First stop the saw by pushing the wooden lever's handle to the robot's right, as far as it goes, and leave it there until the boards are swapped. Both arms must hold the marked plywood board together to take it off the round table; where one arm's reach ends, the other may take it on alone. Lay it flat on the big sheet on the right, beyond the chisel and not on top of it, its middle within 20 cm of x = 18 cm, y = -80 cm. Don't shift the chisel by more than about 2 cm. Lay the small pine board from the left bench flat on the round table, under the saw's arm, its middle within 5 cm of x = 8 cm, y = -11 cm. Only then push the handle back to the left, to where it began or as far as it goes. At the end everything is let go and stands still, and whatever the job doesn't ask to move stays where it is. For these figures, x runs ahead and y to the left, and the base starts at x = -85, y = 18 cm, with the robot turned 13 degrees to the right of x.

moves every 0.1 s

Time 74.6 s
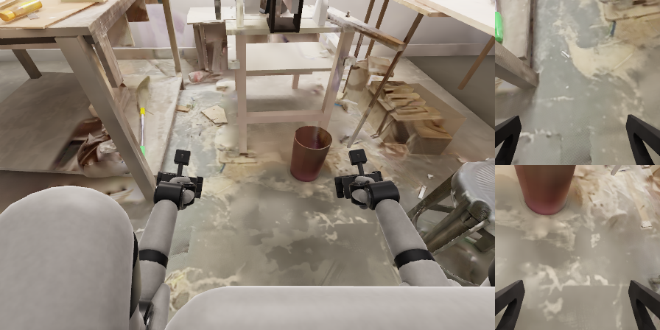C546 R586659383514568572598479500089e573603268 L443659384488567573598520498089e453603268

R500493500e500493500 L500493500e500493500 B500500501
R502484500e501486500 L503486500e500486500
R502479501e501480500 L503480501e500480500
R501477501e501478500 L501478501e500478500
R501476500e500477500 L501477501e500477500
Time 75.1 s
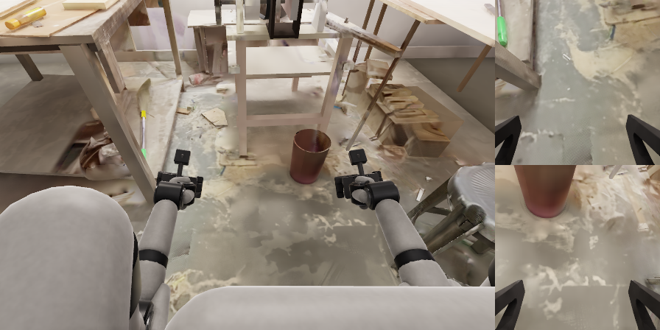C546 R587658383514568572598479500089e574603267 L444658383488567573598520498089e454603267

R501477500e500477500 L501478500e500477500
R501476501e501477500 L502478500e500477500
R501477500e501477500 L502478500e500477500
R502477500e501478500 L501478500e500477500
R501477500e500477500 L501478500e500477500
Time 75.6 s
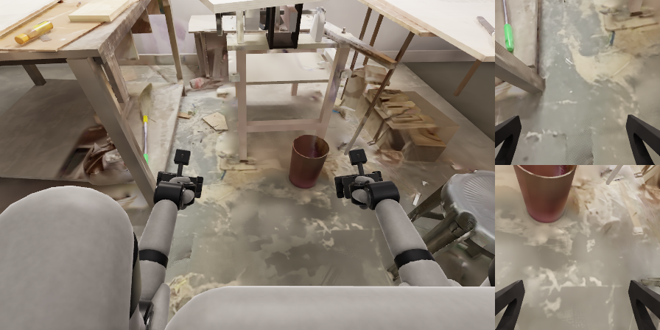C546 R588657388514568572598479501089e576602272 L445657388487567573598520499089e456602272

R501477500e500478500 L502479500e500478500
R501477500e501478500 L502478500e500478500
R501477501e501477500 L501478500e500478500
R502476501e501477500 L501478500e500477500
R502477500e500477500 L502478500e500477500
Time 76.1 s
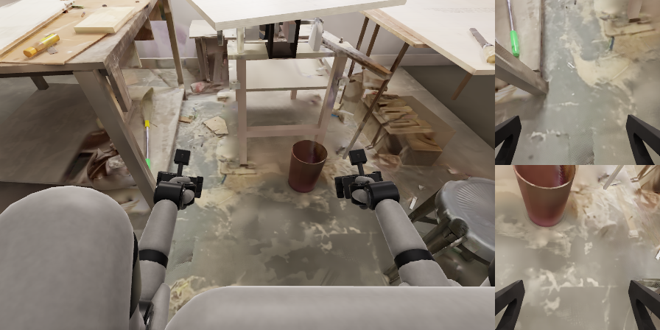C546 R589659382514568572598479500089e576604266 L446659382488567573598520498089e456604266

R501477500e500477500 L502478501e500477501
R500477500e501478500 L501478500e500477500
R501477500e501478500 L501478500e500478500
R502477500e501478500 L502478500e500478500
R501477500e500477500 L502478500e500477500
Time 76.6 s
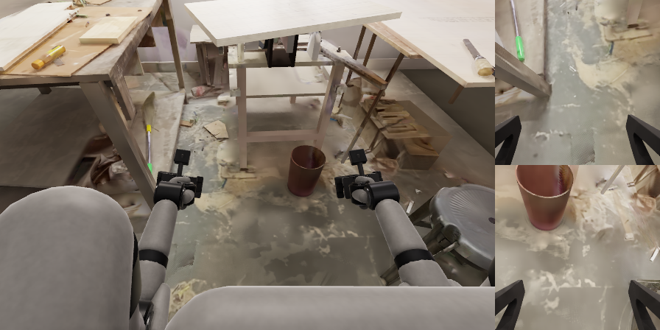C547 R588658381514568572598479502089e576602265 L445658380487567573598520499089e456603264

R501476501e500477500 L502478500e500477500
R501476500e501477500 L501478500e499477500
R501477500e501478500 L501478500e499477501
R502477500e501478500 L501478501e500478501
R501476501e500478500 L501478501e500478501
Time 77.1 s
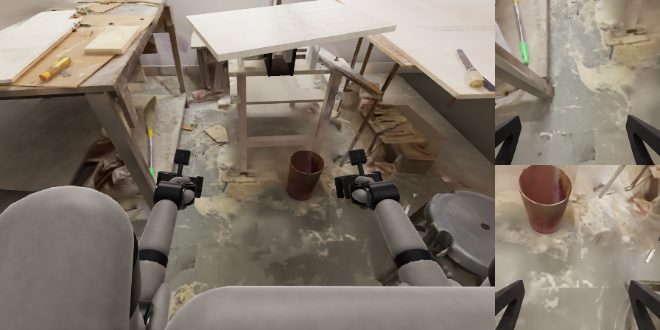C545 R590657382514568572598479501089e577602266 L447657383488567573598520498089e457602267

R501476501e500477500 L502479500e500478500
R501476500e501477500 L502478500e500477500
R500476501e501477500 L501478500e500477500
R501476501e500477500 L501478500e500477500
R501476501e500477500 L501479500e500478500
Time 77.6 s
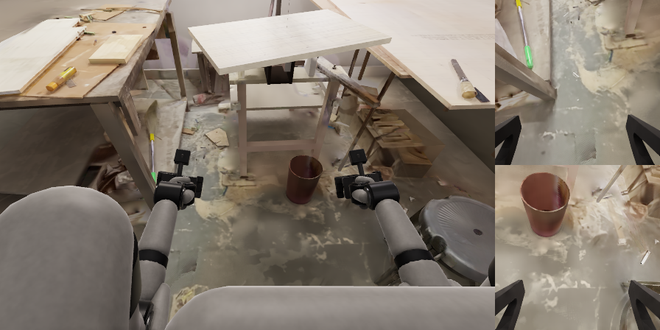C546 R589655377515568572598479500089e576600261 L446655378488567573598520498089e456600262

R501477500e501478500 L501479500e500478500
R501477500e501478500 L502479500e500478500
R502477500e501477500 L502478500e500477500
R501476501e500477500 L501478500e500477500
R501476500e500477500 L501478500e500477500
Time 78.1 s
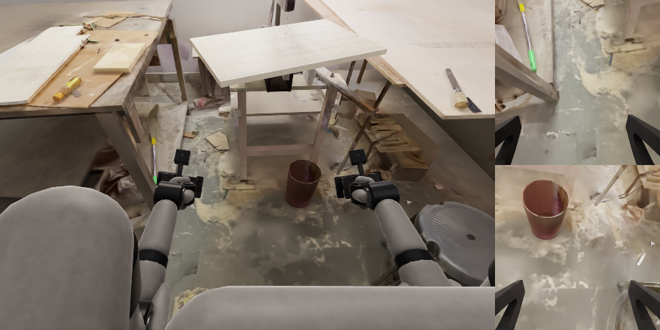C546 R586661383514568572598479501089e574606267 L443661383488567573598520499089e454606267

R501477500e501478500 L502478500e500477500
R501477501e501479500 L502480500e500479500
R502484501e501486500 L501487500e500486500
R502492500e501492500 L501493500e500492500
R501496500e500497500 L502498500e500496500
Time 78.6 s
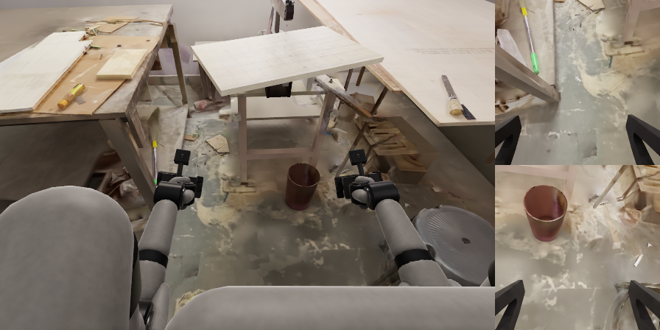C546 R586661386514568572598479501089e574605270 L443660386488567573598520498089e454606270

R501497500e500498500 L502499500e500498500
R501497500e501498500 Le500498500
R501497501
R501497501
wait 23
R509494495500502501489 L511489497503503504500
R518490491501504501489 L522479494505506509500
R521491489501504501494 L525480491505507510500
R520497485499504501490 L520485488504506510494
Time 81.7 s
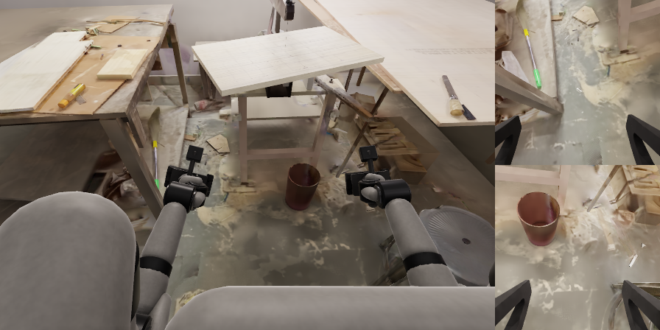C546 R592656384516566573598480496076e575606267 L452653385488560579595529492088e453607266

R520497484499505502490 L521483488505507511494e504506481
R519494487500504502494 L522482490505506510500e507506483
R519494487500504502489 L524484490505506508500
R518495486500504502489e496504489 L528481490505507509500
R518495487500504502494e495503490 L522480491505506510500
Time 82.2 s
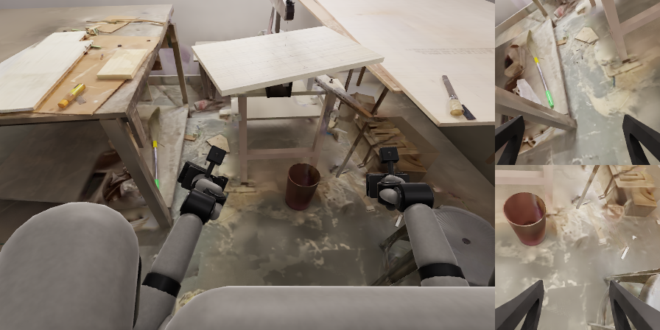C546 R603651378521565573598483488056e577607262 L465643381489550586588546485083e453609259

R517495487500504502490 L520480491505506510493e504502488
R517494486500504502490 L522480490506507511493e506503487
R517494487500504502494 L524484490504507509500
R517495487499504502491 L526482491505507509500
R518495487500504503491 L523478492506506511500e499499494
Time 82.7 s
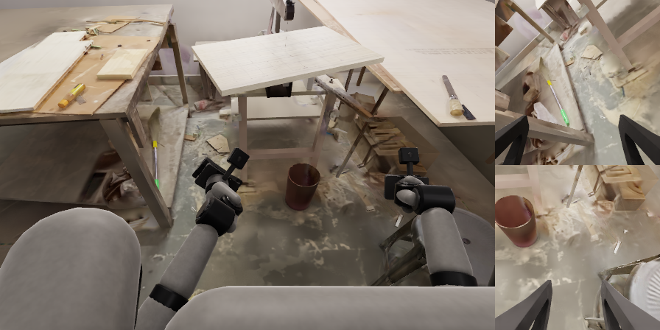C546 R612647373524565572597486481039e577608259 L477633377491539592576563481076e453609255

R518494488500504502495 L521479493506506510500e503500493
R518494487500504502492 L522479492505506509494
R518493487500504502492 L526480490505507509494
R519494487500504502495 L524480492505507509500
R517495488500503502493 L519478495506506510500e498497500
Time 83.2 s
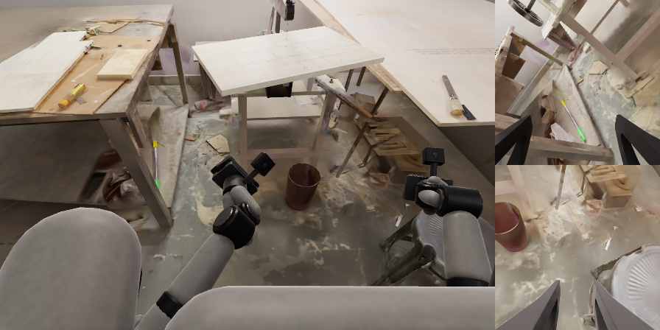C546 R622643368528564571596489473026e577608256 L490624372497530595562575478070e452608254

R518494487500504503493 L522472495508507511500e500498501
R518494487500504502500 L524477493506507509500
R517493488500504502495 L525479493505507509500
R518494487500504502495 L523476494506506511500
R518493488500504502500 L522476495507506510500
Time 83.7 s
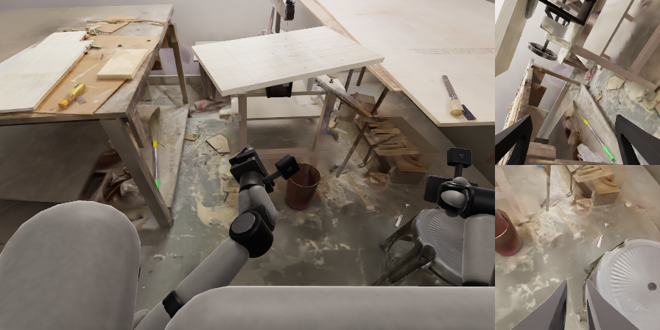C546 R631639363531564570594491467016e578608255 L501614369504520598547586481070e450607256

R517494488500503502495 L522477495506507510494
R518493488500504503495 L524476494506507511494e496493510
R519493488500504502500 L523477495506507510500e498494510
R517492489501504502500 L522479494506506509500
R518492489501504502500 L524476494507507510500
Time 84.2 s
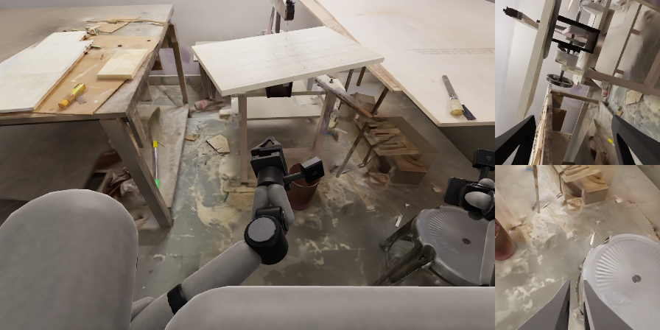C546 R641635357534564568591495459011e580607255 L515602365515510598529595486064e448604262

R518492489500504502500 L523478495506506510500
R516492490500503503500 L521479496506506511500
R518491490501504502500 L523478495506506510500
R519492489501504501500 L521478495506506509500
R509498494 L511487499504503506500
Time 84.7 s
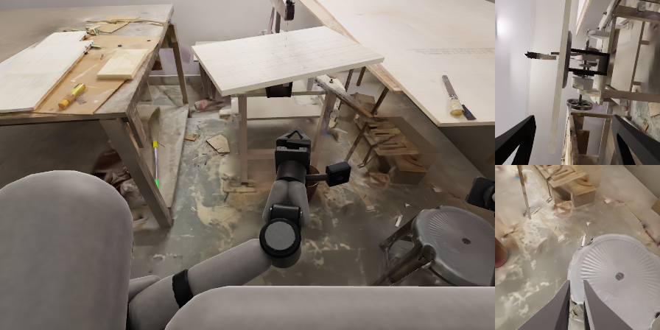C546 R649630352538564567588497453011e581606255 L527593362525504597512599493064e447599270

R508500494499502502489 L509489499503502505495
R509498495500502502489 L510490498503502505495
R510497494500502502500 L512487497503503504500
R507498495 L509489499503502504500
R506500496500501502500 L507491499502502503500
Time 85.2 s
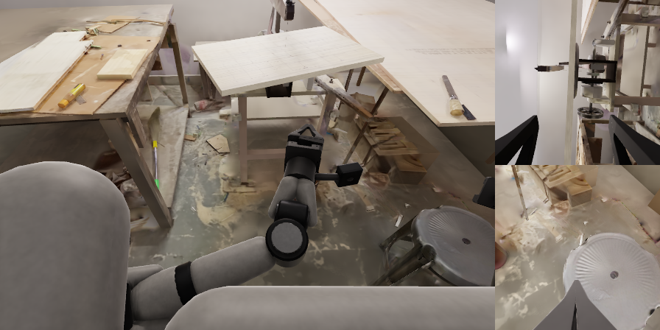C546 R653628350538564567587499451000e582606255 L532589360529501596505600497059e447597274

R506500496 L506493500502502503500
R505500497500502501500 L506492500502501502500
R504499497 L507493499502501503500
R505500496 L507493498501502502500
R505501495 L503494500
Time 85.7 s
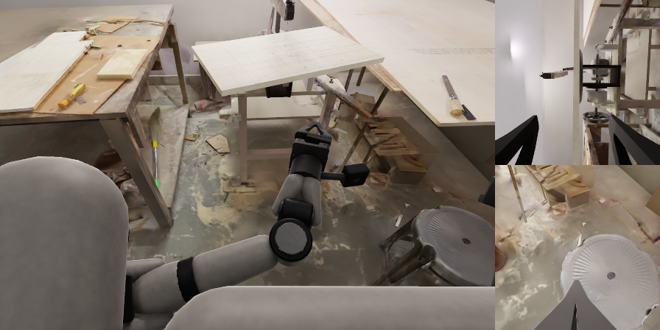C546 R655627349539564567587499450000e583605255 L534587360531500595501600499059e447596276

R503502497 L502496501
R501502498 L501498500
R500503498 L501497500
R500502498 L501497500
R500502499 L501498500
R500502498 L501498500
R500501499 L501497500
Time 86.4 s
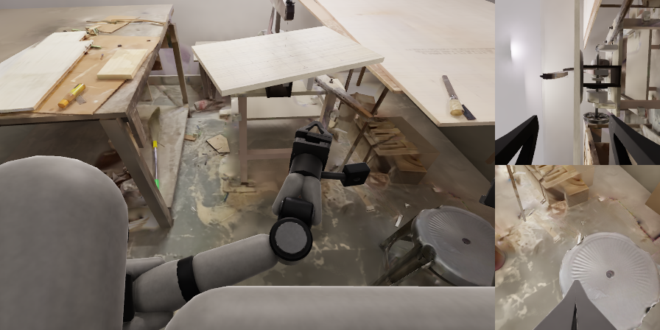C546 R656628349539564566586500450000e583605256 L535587360532501595501600499059e447595277

L500497500
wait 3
B504499506
B507499512
B510498517
B513497518
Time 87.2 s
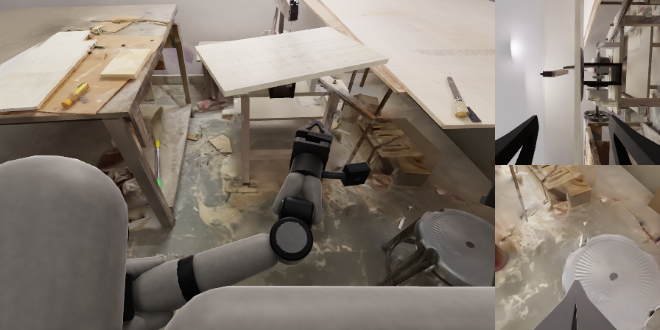C546 R655628350539564566587500450000e583605256 L534587360531500595501600499059e447595277

B513497519
B514497519
B514497519
B514497519
B514497519
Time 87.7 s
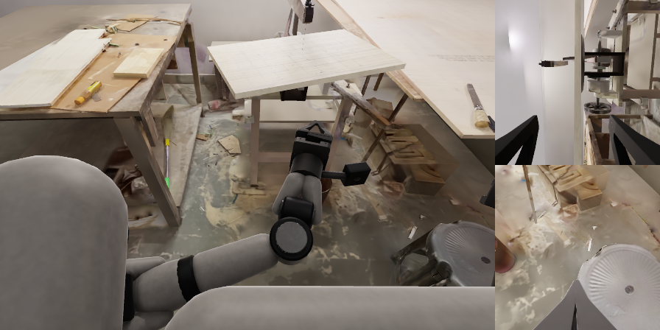C546 R658626348538564567587500451000e586603253 L537585357530500595501600499059e450593273

R500498500 B514497519
R500498500 B513496519
B513496519
R500498500 B513496519
B514497519
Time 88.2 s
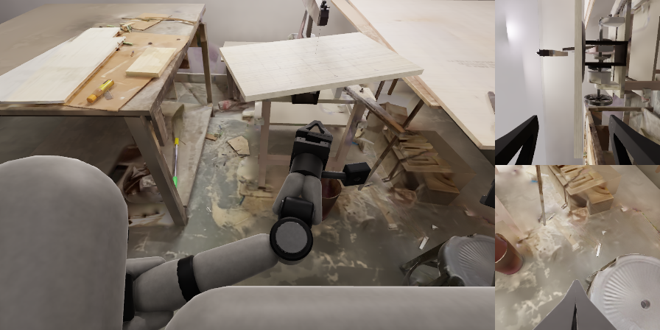C546 R657627349538564567587500451000e585604255 L536586358530500595501600499059e449594274

B514497519
B514497519
B514497519
B514497519
B513496520
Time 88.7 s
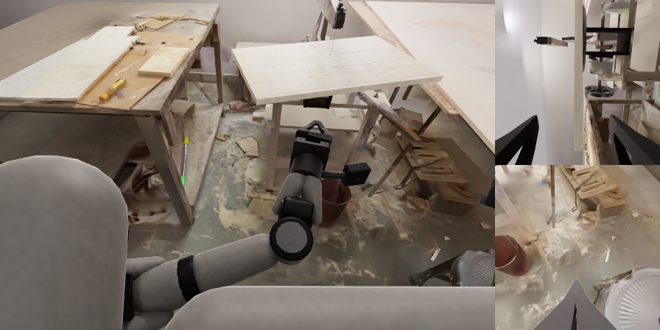C546 R657625347538564567587500451000e585603252 L536584356530500595501600499059e449593272

B513496519
B513496519
B514497519
B514497519
B514497519
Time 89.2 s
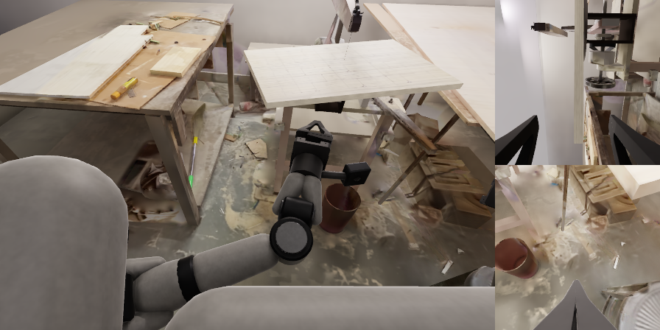C546 R660626347538564566587500450000e587604253 L539585357531500595501600499059e451594274

B514497519
B513497519
B513497519
B513497519
B514497519
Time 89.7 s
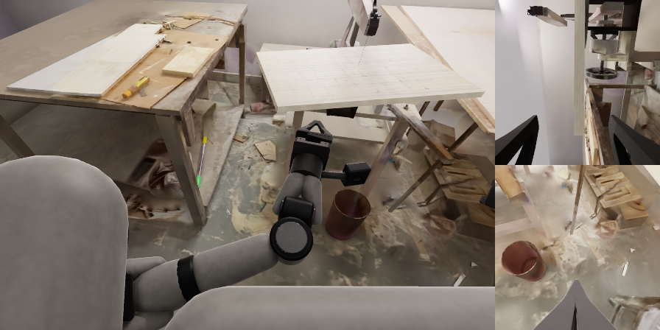C546 R658626349538564566587500450000e586603255 L537585359531500595501600499059e450593275

B514497519
B514497519
B514497519
B514497519
B514498519
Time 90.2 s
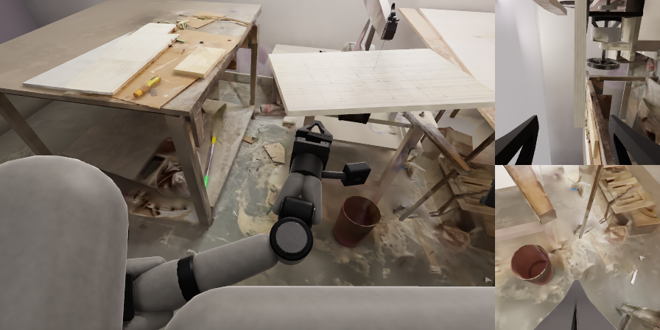C546 R661627344538564566587500450000e589604250 L540585354531500595501600499059e453594270

B514498519
B514498519
B514498519
B514498519
B514497519
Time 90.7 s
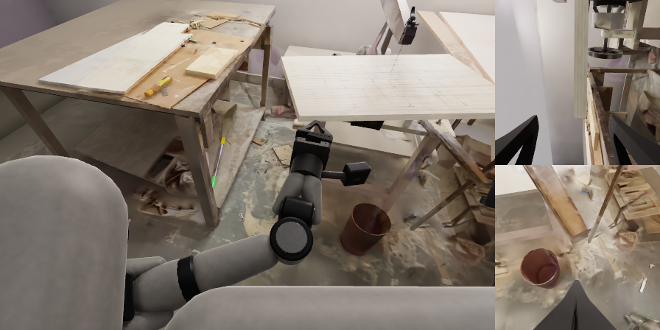C546 R658625348538564567587500451000e586602254 L536584357530500595501600499059e450593273

B514497520
B513497519
B510498514
B506499508
hold
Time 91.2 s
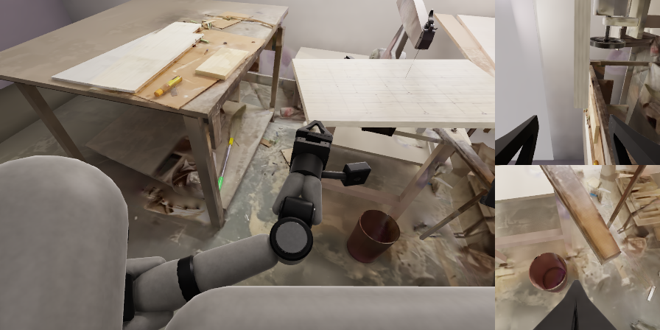C546 R653626347539564566586500449000e580604254 L532585359532500595501600499059e444594276

hold
hold
hold
R504507510
R509515519
R511519525
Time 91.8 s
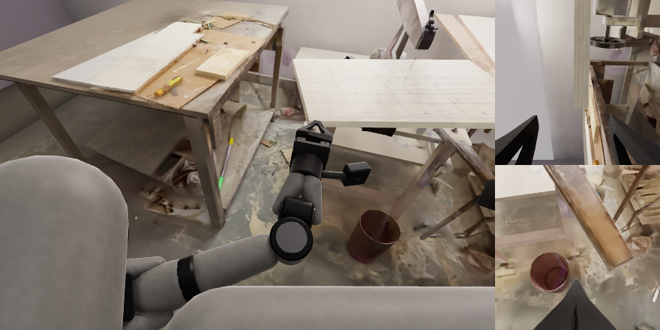C546 R655632351538565566586501450000e581602257 L532585358532500595501600499059e444594276

R514514525
R518510521
R522507516
R527501506
R527496500
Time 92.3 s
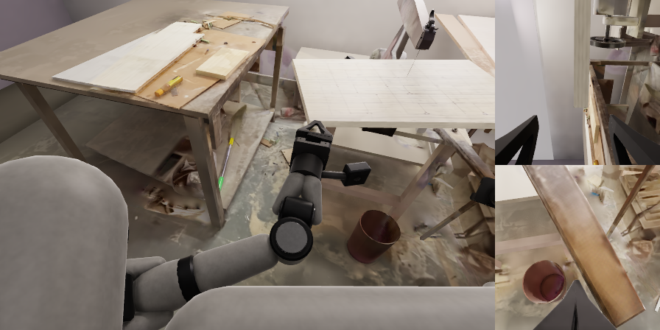C546 R663639358538565566586501449000e586597266 L532585358532500595501600499059e444594276

R519494498
R519494498
R521494497
R522493497
R516493497
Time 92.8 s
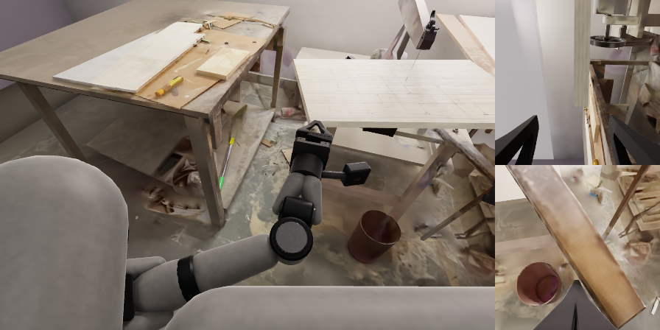C546 R670639357537566566587501450000e590593268 L532585358532500595501600499059e444594276

R514493498
R515493499
R515493499
R513493499
R513493500
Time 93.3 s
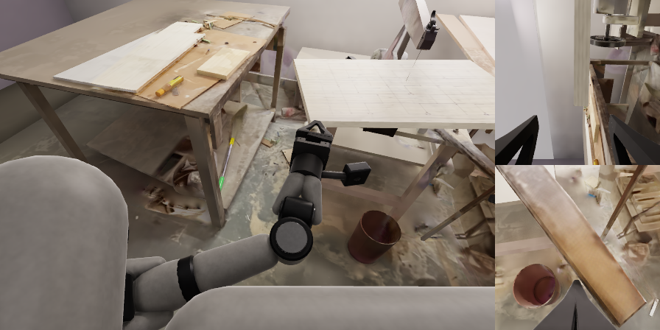C546 R674639357537565566586502450000e592591269 L532585358532500595501600499059e444594276

R513493500
R513493500
R510493500
R507493500
R505493500
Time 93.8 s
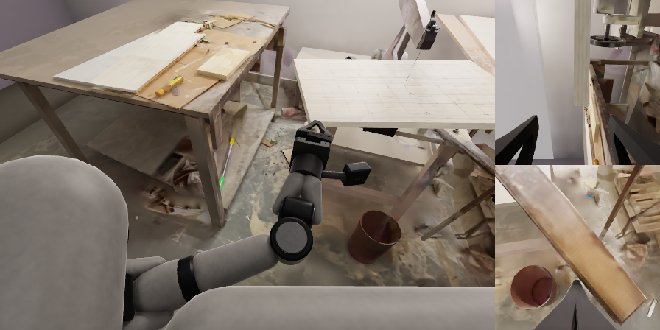C546 R676639357537565566586502450000e593589270 L532585358532500595501600499059e444594276

R506493500
R505493501
R503494501
R502495501
R501497501
R501497501
R501497501
R501497501
R500497501
R500498500
R500498500
R488492494
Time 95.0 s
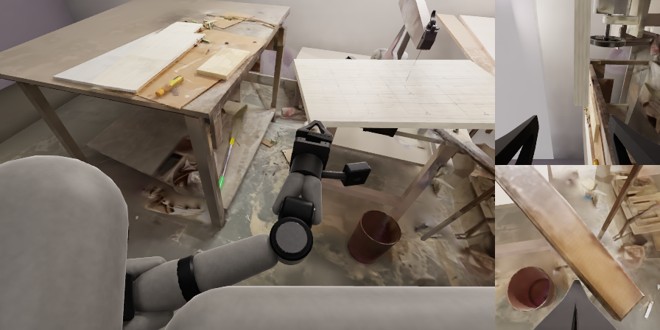C546 R677638356538565566586500450000e594588270 L532585358532500595501600499059e444594276

R476487487
R472496484
R467509482497498500514
R466506482497495495508
R472496489499493489510
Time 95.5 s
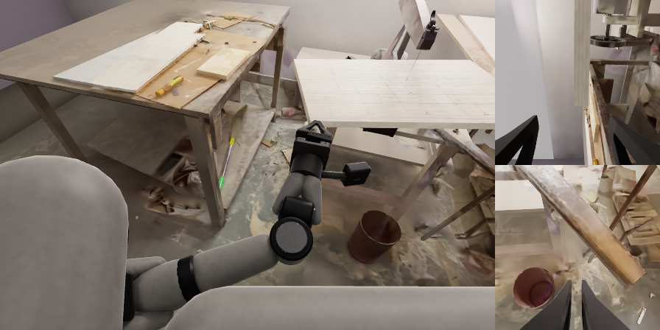C546 R666626353541558570589491455008e588598257 L532585358532500595501600499059e444594276

R480496491500492486500
R482497494499492485510
R480497495499491485508
R481494497499491485511
R483494496499491485507
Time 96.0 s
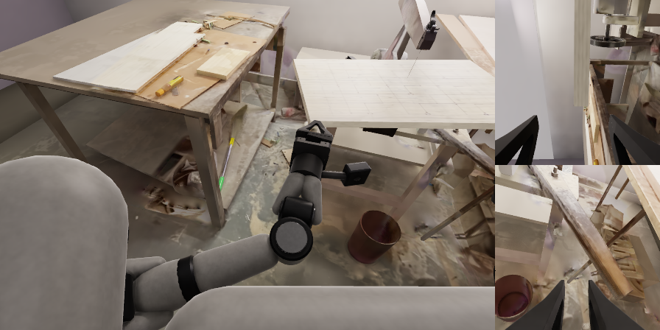C546 R658618353545544578588466468021e586601245 L532585358532500595501600499059e444594276

R482495498499491485511
R483494498499491485508
R482494498499491485511
R483494498499492485508
R482495498499492485511
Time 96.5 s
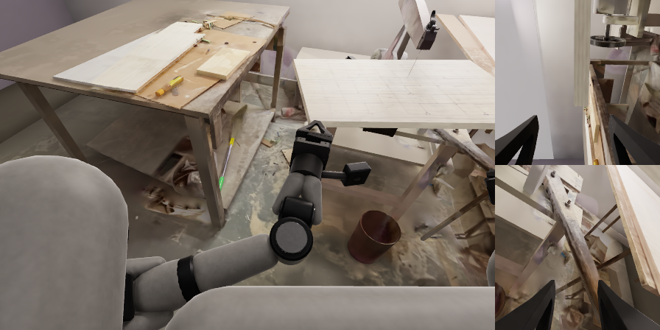C546 R651610354543529586578441481038e588600236 L532585358532500595501600499059e444594276

R482494499500491485508
R483493499500491485511
R484493499499491485508
R484492499499491485509
R485491499500492485506
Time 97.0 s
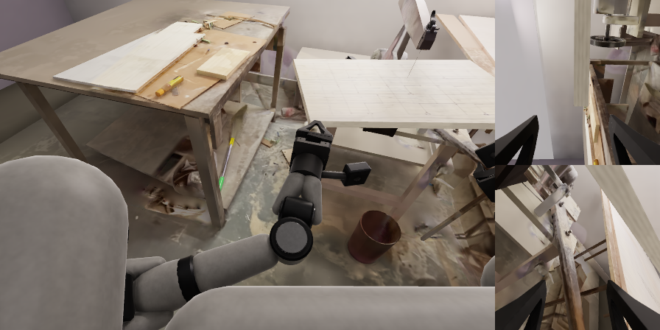C546 R642602356534517593560421492053e592597231 L532585358532500595501600499059e444594276

R486491499500492485507
R486491499500492484505
R487490498500492484500
R487490498500492485500
R489490498500492485500
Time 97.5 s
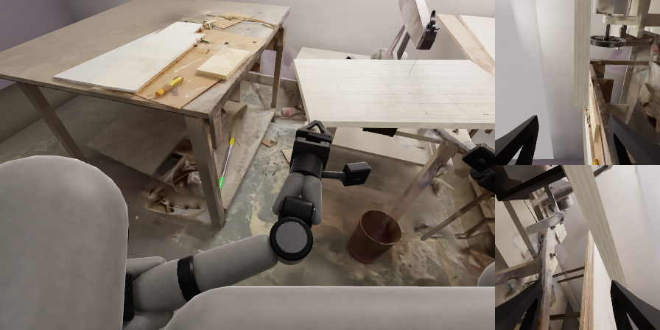C546 R636595358523507597538407498058e596593228 L532585358532500595501600499059e444594276

R489490499500491484500
R491491498500492484500
R494492497500493485500
R494492497500492485500
R495492497500492485500e504494500
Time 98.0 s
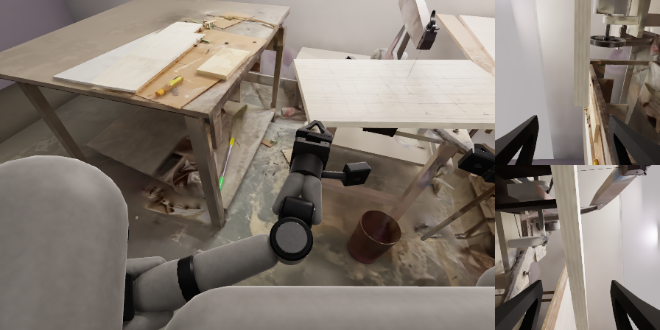C546 R629586359506501600509400500058e601587228 L532585358532500595501600499059e444594276

R499498497500496491500e500499500
R504504497
R506504497
R505504497
R505504497
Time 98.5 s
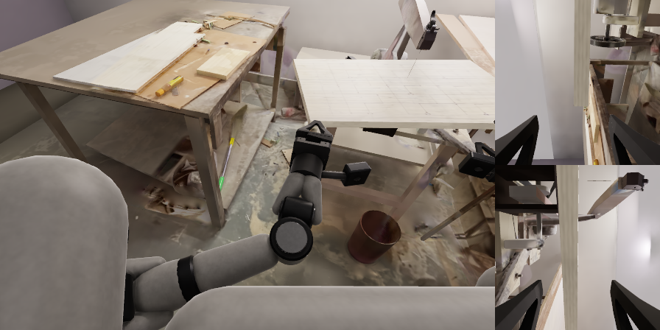C546 R628585358501500600499400500058e601587228 L532585358532500595501600499059e444594276

R505504497
R504503498
R502502498
R501501499
hold
R501501513 L506500514501500501495
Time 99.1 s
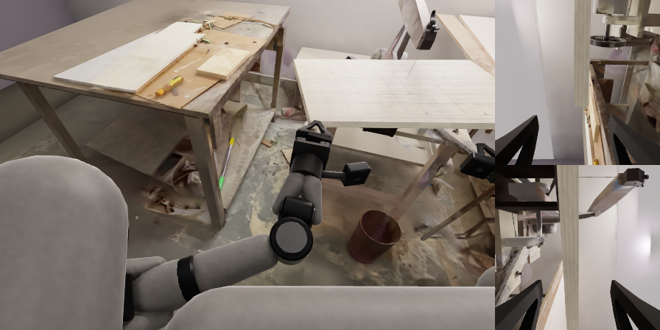C546 R628585358502500600500400500058e601587228 L532585358532500595501600499059e444594276

R501502526 L511501528
R500497523 L510498525
R501488523502500498492 L510494521
R502494524501501499492 L511498522
R500498524500500499495 L510499525
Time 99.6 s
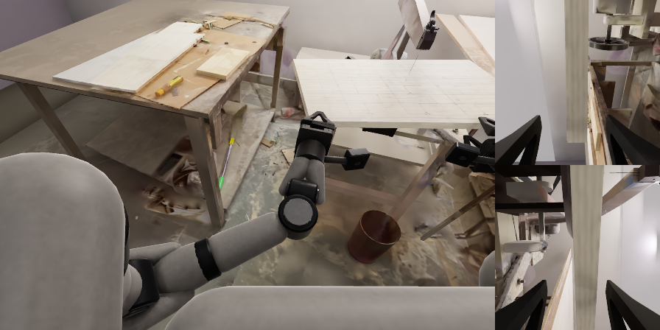C546 R629589369504501600502400501050e605585238 L537586371532500595500600500054e451594281

R501492514 L507496513
R502491512 L507497510500502500491
R501496512e499501512 L506499512500501500491
R500498512e498502512 L505497513501500500495
R500495510 L506496509
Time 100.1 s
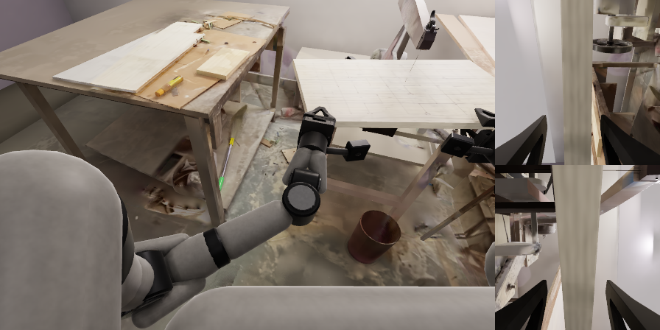C546 R630587375504499600501400499050e606584244 L539586377532500595500600500045e455594283

R499498509 L505497508
R500498508 L504498509
R499498507 L505498508
R499498507 L504498508
R500498506 L503497506
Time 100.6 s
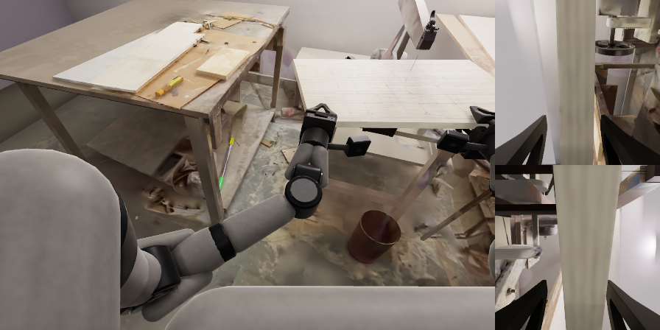C546 R630588378504500600501400500050e606584247 L541586380532500595500600500045e458594285

R500496504500500500460e497503504 L502497503500501500460
R499496502500499500460e496503502 L502497501500501500460
R498498501499499500464 L501498501500501500469
R500500500499500500483 L501497501501501500483
R500500500499500500484 L501496501501500500483
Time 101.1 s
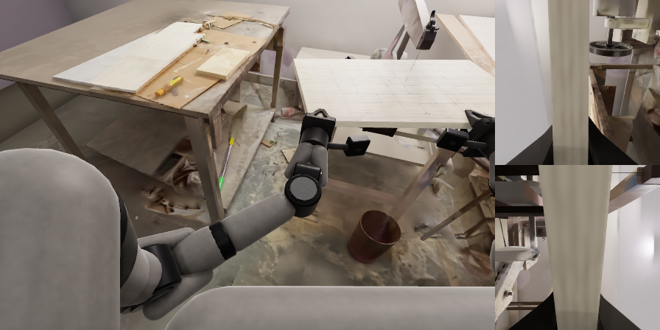C546 R630587379503499600501400499017e605584248 L541587381533501594500600499017e458593285

R499500500499500500484 L501496501501500500483
L501497500
L501497500
L501497500
L501497500
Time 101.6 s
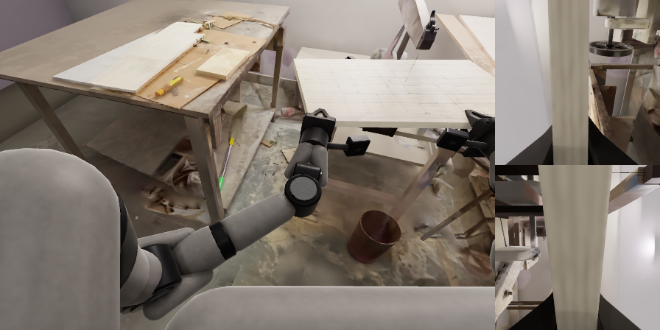C546 R630587379503500600500400500017e605585248 L541587381533501594500600499017e458593285

L501497500
L501497500
L501498500
L500498500
R500487498502500500490 L500486498501500500490
R500474496503500500490 L500474496503500500490
R488470503504495500490 L488469490504496500490
R478471511504491500490 L478470487505492499490
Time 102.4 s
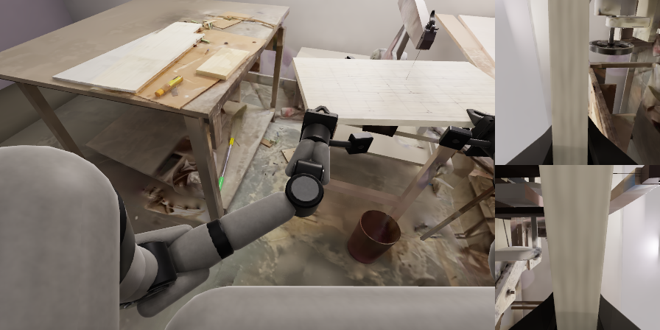C546 R628586379501502600502400502017e605585247 L539584378531503595498600498017e456592286

R478470514505491499490 L478472489505492498490
R482469513506493499490 L483474492505493498490
R484470512506493499490 L486475492505494499490
R485470511506494499490 L487475493506494499490
R487469510507495499490 L489476495506495498490
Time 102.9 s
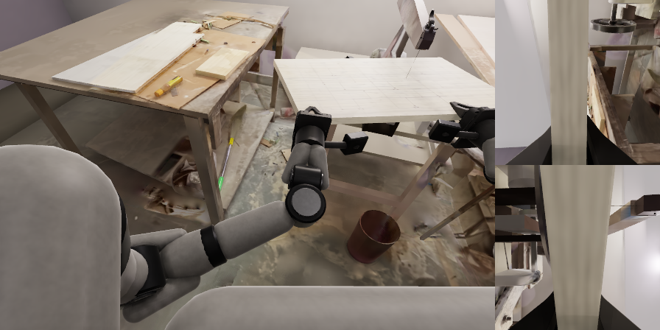C546 R621584383492504600503400504017e606582251 L533581374522503598498600497017e453592285

R489470508507495499490 L491477496506496498490
R490469507507495499490 L492477496505497498490
R490469506507496499490 L492477496506497499490
R490470507507496499490 L492477496506497499490
R491470507507496499490 L492477496506497499490
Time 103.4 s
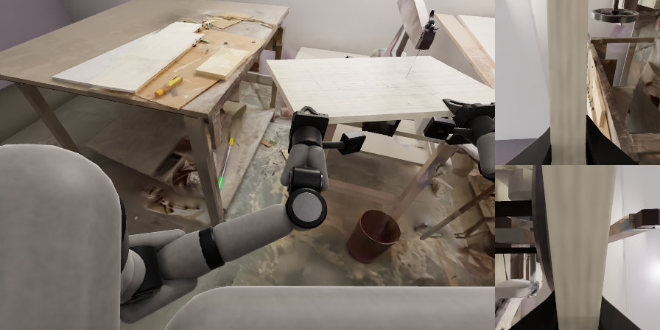C546 R617584386488504599503400504017e607581253 L530580373517503598497600497017e452591285

R492469506507496499490 L494478497506497498490
R495470504507498498490 L496479498506498498490
R497471503507498498490 L497479499506499498490
R497471503507498499490 L498479499506499498490
R497470502507498499490 L498479499506499498490
R497471502507499499490 L498479499505499498490
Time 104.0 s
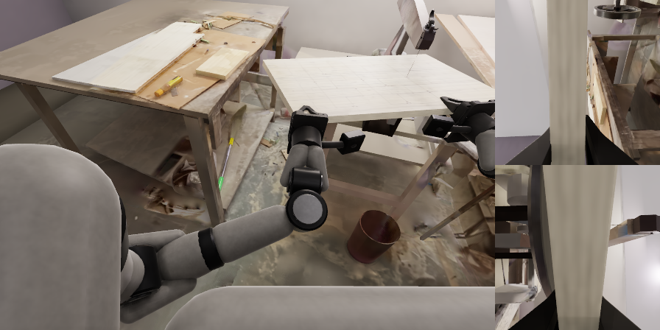C546 R616582387485503599503400503017e607580255 L528579372516502599498600498017e452591285

R498474502507499499490 L498482500505499499490
R499481501505499499490 L499487500504499499490
R499490500 L499494500
R499497499 L499498501
hold
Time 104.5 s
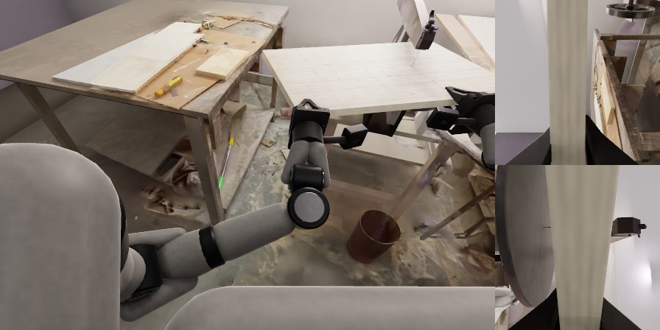C546 R616576387485498599501400498017e608579255 L528575372515498599499600503017e452591286

hold
B505497495
B509494491
B513491487
B515489486
B515488485
B515488485
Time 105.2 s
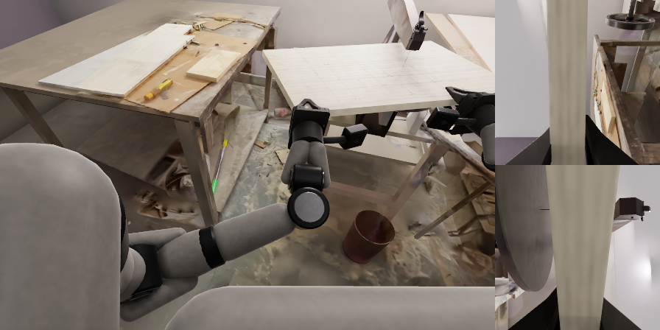C546 R622576385485498599501400498017e614579253 L535574370515498599499600503017e458591284

B515488485
B515488486
B515487486
B515487486
B515487485
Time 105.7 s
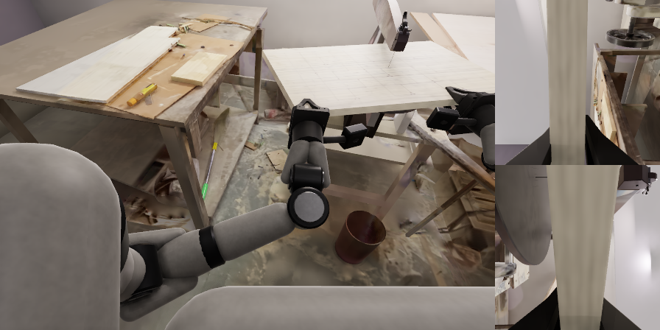C547 R616576386484498599501400498017e609580254 L529575370514498599499600503017e453591283

B515487485
B515488485
B515488485
B515488485
B515488485
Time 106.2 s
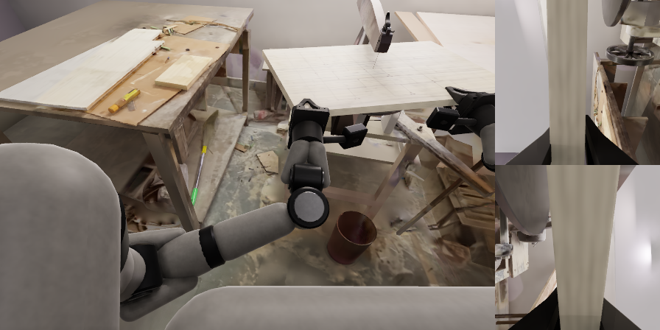C546 R623574389485498599501400498017e615577257 L535572374515498599499600503017e459588287

B515487485
B515487486
B515487486
B516488486
B516488485
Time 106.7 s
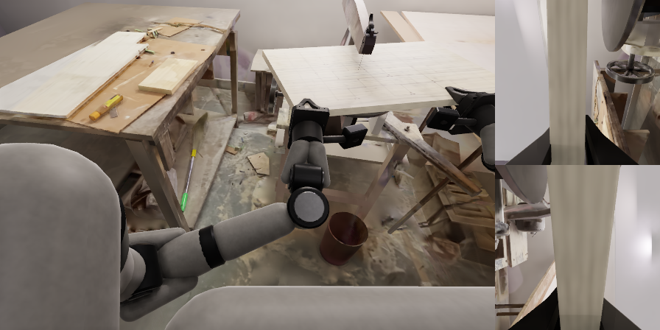C547 R622578382486498599501400498017e612581250 L534576368516498599499600503017e457593282

B516488485
B515488485
B515487485
B515487485
B515487485
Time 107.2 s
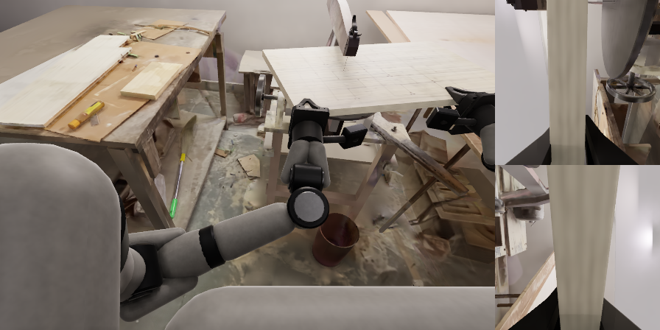C546 R622574385485498599501400498017e614577253 L535572370515498599499600503017e458588283

B515488486
B515488486
B515488486
B515488485
B516487485
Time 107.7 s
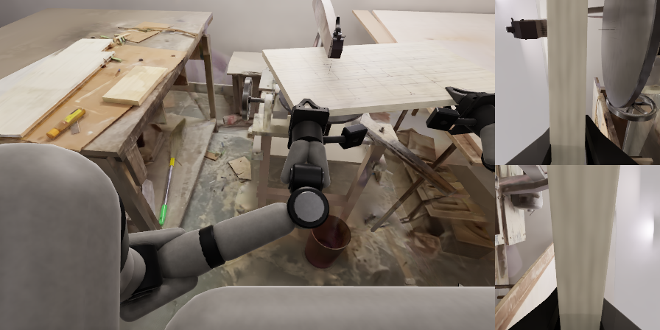C546 R621576385485498599501400498017e612580253 L533575370515498599499600503017e457591284

B516487485
B516488485
B515488485
B515488485
B515488486
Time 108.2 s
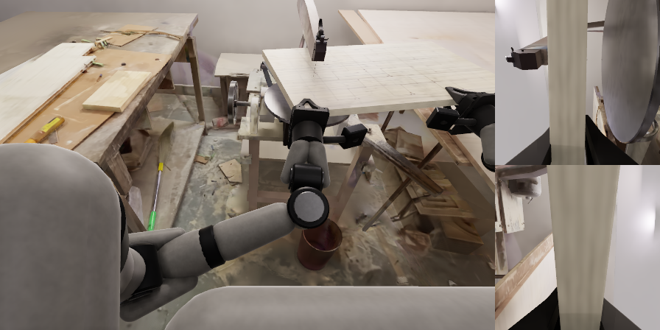C546 R622577385484498599501400498017e615580253 L535575369514498599499600503017e459591281

B515488486
B515488486
B515487485
B515487485
B516487485
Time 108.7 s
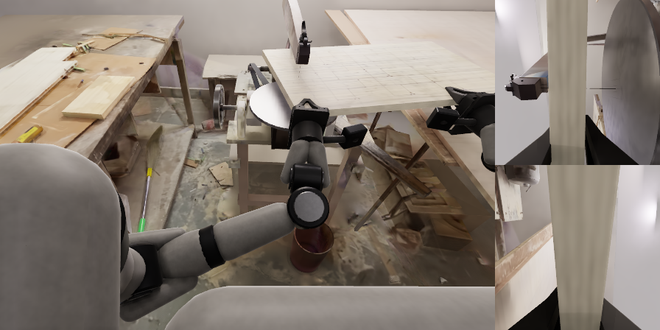C546 R620576384485498599501400498017e612579252 L533575370515498599499600503017e456591283

B516488485
B516488486
B515488486
B515488486
B515488485
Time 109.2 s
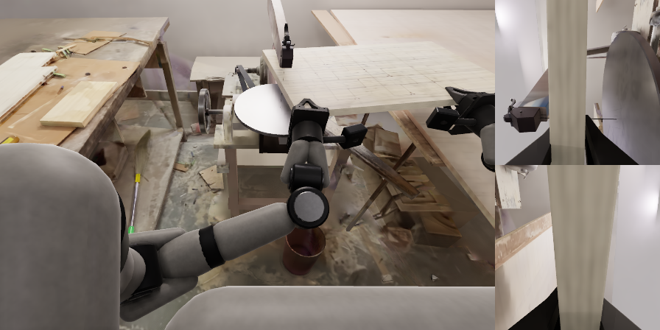C546 R619577388483498599501400498017e613580256 L532575372513498599499600503017e457591284

B515488485
B516488485
B516488485
B516488486
B515487485
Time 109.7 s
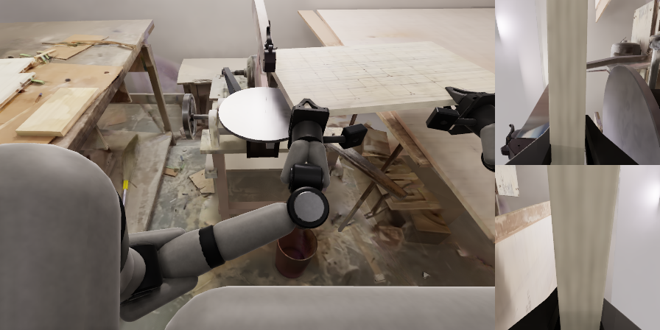C546 R621572386484498599501400498017e614575254 L533570371514498599499600503017e458587283

B515487486
B515487485
B515488485
B516488485
B516488485
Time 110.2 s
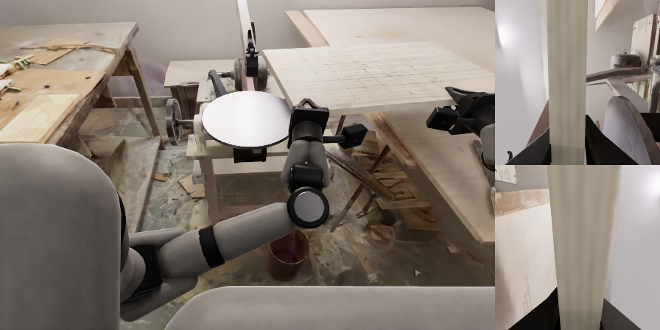C546 R620577380484498599501400498017e612580248 L532575365514498599499600503017e456591278

B516488485
B515488485
B515488486
B515488486
B515488486
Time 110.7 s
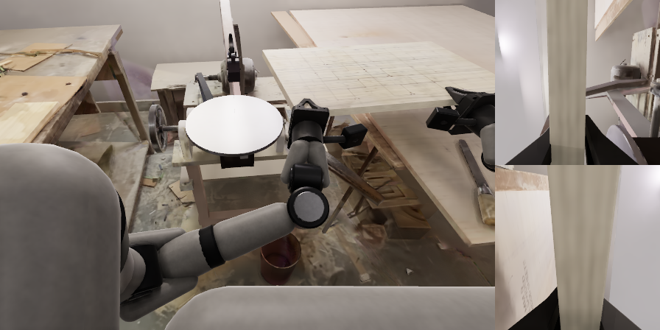C547 R621578383485498599501400498017e612581250 L534576368515498599499600503017e457592281

B516488485
B516488485
B516488485
B516488485
B515488485
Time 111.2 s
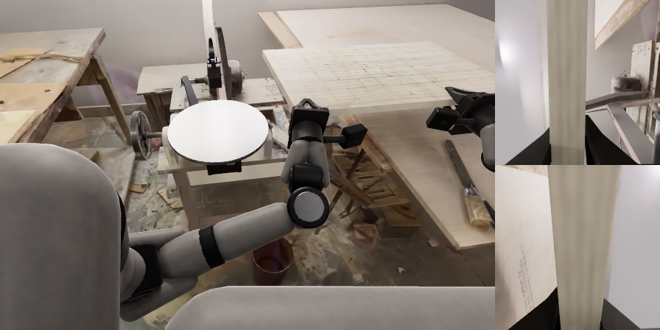C546 R616577388483498599501400498017e610580255 L529575372513498599499600503017e454591284

B515488486
B515488486
B515488486
B516488485
B516488485
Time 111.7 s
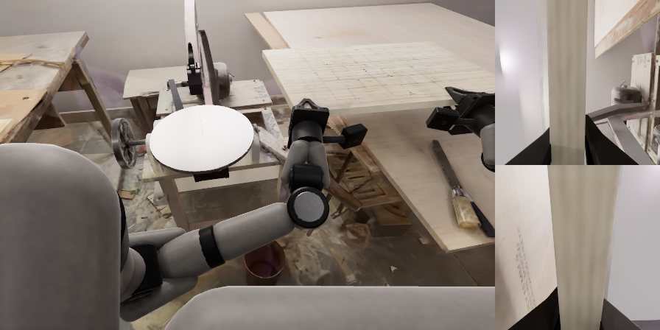C546 R620577387483498599501400498017e614580254 L533575371513498599499600503017e458591282

B516488485
B516488485
B515488485
B515488485
B515488485
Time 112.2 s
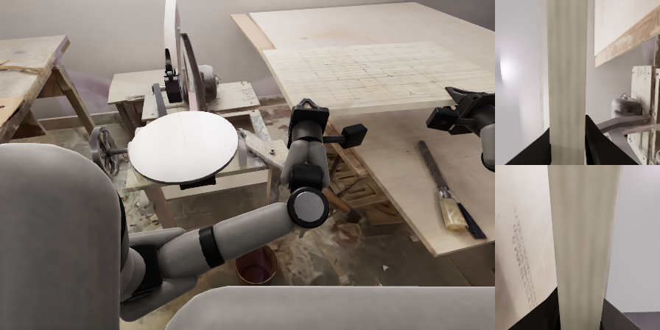C546 R617579387484498599501400498017e610582255 L530577372514498599499600503017e454593285

B515488486
B516488486
B516488486
B512491490
B508494494
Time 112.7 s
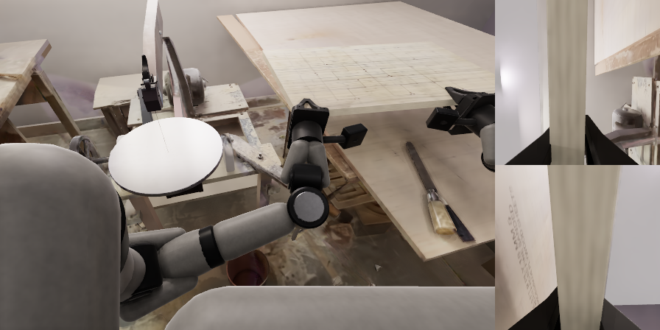C546 R618575385485498599501400498017e610578253 L531573370515498599499600503017e454589283

B504497497
hold
hold
hold
R500506514497500499490 L499506511495500499490
R499513527493499498490 L499512523491500499490
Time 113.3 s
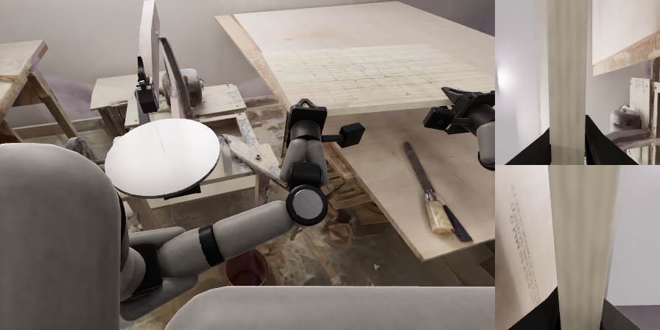C546 R617577388484501599501400502018e610576256 L530575373514502599499600499017e455589283

R502509525494500498490 L500511522492500498490
R502504526494501498490 L501507522493500498490
R501503532493500498490 L501506527493500497490
R502503527493501498490 L502506524493501497490
R503504525494501498490 L502506521493501498490
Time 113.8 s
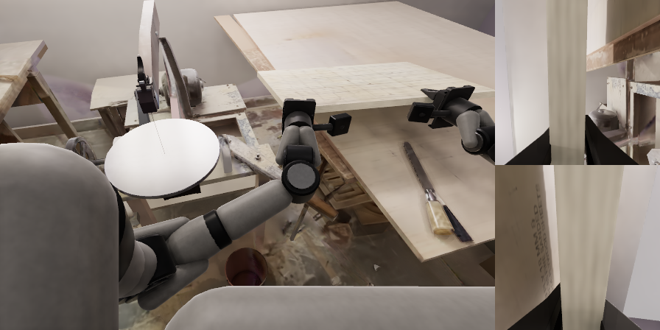C546 R615585400482515597498401515018e608571269 L528583385513515598502599484018e458589286

R502504525494501499490 L502505521494501498490
R502504525494501498490 L502507521494501498490
R502499516496501499490 L504502512497501498490
R503501509 L504502506498501499490
R503504506498502500490 L504505502498501499490
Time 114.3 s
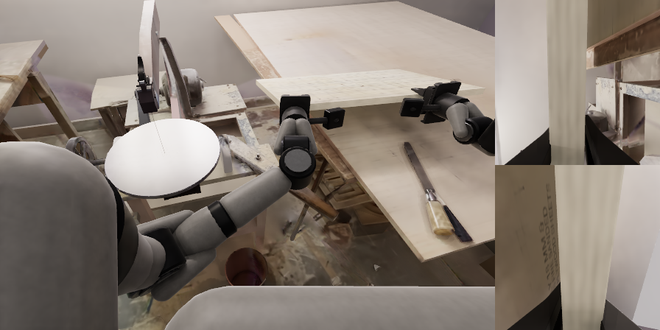C546 R615589408481523596496403523018e604568278 L528587392513523597504597477018e461589288

R504508504 L504508502
R503509503498502499490 L504508501498501499490
R504509502 L504508499
R504511501 L504509498
R504513501 L504511498
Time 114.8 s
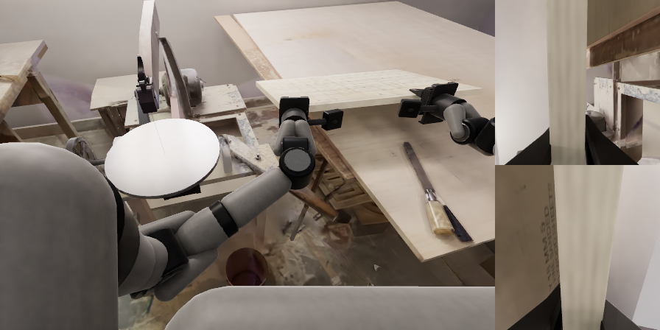C546 R615590409482523596496403522018e603568280 L528589392512523597504597476017e462589287

R504515500497502500490 L504512498
R504516500497502500490 L504514498497502499490
R504515499497502500490 L504512497497502499490
R504513499496502500490 L504511497497501499490
R504512499496502500490 L504509497497501499490
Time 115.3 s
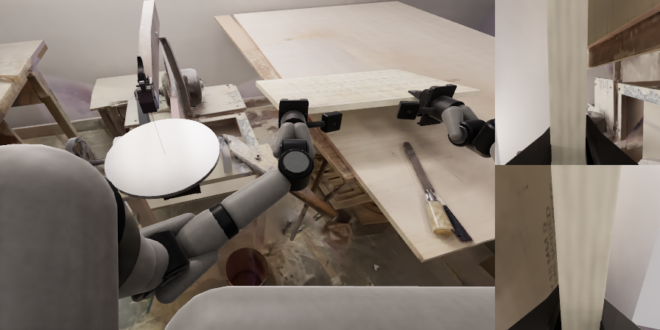C546 R615591409482522596496402522018e602568281 L528590393513522597504597477017e463590287

R504513499496502499490 L504509497497501499490
R504512499496502499490 L504509497497501499490
R504512499496502500490 L504509497497501499490
R503511499497501500490 L504508497497502499490
R503509499 L504505497
R502506499 L503502498
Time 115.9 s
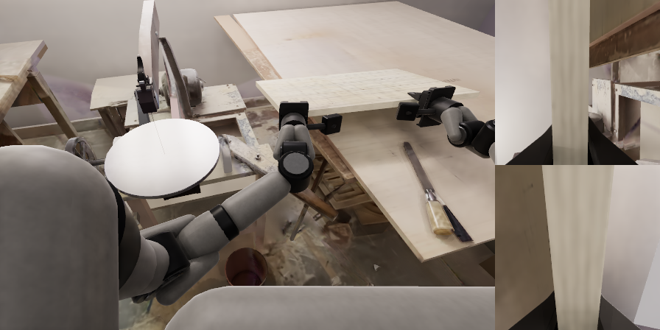C546 R615592409482523596496403523017e602568281 L528592392513523596504597476017e463590286

R501505499 L502500499
R501504499
R501504499
R501503499
R501502499
R501502499
R501502499
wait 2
R501501499499500500530
R501500500499500500530
R500499500500500500525
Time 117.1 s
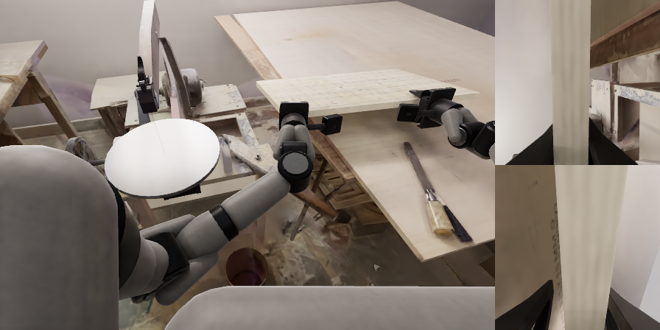C546 R616594409483525595496403524042e602568281 L528592392514523596504597476017e463590286

R498498500500500500506
R497497500
R497496501
hold
R502496485
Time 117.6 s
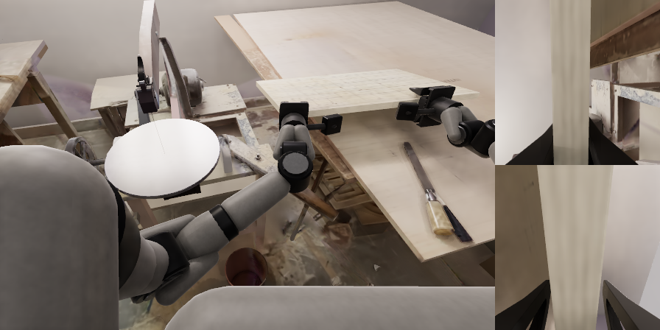C546 R615593409483524596495403524045e602568281 L528592392514523596504597476017e463590286

R506492471
R511494462
R512501472
R506501473 L499505499502499501490
R504495469 L499511497505499501490
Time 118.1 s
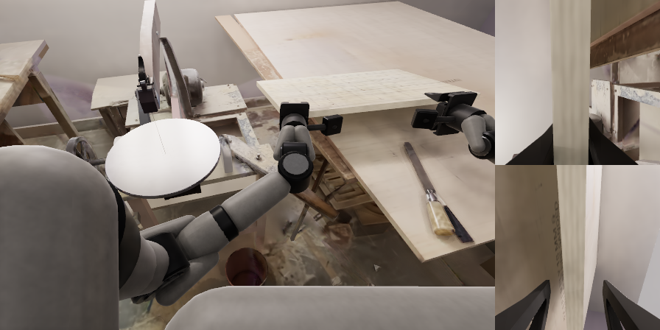C546 R618588394483523596497403523045e611570264 L529593392514522596504597477017e463591286

R506494470 L499512497505499501490
R508500470 L500517497506500501490
R504500471 L501519497507500502490
R503502475 L500518497507500502490
R501502481 L500517498506500501490
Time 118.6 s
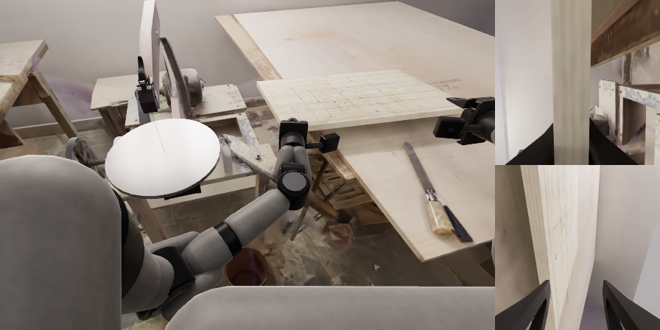C546 R622584381484523596496403523045e616569250 L529601390514512598502599488017e465594282

R500502484 L500516498506500501490
R500501487 L501515498505499501490
R499501489 L500511499504499501490
R497500491 L500510499503500501490
R497499495 L499505500
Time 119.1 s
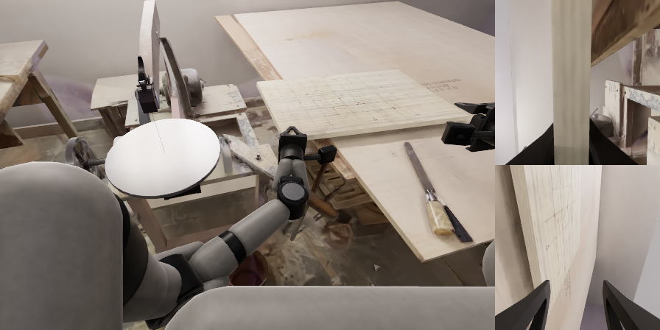C546 R623584376484524596496403524045e615571244 L529607389514505599501600495017e468596280

R497499498 L499505500502500501490
R497499499 L499507500
R497498499 L500509500502500501490
R497498499 L500509500502500501490
R497498500 L500507500
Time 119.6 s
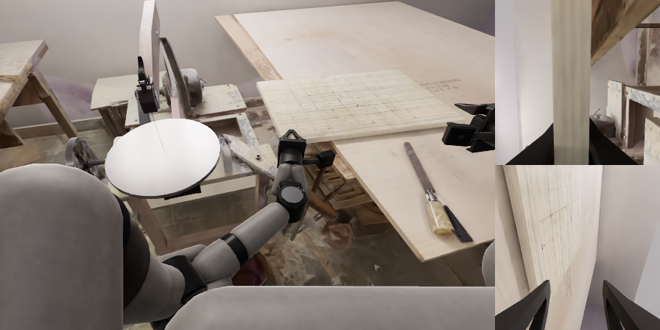C546 R623584376484524596496403524045e615571244 L529609389514502599501600498017e469597279

R498499500 L500503500e505503495
L499503499e504503495
R499498500 L499502499
L499503499
L499503499
L499503499
L499502499
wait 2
L499500500500500501528
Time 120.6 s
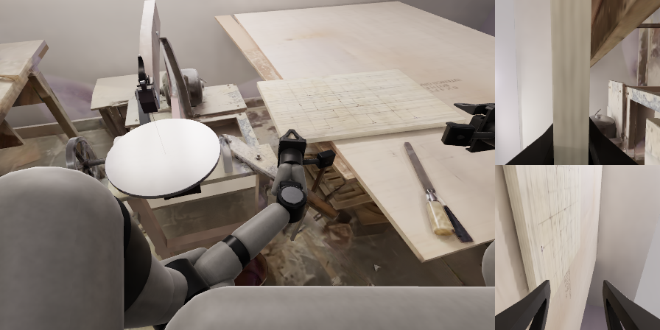C546 R622584376484524596496403524045e615571244 L529609390514501599500600499018e470598279

L499500500500500501528
L499501500500500500524
L499501500500499500506
hold
hold
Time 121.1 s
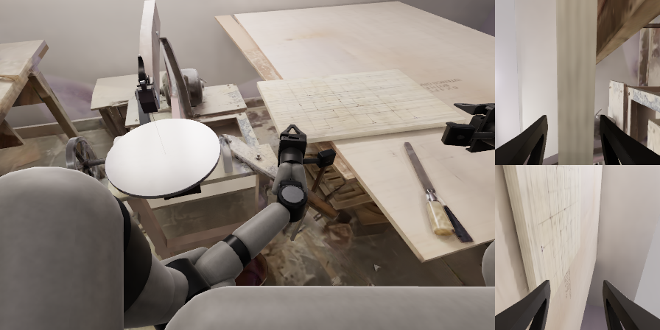C546 R622584376484524596496403524045e615571244 L530609390514501599501600499044e471598279

hold
R500499500499501504500 L498500485
R500500500498503509500 L496500470
R500500500498504509500 L496503465
R501499500498505510500 L492506465
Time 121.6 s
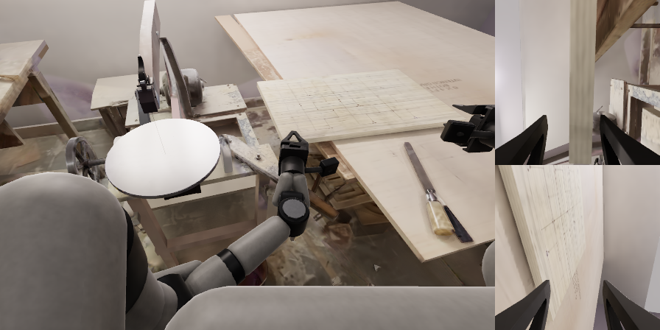C546 R622585376484526595507404527045e614573243 L528608380513499599501600501044e466600273

R502498500498505511500 L492499465
R502499499498505510500 L494496467
R502500499497506512500 L493489473
R501500499496506515500 L493479477
R501500500497505511500 L496480485
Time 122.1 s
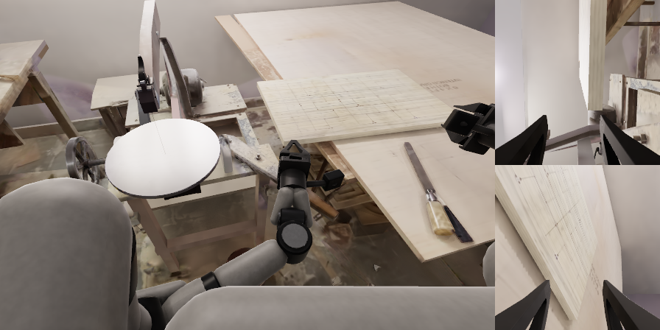C546 R621586375486528595528409531045e612576242 L526603366513500599501600499044e458601267

R502499500497506511513 L495488496
R501499500496507515513 L493490504
R500498500496507518514 L490483508500498500500
R501499500496508518507 L487479511500497500500
R501496501497508517508 L482473514501496500500
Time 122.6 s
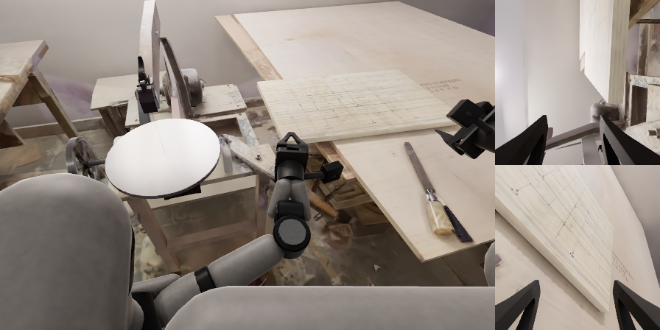C546 R621589375489532594557424533063e609581241 L523596367512502599501600498044e454599269

R501495501497507517505 L480469515501496501500
R502495501498504511500 L486478510
R502495501498504509505 L486478510
R501496501498505510505 L482475511499498500500
R500496501498505511500 L481470513500497500500
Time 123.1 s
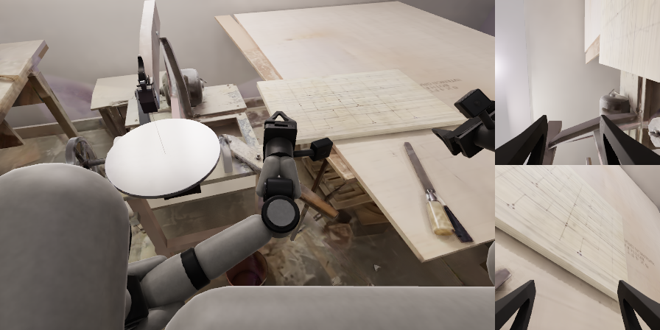C546 R621589374489535593574440531070e607584242 L515584373508501600500600499044e449595273

R501496500498505511505 L481468514501497500500
R501496500498505510505 L480470513500497500500
R501496501498505510500 L479468514500497500500
R501496502499503507500 L486477509
R501495501499503506500 L486477509500498500500
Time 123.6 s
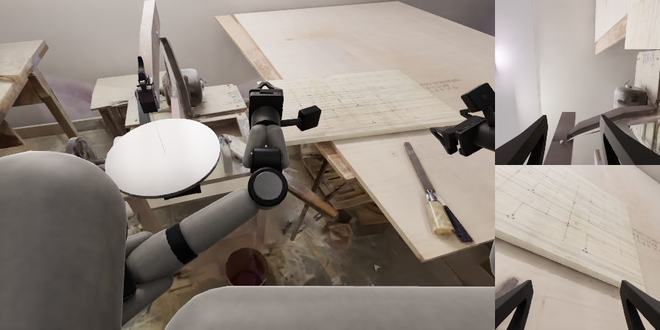C546 R621589374490537592584454528075e605586244 L507570379503499600500600501044e445589278

R501497501498503508500 L483476511
R500497501498504509500 L480468513500497500500
R502495501499503505500 L486475509
R502495501500503505506 L488478508
R502496501499504507506 L484475511499498500500
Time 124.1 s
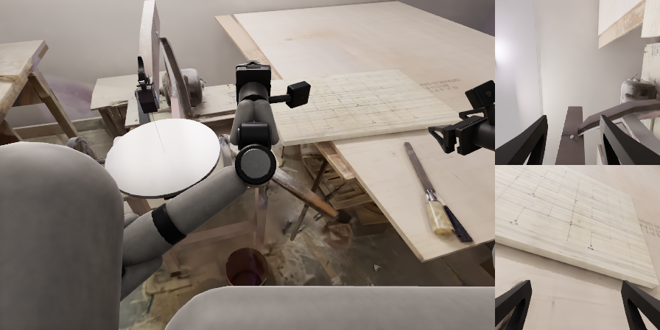C546 R620590374489539592590464526077e604587245 L501561383500500600500600500044e442585282

R501497501499504508500 L480469514
R501495501500503505500 L489475508
R503495501499503504500 L489477507500499500500
R503495501499504505500 L487476510498499500500
R503494501499504506500 L482468513499498500500
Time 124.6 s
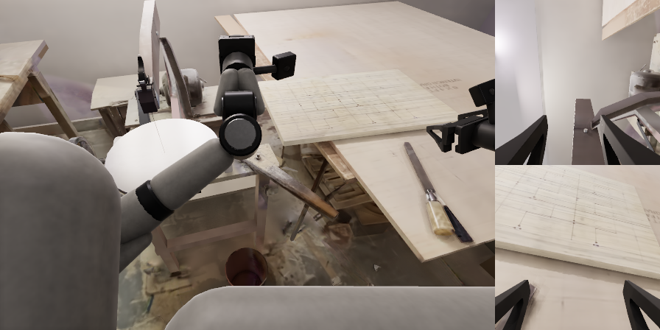C546 R619591374488541591594475523080e602588247 L492550389496501600501600499044e439579286

R503495501500503505500 L488473508
R504495501500503504506 L491478507500499500500
R504496501499504505506 L487476510
R504497501499505506500 L482469512499498501500e492478510
R504496501500504504500 L488475508e493480508
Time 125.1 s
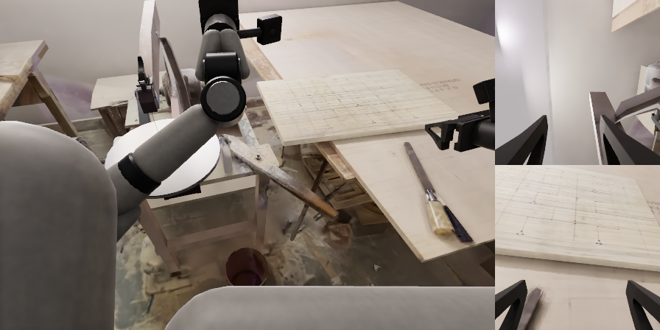C546 R619590374488541590597485520085e601589249 L484535394493500600501600500044e436572290

R504497500499503504500 L488477508
R505497500499504505500 L484476511499498500500
R504496501499504505500 L480473513
R504497501499503504500 L490477508
R504497501499503503505 L491481506500499500500
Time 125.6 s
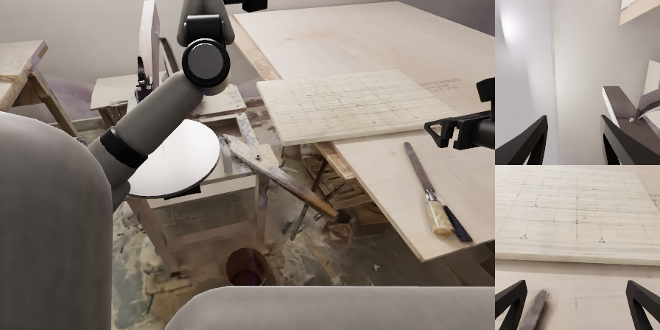C546 R618590374487542590598493518085e600590251 L477523398490499599501600501044e434566293

R505498501499503503505 L491485507
R505498500500503503500 L492486507
R506498500500503503500 L493485505
R506499500499503502500 L496490504499500500500
R505499501499503501500 L496493504
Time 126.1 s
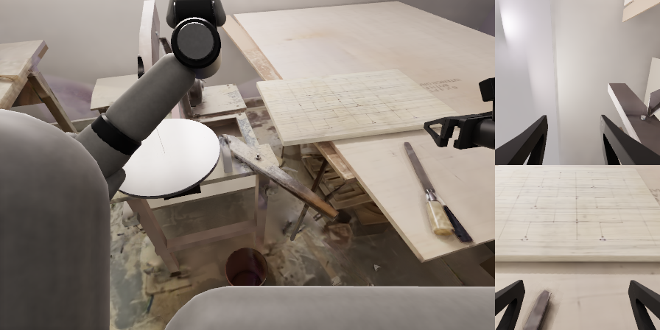C546 R619590374487543589599498516089e599591252 L473518401489499599501600501044e434562294

R505498501 L497493504
R504499500500502502500 L497492503499499500500
R503500500 L498493503
R502499500 L497492503
R501497500500501501500 L498494502
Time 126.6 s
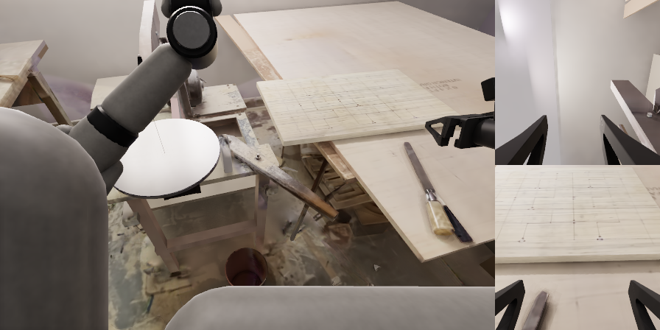C546 R620590374488543590599499514089e599591252 L471515402487500599500600500044e434561295

R501498500 L500496501
L502499501
L502499501
L502499500
L502499500
L502498500
L502498500
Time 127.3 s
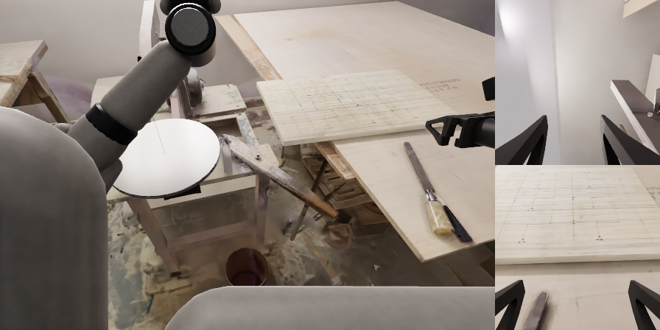C546 R620590374488542590599500514089e598591253 L471514403487500599500600500044e434560295

hold
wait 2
B498504503
B496508505
B493512507
B492515508
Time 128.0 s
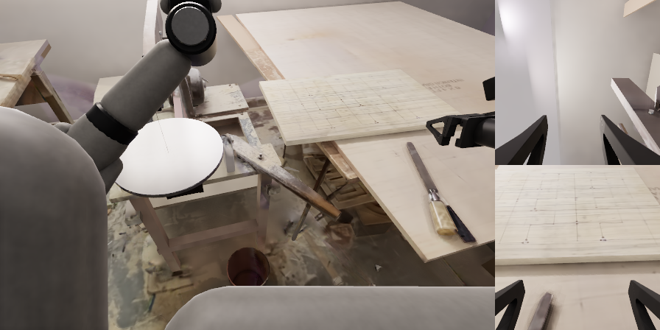C546 R619590374488542590599500513089e598591253 L470514402487500599500600500044e433560295

B490517508
B490517508
B490517508
B490517508
B490517508
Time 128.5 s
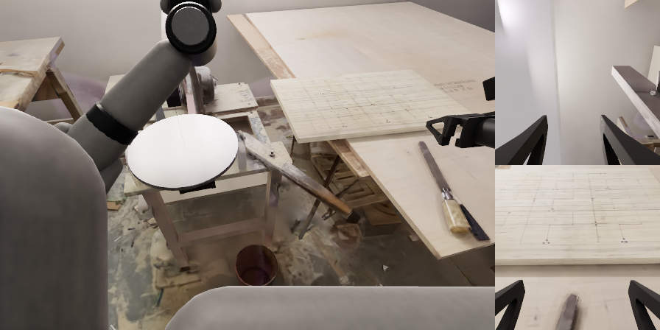C546 R620594375487542590599500514089e600594253 L471518402486500599500600500044e435564294

B490516509
B490516509
B490516509
B490517508
B490517508
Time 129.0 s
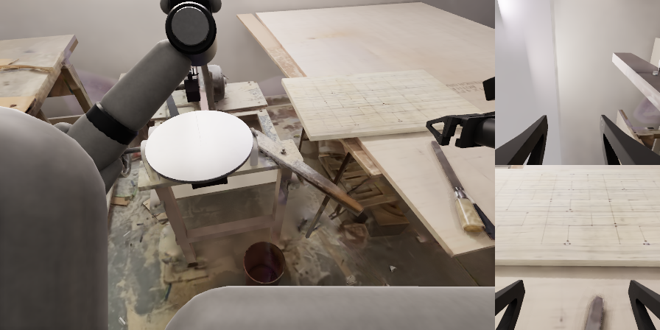C546 R621593377486542589599500516089e603594255 L472517402485500599500600500044e437563294

B490517508
B490517508
B490517508
B490516508
B490516508
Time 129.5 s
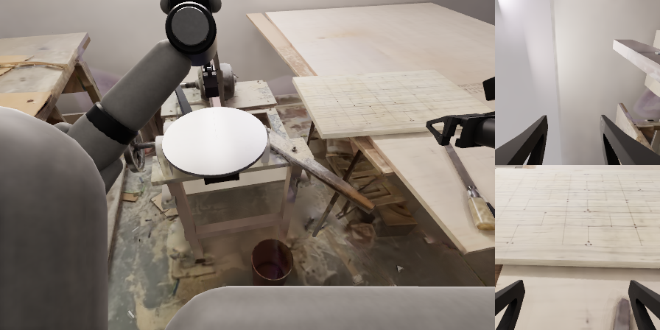C546 R620589377488542590599500514089e599589255 L471513405487500599500600500044e435559297

B490516509
B490517509
B490517509
B490517508
B490517508
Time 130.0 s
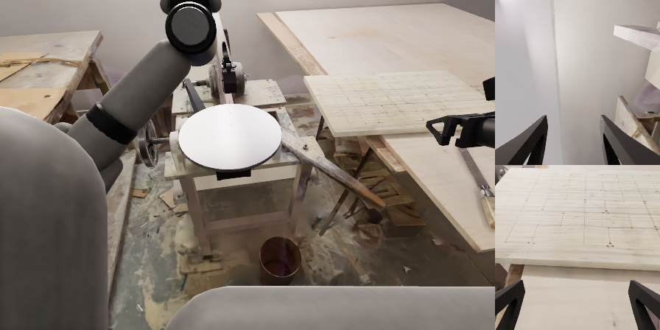C546 R623591373488542590599500514089e602592252 L474515401487500599500600500044e438561294

B490517508
B490517508
B490517508
B490516508
B490516509
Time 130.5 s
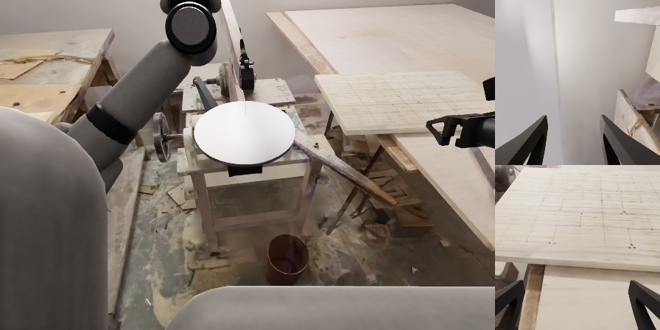C546 R620592371488542590599500513089e599593250 L471517400487500599500600500044e434562292

B490516509
B490517508
B490517508
B490517508
B490517508
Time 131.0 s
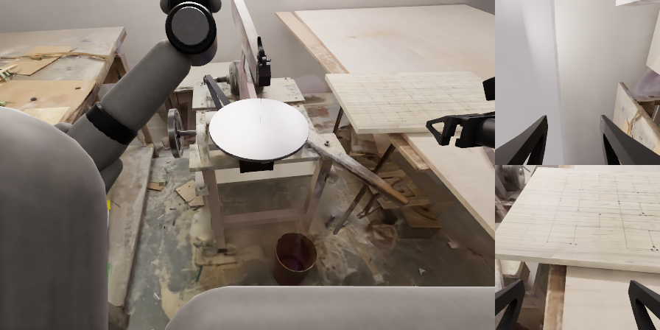C546 R622592376487542590599500514089e602593254 L473517403487500599500600500044e437562296

B490517508
B490517508
B490517509
B490516509
B490516508
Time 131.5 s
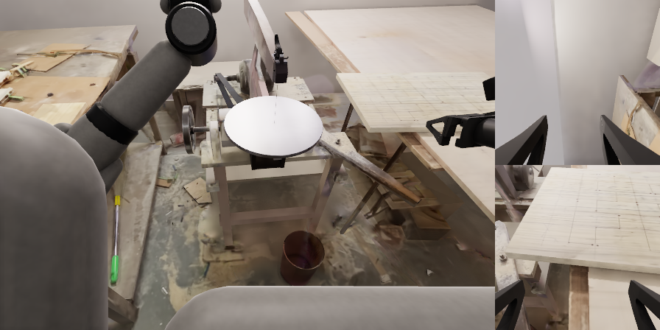C546 R623591373487542590599500514089e603592252 L474516400486500599500600500044e438561293

B490516508
B490517508
B490517508
B490517508
B490517508
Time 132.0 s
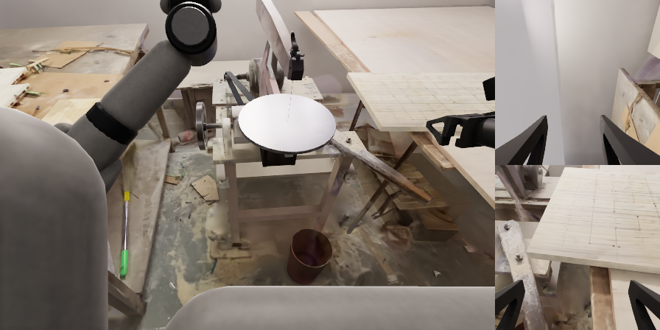C546 R622590376487542590599500515089e602591255 L473515403486500599500600500044e437560295

B490517508
B490517509
B490517509
B490517508
B490517508
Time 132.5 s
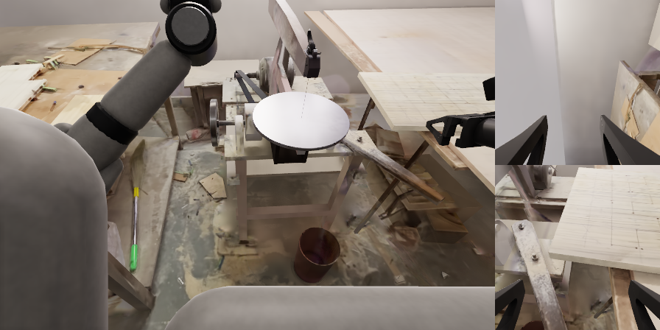C545 R621589376488542590599500514089e600589254 L472513404487500599500600500044e436559296

B490516508
B490516508
B490516509
B490517508
B490517508
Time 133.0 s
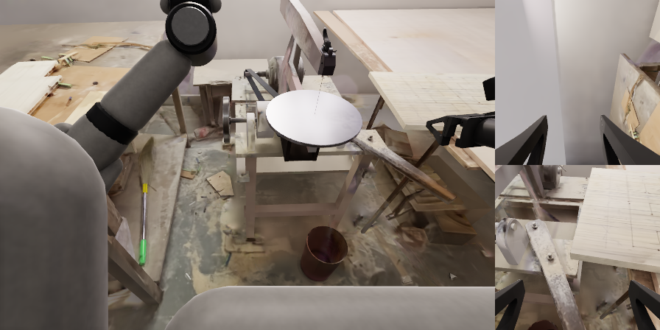C546 R623588371487542590599500514089e603589249 L474513398487500599500600500044e438558291

B490517508
B490517508
B490517509
B490517509
B490517509
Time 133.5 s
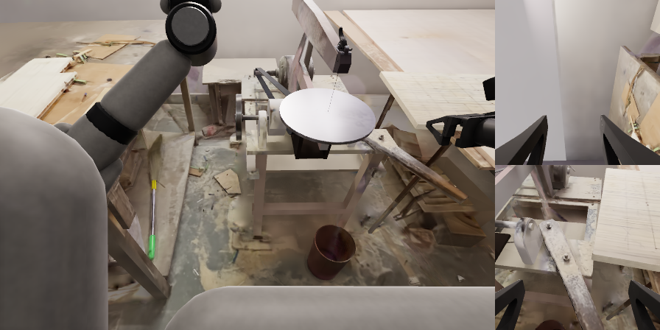C546 R621592375488542590599500514089e600593254 L472516403487500599500600500044e435562296

B490517508
B490517508
B490517508
B490517508
B490517508
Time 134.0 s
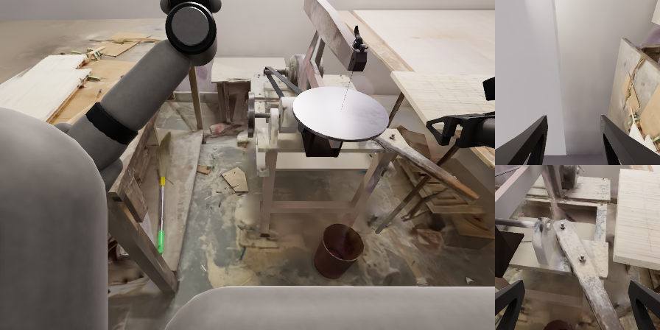C546 R621590376487542590599500514089e601591254 L472515403486500599500600500044e436560296

B490517508
B490516508
B490516509
B490516509
B493512506
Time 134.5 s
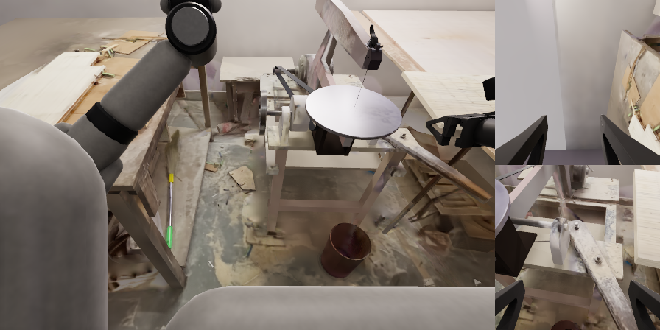C546 R621592377487542590599500514089e601593256 L472517404486500599500600500044e436562297

B495508503
B497505501
hold
hold
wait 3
L489510503497499499493
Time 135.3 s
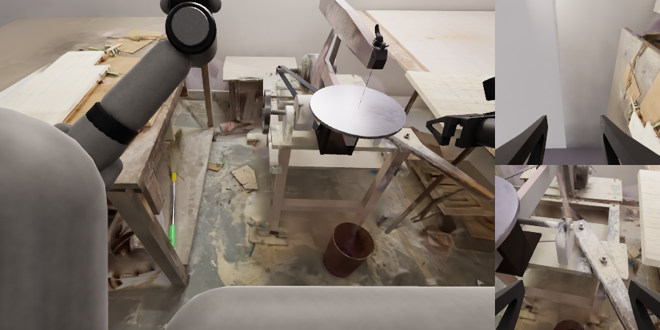C547 R625593367489542590599500512089e602594246 L477517398489501599501600499043e438563291

L479521505493497498493
L473526506491496498500
L473532506490496498493
L472530506491496497493
L474529506491497497500
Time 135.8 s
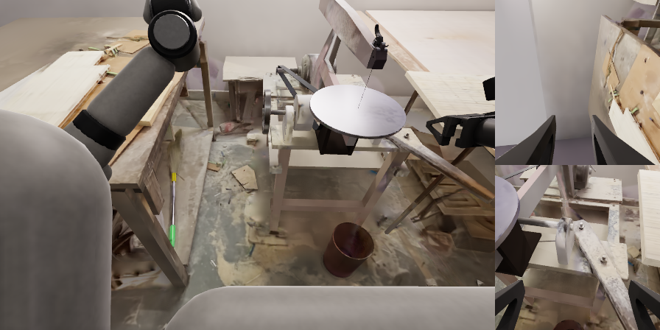C547 R625593367489542590599500512089e602594246 L465529401483514598506599486030e435565288

L474529506491497498493
L475530506491497498493
L475530506491497498500
L475530505490497497492
L474529505490496497492
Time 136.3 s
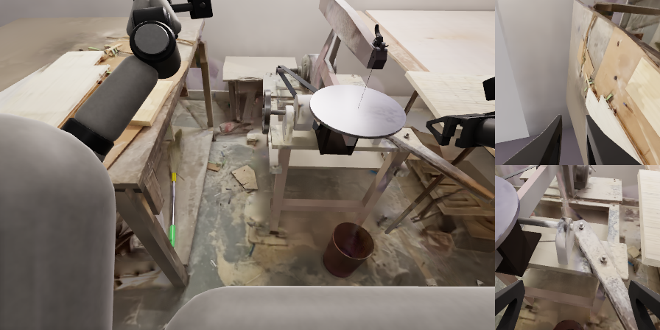C547 R625593367489542590599500512089e602594246 L452543404479530593511595472017e433566286

L474528505491496498500
L476529505491497498494
L475529505491497497494
L475529505491497497500
L476529505491497497500
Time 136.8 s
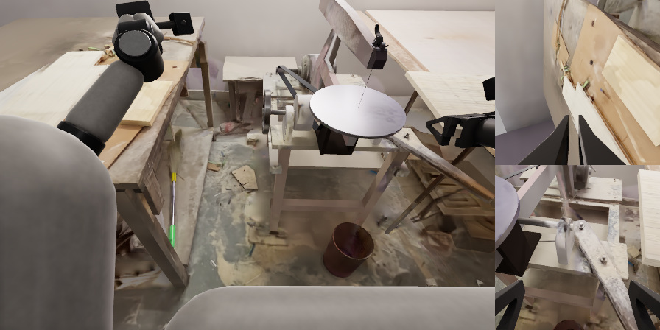C547 R625593367489542590599500512089e602594246 L441555407475543587516590460008e433566286

L477530505490497497500
L477528505491497497500
L479526506491497497492
L480524507492497497492
L480522507492497497500
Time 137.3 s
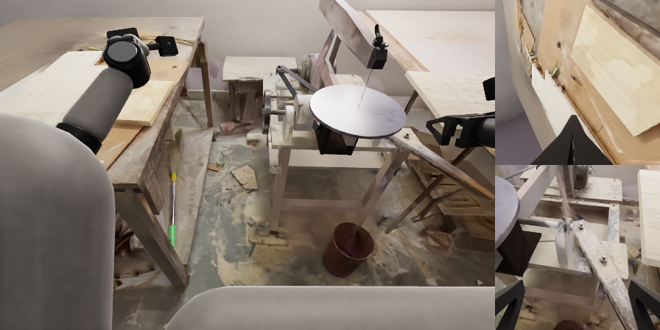C547 R625593367489542590599500512089e602594246 L427574410471560575524580445000e434565287

L480521507492497497500
L481523507492497496500
L483520507493498497500
L491511506496499498500
L494506506497499498500
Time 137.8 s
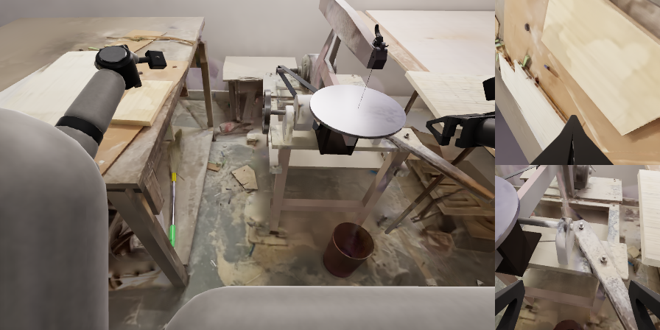C547 R625593367489542590599500512089e602594246 L417586412470570564530571436000e438562291

L494506506497499498500
L492507505497499498500
L495506505497500499500
L497502505498500500500
L498499505
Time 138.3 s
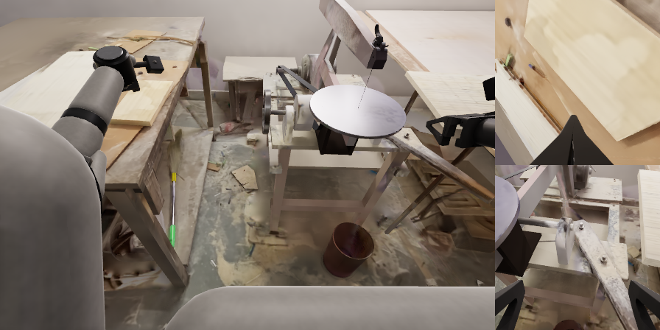C547 R625593367489542590599500512089e602594246 L414591413471576559533566432000e441559295

L497498505500500500500
L496500504
L497500504499499500500
L499499504
L501496504
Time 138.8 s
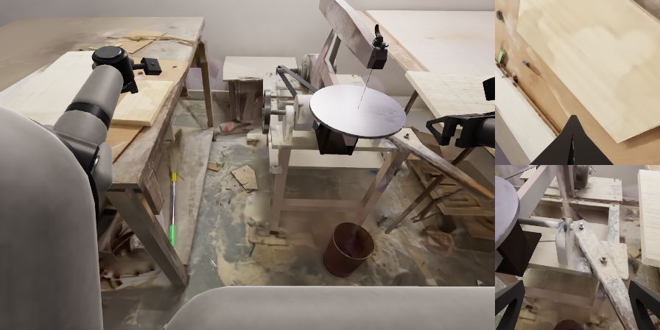C547 R625593367489542590599500512089e602594246 L412594414471577556535564431000e444557297

L502495504
L500495503
L501495502
L501494502
L501495502
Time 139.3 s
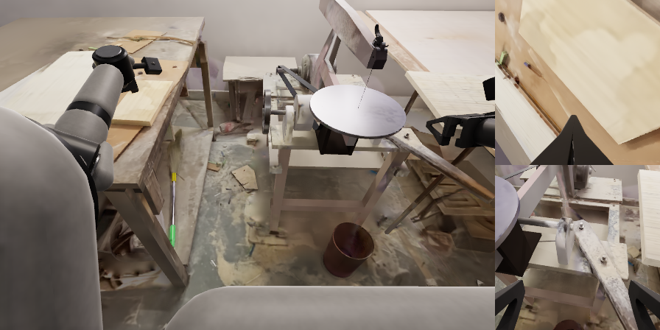C547 R625593367489542590599500512089e602594246 L412594414471577557535564431000e444556298

L500497501
L500497501
L500497501
L500498501
L501497501
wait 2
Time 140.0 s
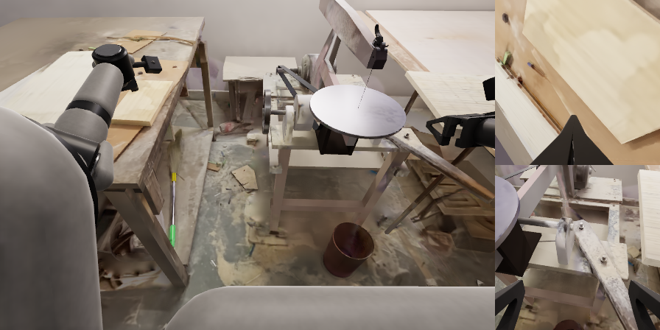C547 R625593367489542590599500512089e602594246 L412593415471576557534565432000e444556298

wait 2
L499514498
L498531495
L497540494
L497549491497499499500
L498537494
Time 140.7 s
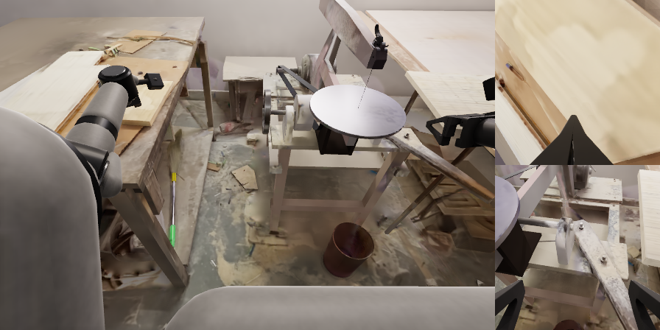C547 R625593367489542590599500512089e602594246 L411606413470576557535565432000e446560298

L501523499
L502519500
L502517500
L503515499
L504514498
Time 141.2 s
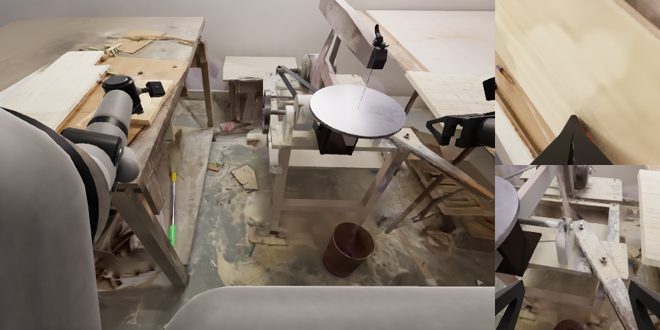C547 R625593367489542590599500512089e602594246 L410610415469574559534567434000e451558301

L503515496
L505516495498500498500
L511516495497500498500
L517516494497500498500
L521517493497500498500e490514490
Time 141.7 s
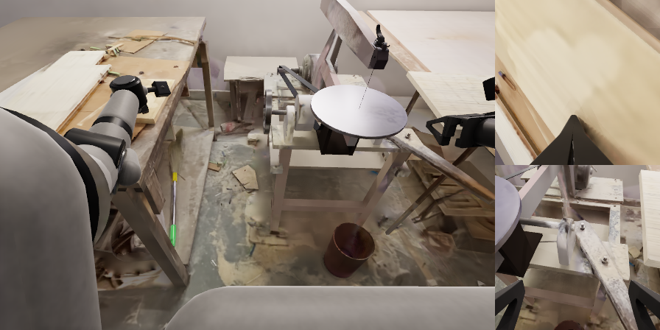C547 R625593367489542590599500512089e602594246 L415610416469574560533568434000e451559300

L517520491497499499500
L514519491497499499500
L518520491496499498500
L521521491496500497500
L522523491496500497500
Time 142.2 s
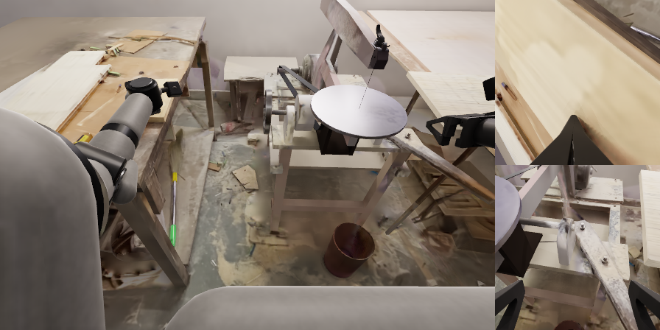C547 R625593367489542590599500512089e602594246 L422610416468573561533569435000e450563298

L515524491496500497500
L513525491495499497500
L517525491495500497500
L520525491495500497500
L516526490495501497500
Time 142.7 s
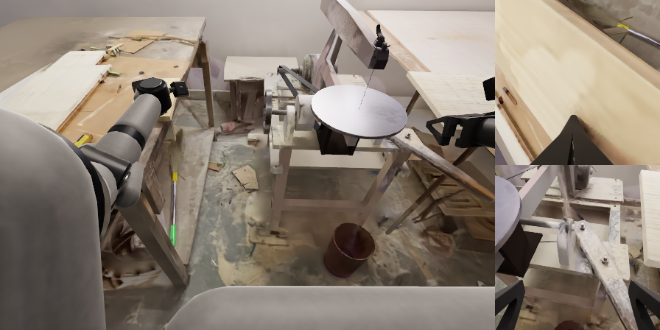C547 R625593367489542590599500512089e602594246 L427610416468572562533569436000e451564298

L513527490495500497500
L513527490495500497500
L515527490495500497500
L516527489494500497500
L517528489494501497500
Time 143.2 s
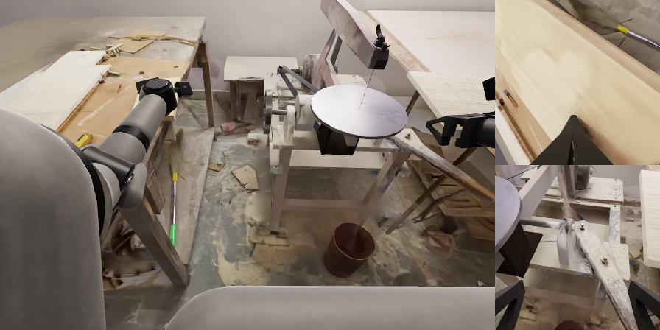C547 R625593367489542590599500512089e602594246 L430610416467572562533570436000e452565298

L514528489494501497500
L511527489495500497500
L509527489494500496500
L508527489494500497500
L500500500500500500500
hold
L501502499
L501503499
L501503499
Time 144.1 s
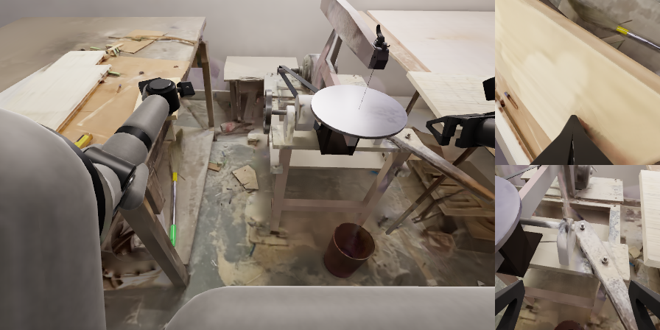C547 R625593367489542590599500512089e602594246 L431610416467571562533570437000e452565298

L501503498
L501503498
L500503498
L500504498
L500503499
L501503499
L500502499
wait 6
L503487496501500501514
L505472493503501502506
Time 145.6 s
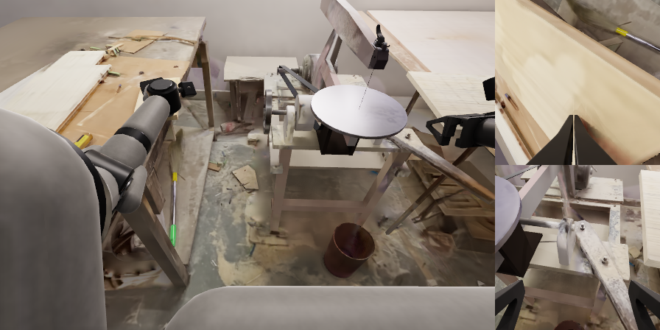C547 R625593367489542590599500512089e602594246 L434609415469571563532570436004e450567296

L511471484509501504508
L510473477515500507500
L507488481510500506500
L507493479509500506510
L510481477514500507510
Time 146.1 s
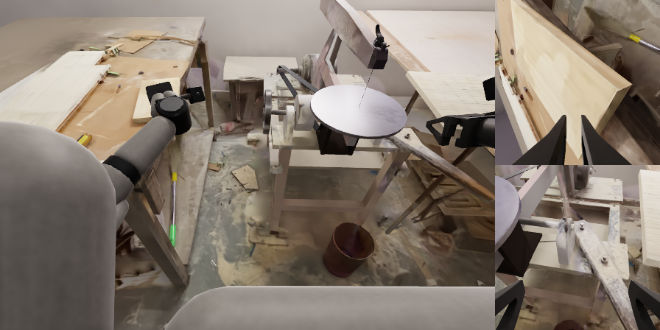C547 R625593367489542590599500512089e602594246 L441603405466558574526582449014e440575285

L511478483513501507506
L511486480511501506512
L511482476513500507511
L513481479512501506507
L512484478511501506513
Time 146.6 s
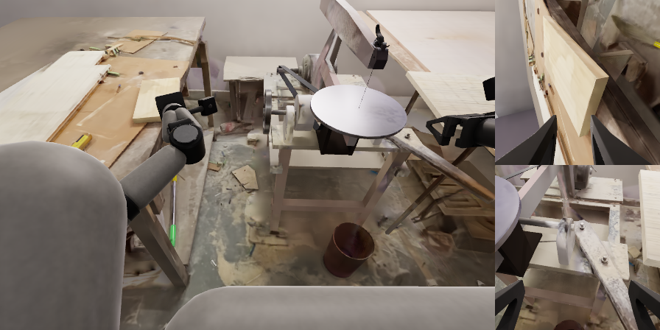C547 R625593367489542590599500512089e602594246 L449599394465540585517591463031e436582276

L510481475513500507512
L512481476512501506507
L507488485507500504500
L502486489507499504505
L502483488508500504505
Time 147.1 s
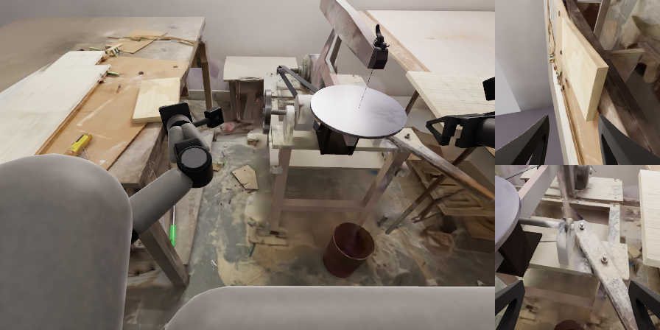C547 R625593367489542590599500512089e602594246 L454596385464527590511596476042e434585270

L504485487508500503500
L502489489506500503500
L501487491506500502500
L500486493506499502500
L500486494505499503500
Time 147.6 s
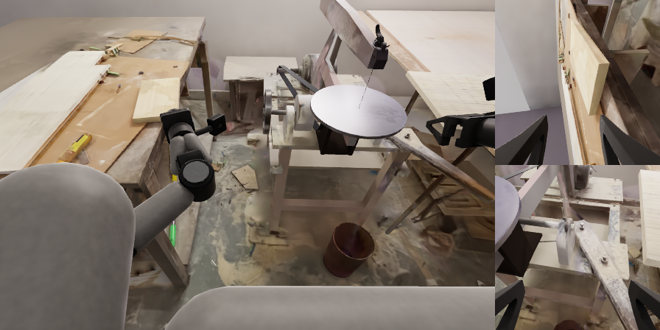C547 R625593367489542590599500512089e602594246 L455596380465521591508598481044e433587266

L501486494505499503500e496495499
L501486494506500502500
L499486496505500502500
L499488498503500501500
L498488500
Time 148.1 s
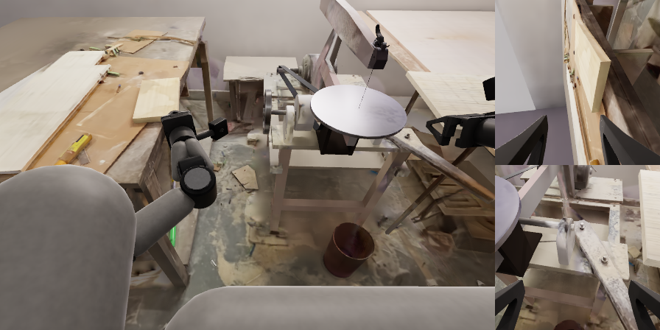C547 R625593367489542590599500512089e602594246 L457595377465517592506599485044e432587264

L499488501
L499488501
L498488501
L498488501503499501500
L499491501
L499493501
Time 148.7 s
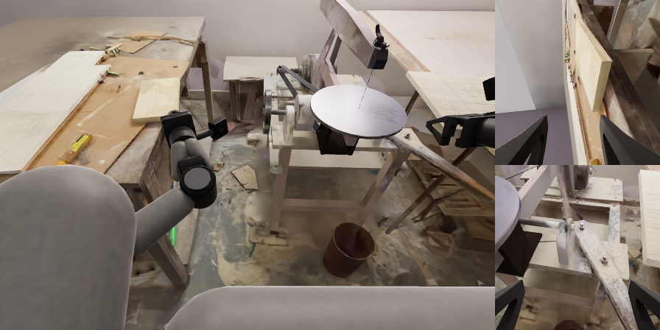C547 R625593367489542590599500512089e602594246 L456594377465516592506599485044e432587264

L499495501
L499495500
L500496500
L500497501
L500497501
hold
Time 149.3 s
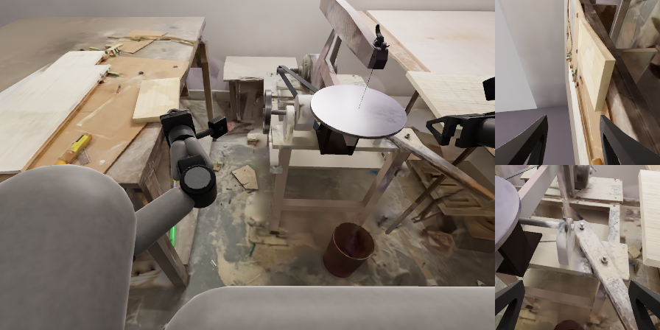C547 R625593367489542590599500512089e602594246 L456593377464515592506599486044e433588265

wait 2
L498511510502497501500
L496521520504495502500
L498527522503495502500
L501525522504495501500
L500527524504495501500
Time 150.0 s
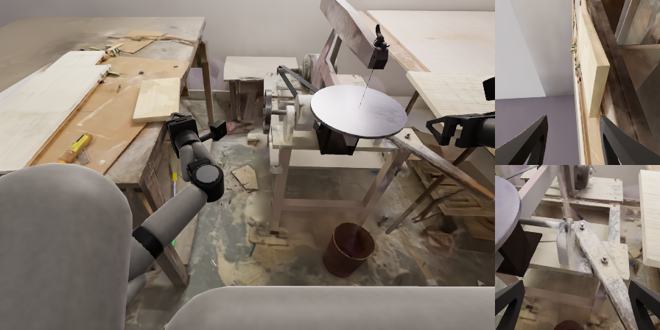C547 R625593367489542590599500512089e602594246 L453603386455506589502600494044e444594269

L500525522504495500500
L497520525503496500500
L495513528503497500500
L495508524
L497503520
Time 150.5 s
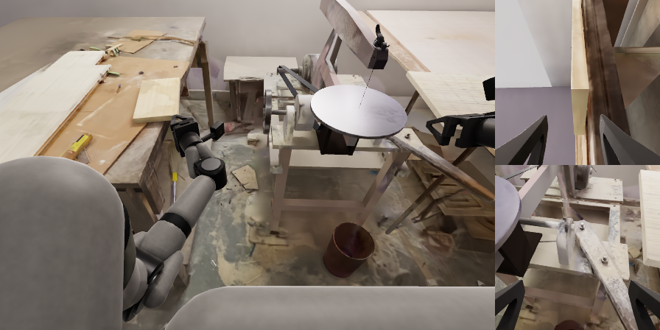C547 R625593367489542590599500512089e602594246 L450611397449501586499600499044e459596278

L495501517e516497511
L492499515e516498510
L498501512
L501505510
L499501509
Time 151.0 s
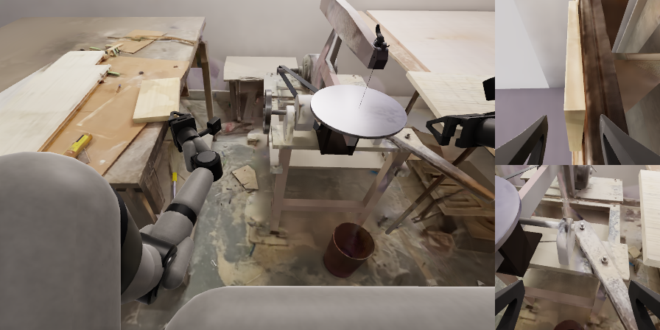C547 R625593367489542590599500512089e602594246 L447612403449502586500600498044e464594282

L497497508
L498498508e511497506
L499500508e513498506
L500503506
L503505503499501499460
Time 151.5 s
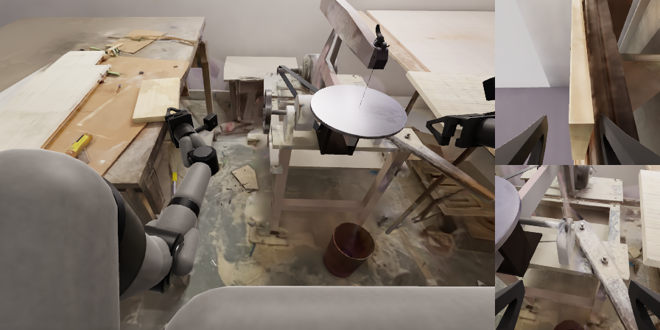C547 R625593367489542590599500512089e602594246 L444611406449501586500600499037e467593285

L503501502500501500460
L502498502501500500470
L502498502501500500483
L502498502500501499483
L501497501500501499483
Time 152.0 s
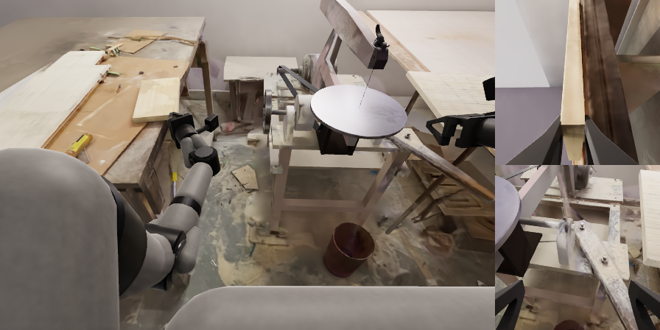C547 R625593367489542590599500512089e602594246 L445612407449501586501600499017e467592285

L501498501
hold
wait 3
L502485497
L504469495
L515458494501506501490
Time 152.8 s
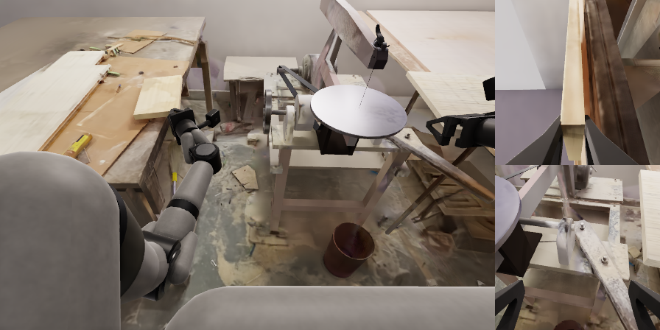C547 R625593367489542590599500512089e602594246 L448606406452504587503600497017e464594282

L524455493502512502490
L528466492501514502490
L528478492501514502490
L525484494501512502490
L527484494500512501490
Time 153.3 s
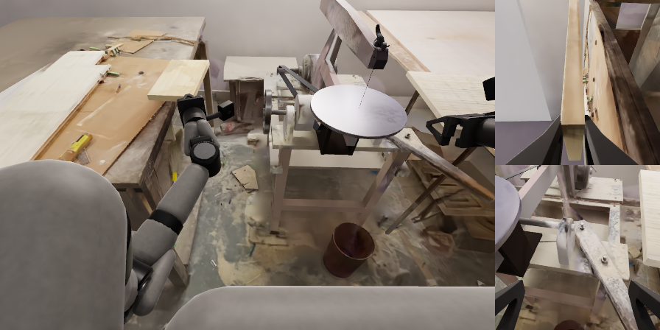C547 R625593367489542590599500512089e602594246 L462594402473502596501600498017e454596275

L530482493500513500490
L529482493501512500490
L530485492501512500490
L533487490501513500490
L532487490501513500490
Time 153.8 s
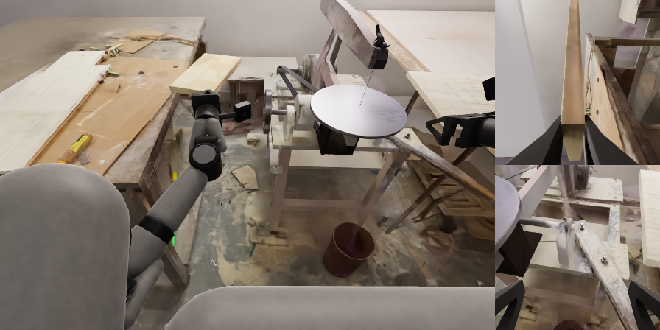C547 R625593367489542590599500512089e602594246 L479588398496502600501600498017e449596271

L532487489501513500490
L533488488501513500490
L533488488501512500490
L533489487501512500490
L534490486501513500490
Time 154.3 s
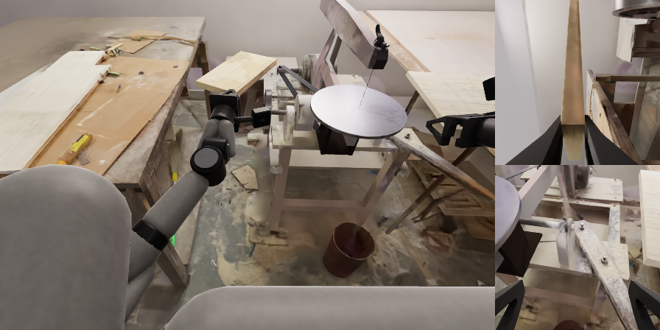C547 R625593367489542590599500512089e602594246 L495585392518501598500600499017e445595269

L534490485501513500490
L520491491501508500490
L520491491501508500490
L526490488501510500490
L535488483501512499490
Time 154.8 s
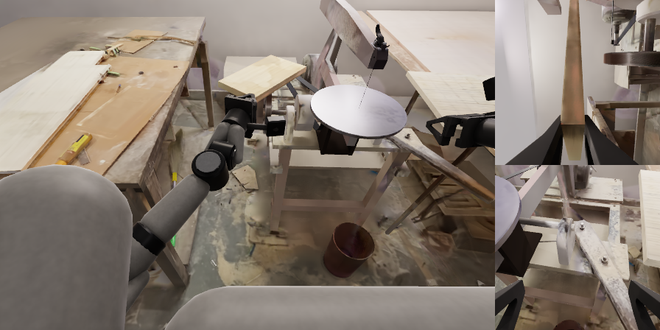C547 R625593367489542590599500512089e602594246 L506585386533502594499600498017e443594268

L524488489501508499490
L521488490502508500490
L525488488502510500490
L534487483502513499490
L523488488502508499490
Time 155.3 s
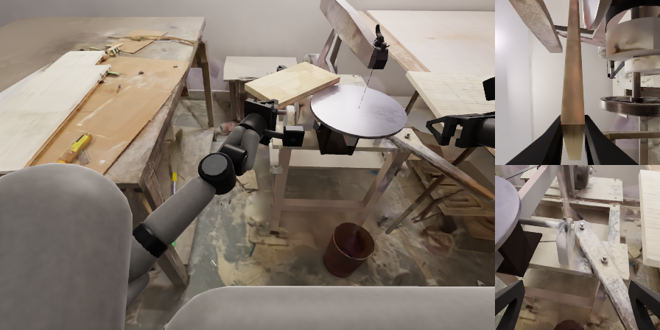C547 R625593367489542590599500512089e602594246 L521585378550503586498600497017e443594268

L521487488502508499490
L525487485502510499490
L534487480502513499490
L523489487502508499490
L520488488502508498490
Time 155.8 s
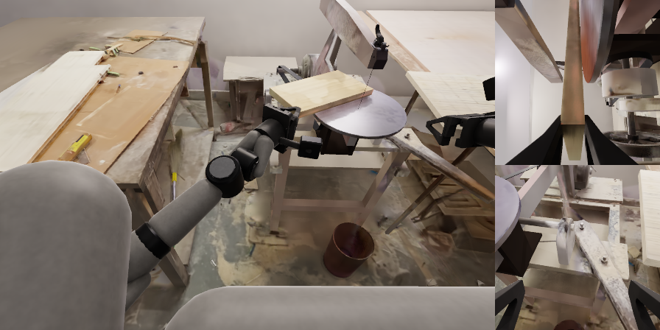C547 R625593367489542590599500512089e602594246 L534585369565504576498600497017e443593269

L525487485502510498490
L531488480502512498490
L522490487502508499490
L517493491502506499490
L515495492502506499490
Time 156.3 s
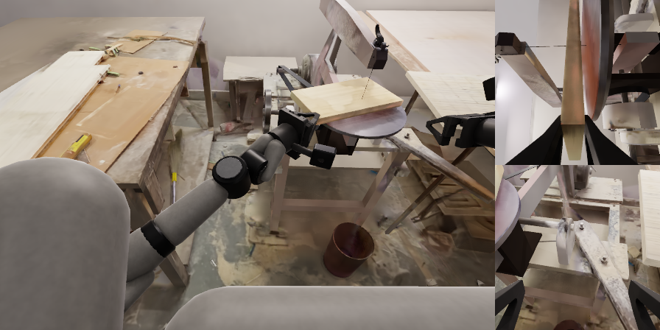C547 R625593367489542590599500512089e602594246 L544585362575503566498600498017e444592271

L516495490502506498490
L514495491501505498490
L511494495501504498490
L506495499502502499490
L503497500
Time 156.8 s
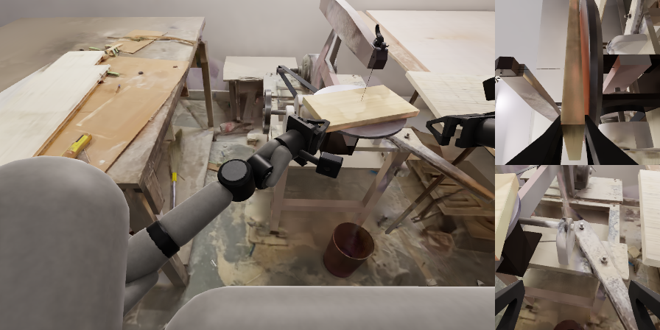C547 R625593367489542590599500512089e602594246 L549587358580502560498600498017e445592271

L502499501
L502500501
L502502501
L501503500
hold
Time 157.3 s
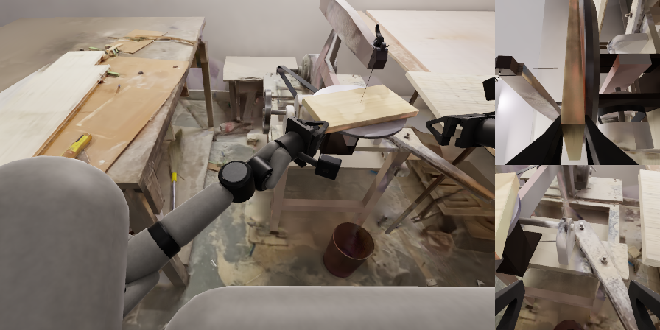C547 R625593367489542590599500512089e602594246 L549588359580501560499600500017e446593272

L502498500
L502498500
L502497500
L501498500
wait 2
L500499500500500500528
L500499500500500500528
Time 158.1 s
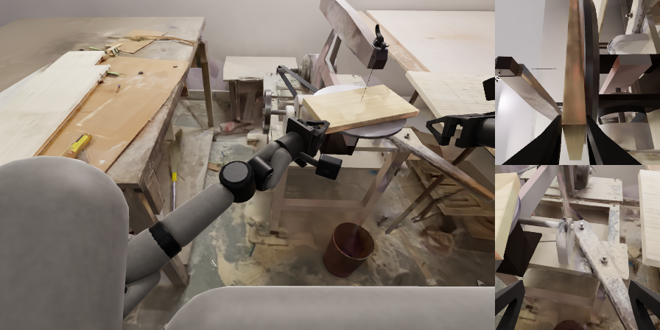C547 R625593367489542590599500512089e602594246 L549588359580501560499600500029e446593272

L500499500500500500524
L499500500500500500506
hold
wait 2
R509506490498501500500 L495499497
R519513481497502500500 L490499493
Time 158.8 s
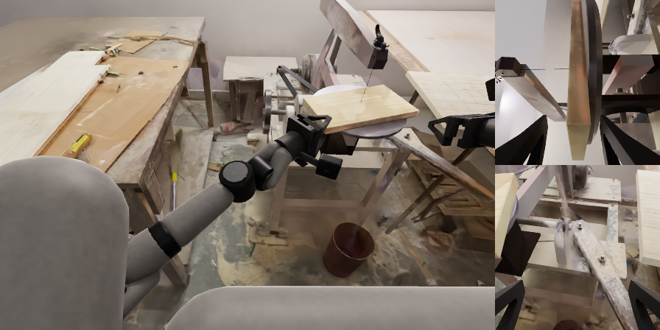C547 R628593365490543590599500511089e602594245 L549587358580500560500600501044e445593271

R522517476496503500500 L489500491
R519520476495502500500 L488503491
R520518476496501500500 L486502491
R520516477496501500500 L487501492
R520518477496502500500 L487502493
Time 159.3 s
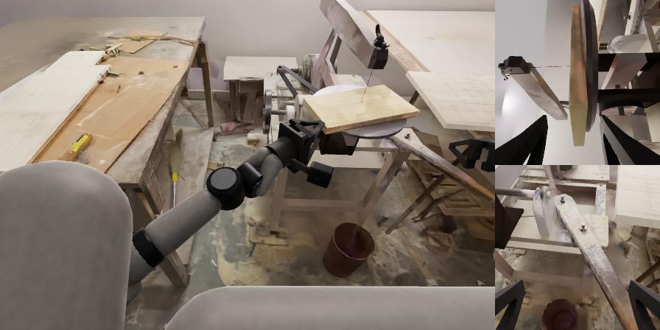C547 R638601354494548587600501507089e602595237 L544587353581500559499600501044e440591267

R521519476496502500500 L487501492
R521518477496502500500 L487500493
R520521478495503500500 L489500493
R519523479494503499500 L490498494
R519523480494503499500 L491497496
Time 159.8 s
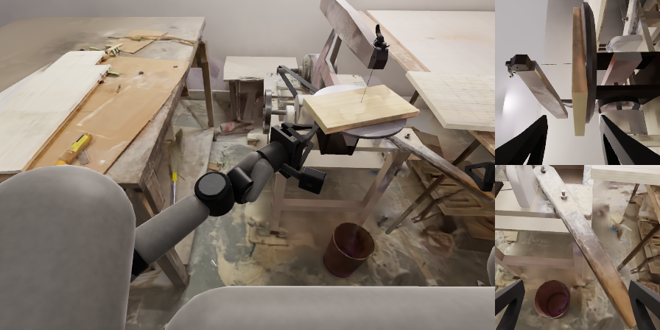C547 R646610344498554584600501502089e602595231 L539587350581500559499600501044e435590264

R519524480495503500500 L490497497
R519523481495503500500 L490498496
R518522481495503499500 L491498496
R510513488497501499500 L494499498
R508509490497501500500 L495499499e493490501
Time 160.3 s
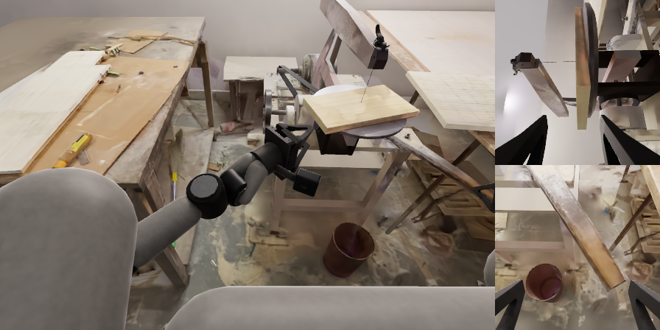C547 R654621335502560580600501497089e601595227 L536585348581500559499600501044e432588262

R509509491497501500500 L494498499e492489502
R511511490497501499500 L495498499
R508510491 L496496500
R506507493498501500500 L496496500
R505506494 L496497501
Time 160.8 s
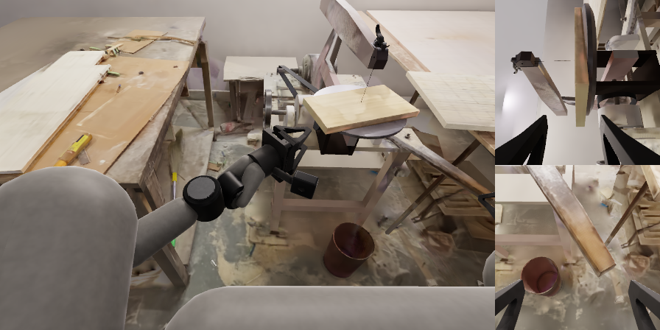C547 R657625332503562578600501495089e602595226 L535586346581500559499600500044e429585262

R505505494498501500500 L496498501
R505506493 L496497501e495490503
R505505494498500499500 L496497501e494489504
R505504495 L497497501
R503502497 L497498502
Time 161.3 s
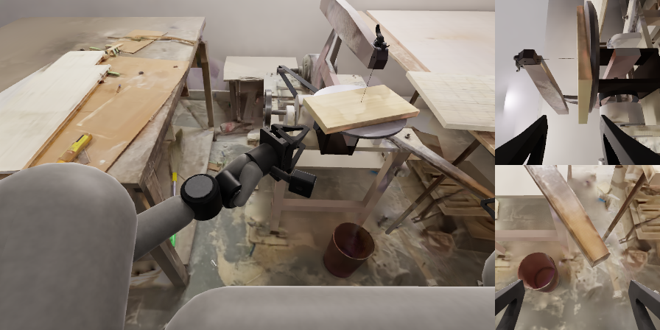C547 R659627330504564577600500494089e602594225 L534585346581500559499600501044e428583263

R502501498 L498500501
L499499501
L499499501
hold
hold
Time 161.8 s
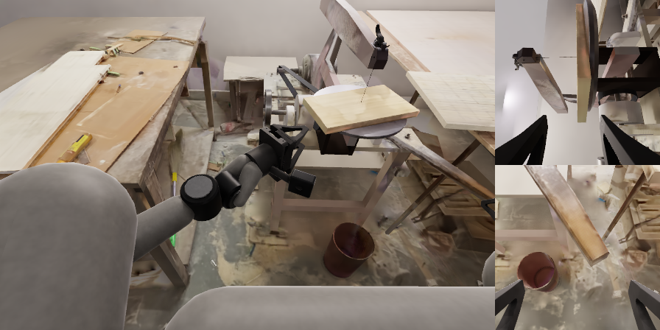C547 R659628330504564577600500494089e602594226 L533585347580500560499600500044e428583263

hold
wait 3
R506506511
R511513523
R507516531
R505509534
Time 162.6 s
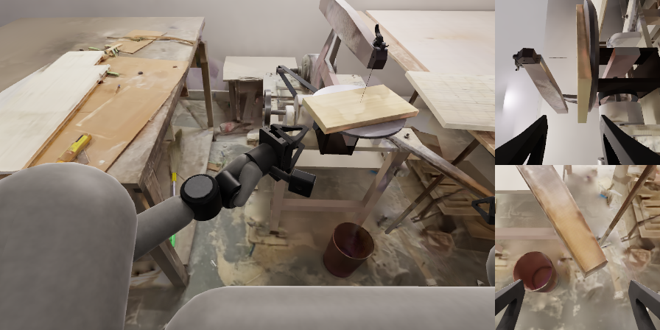C547 R662636336503565576600501495089e604593232 L533585347580500560500600500044e428583263

R501508532
R498510528
R488503513
R477498500
R471499492
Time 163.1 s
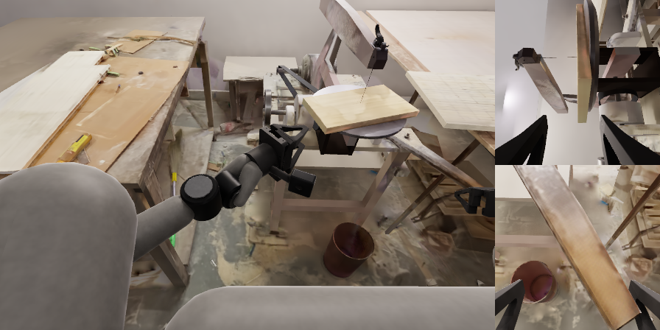C547 R657638344504564577600499496089e603594237 L533585347580500560500600500044e428583263

R471504489
R469504490
R468503490
R470503492
R474503494
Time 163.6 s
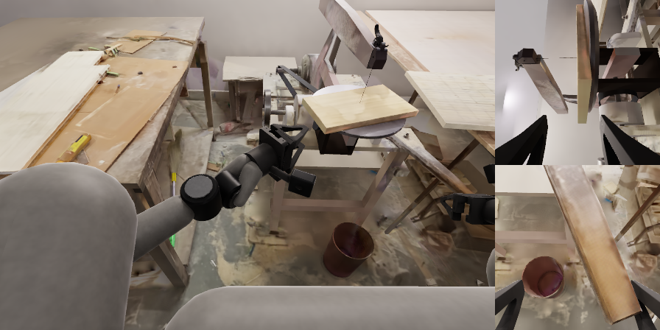C547 R646638340505564576600498495089e598599229 L533585347580500560500600500044e428583263

R480502496
R482502497
R488502499
R491501500
R506499499
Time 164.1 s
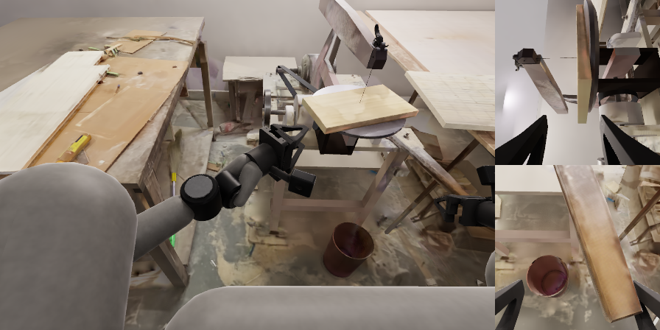C547 R641638339505564576600498495090e596600227 L533585347580500560500600500044e428583263

R518496499
R516483484
R506466472
R497462466
R497472462
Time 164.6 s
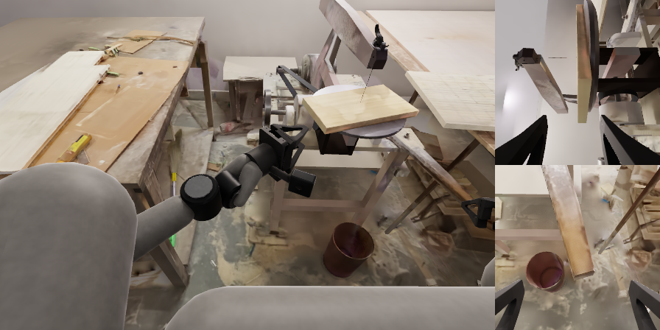C547 R647626327505564577600499494090e596598220 L533585347580500560500600500044e428583263

R496485478
R496495494
R493504501
R496499501
R497499501
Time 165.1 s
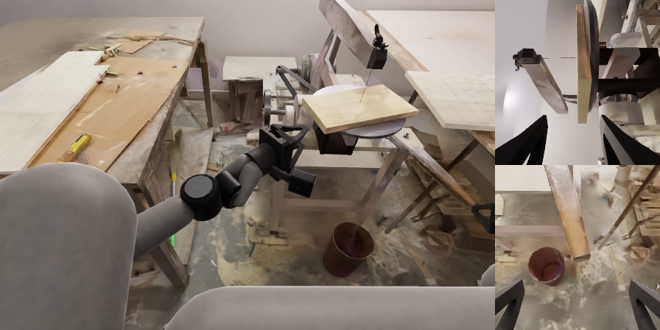C547 R647624323505564576600499494090e595598216 L533585347580500560500600500044e428583263

R497499501
R498499500
R498499500
hold
hold
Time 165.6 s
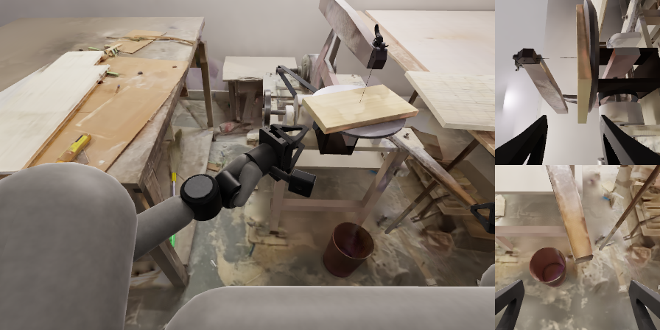C547 R646624324505564576600499494090e595598216 L533585347580500560500600500044e428583263

hold
hold
hold
hold
hold
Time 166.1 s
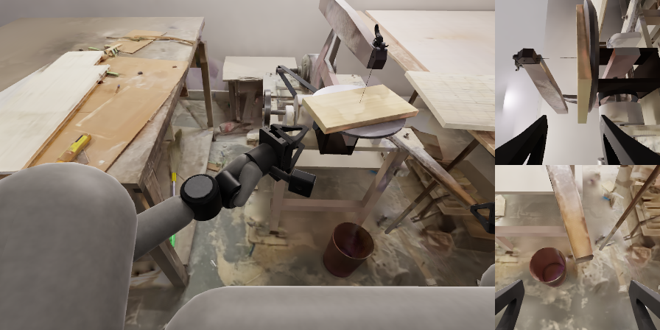C547 R646624324505564576600499494090e595598216 L533585347580500560500600500044e428583263

hold
hold
hold
hold
hold
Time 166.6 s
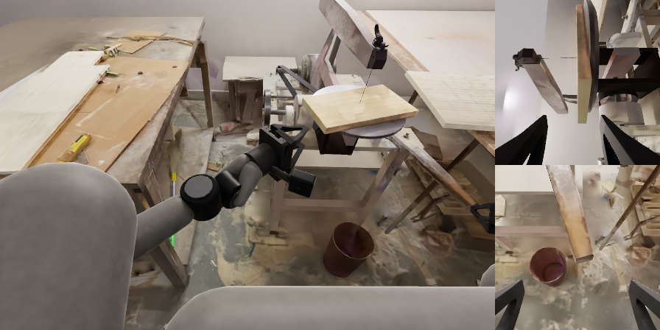C547 R646624324505564576600499494090e595598216 L533585347580500560500600500044e428583263

done
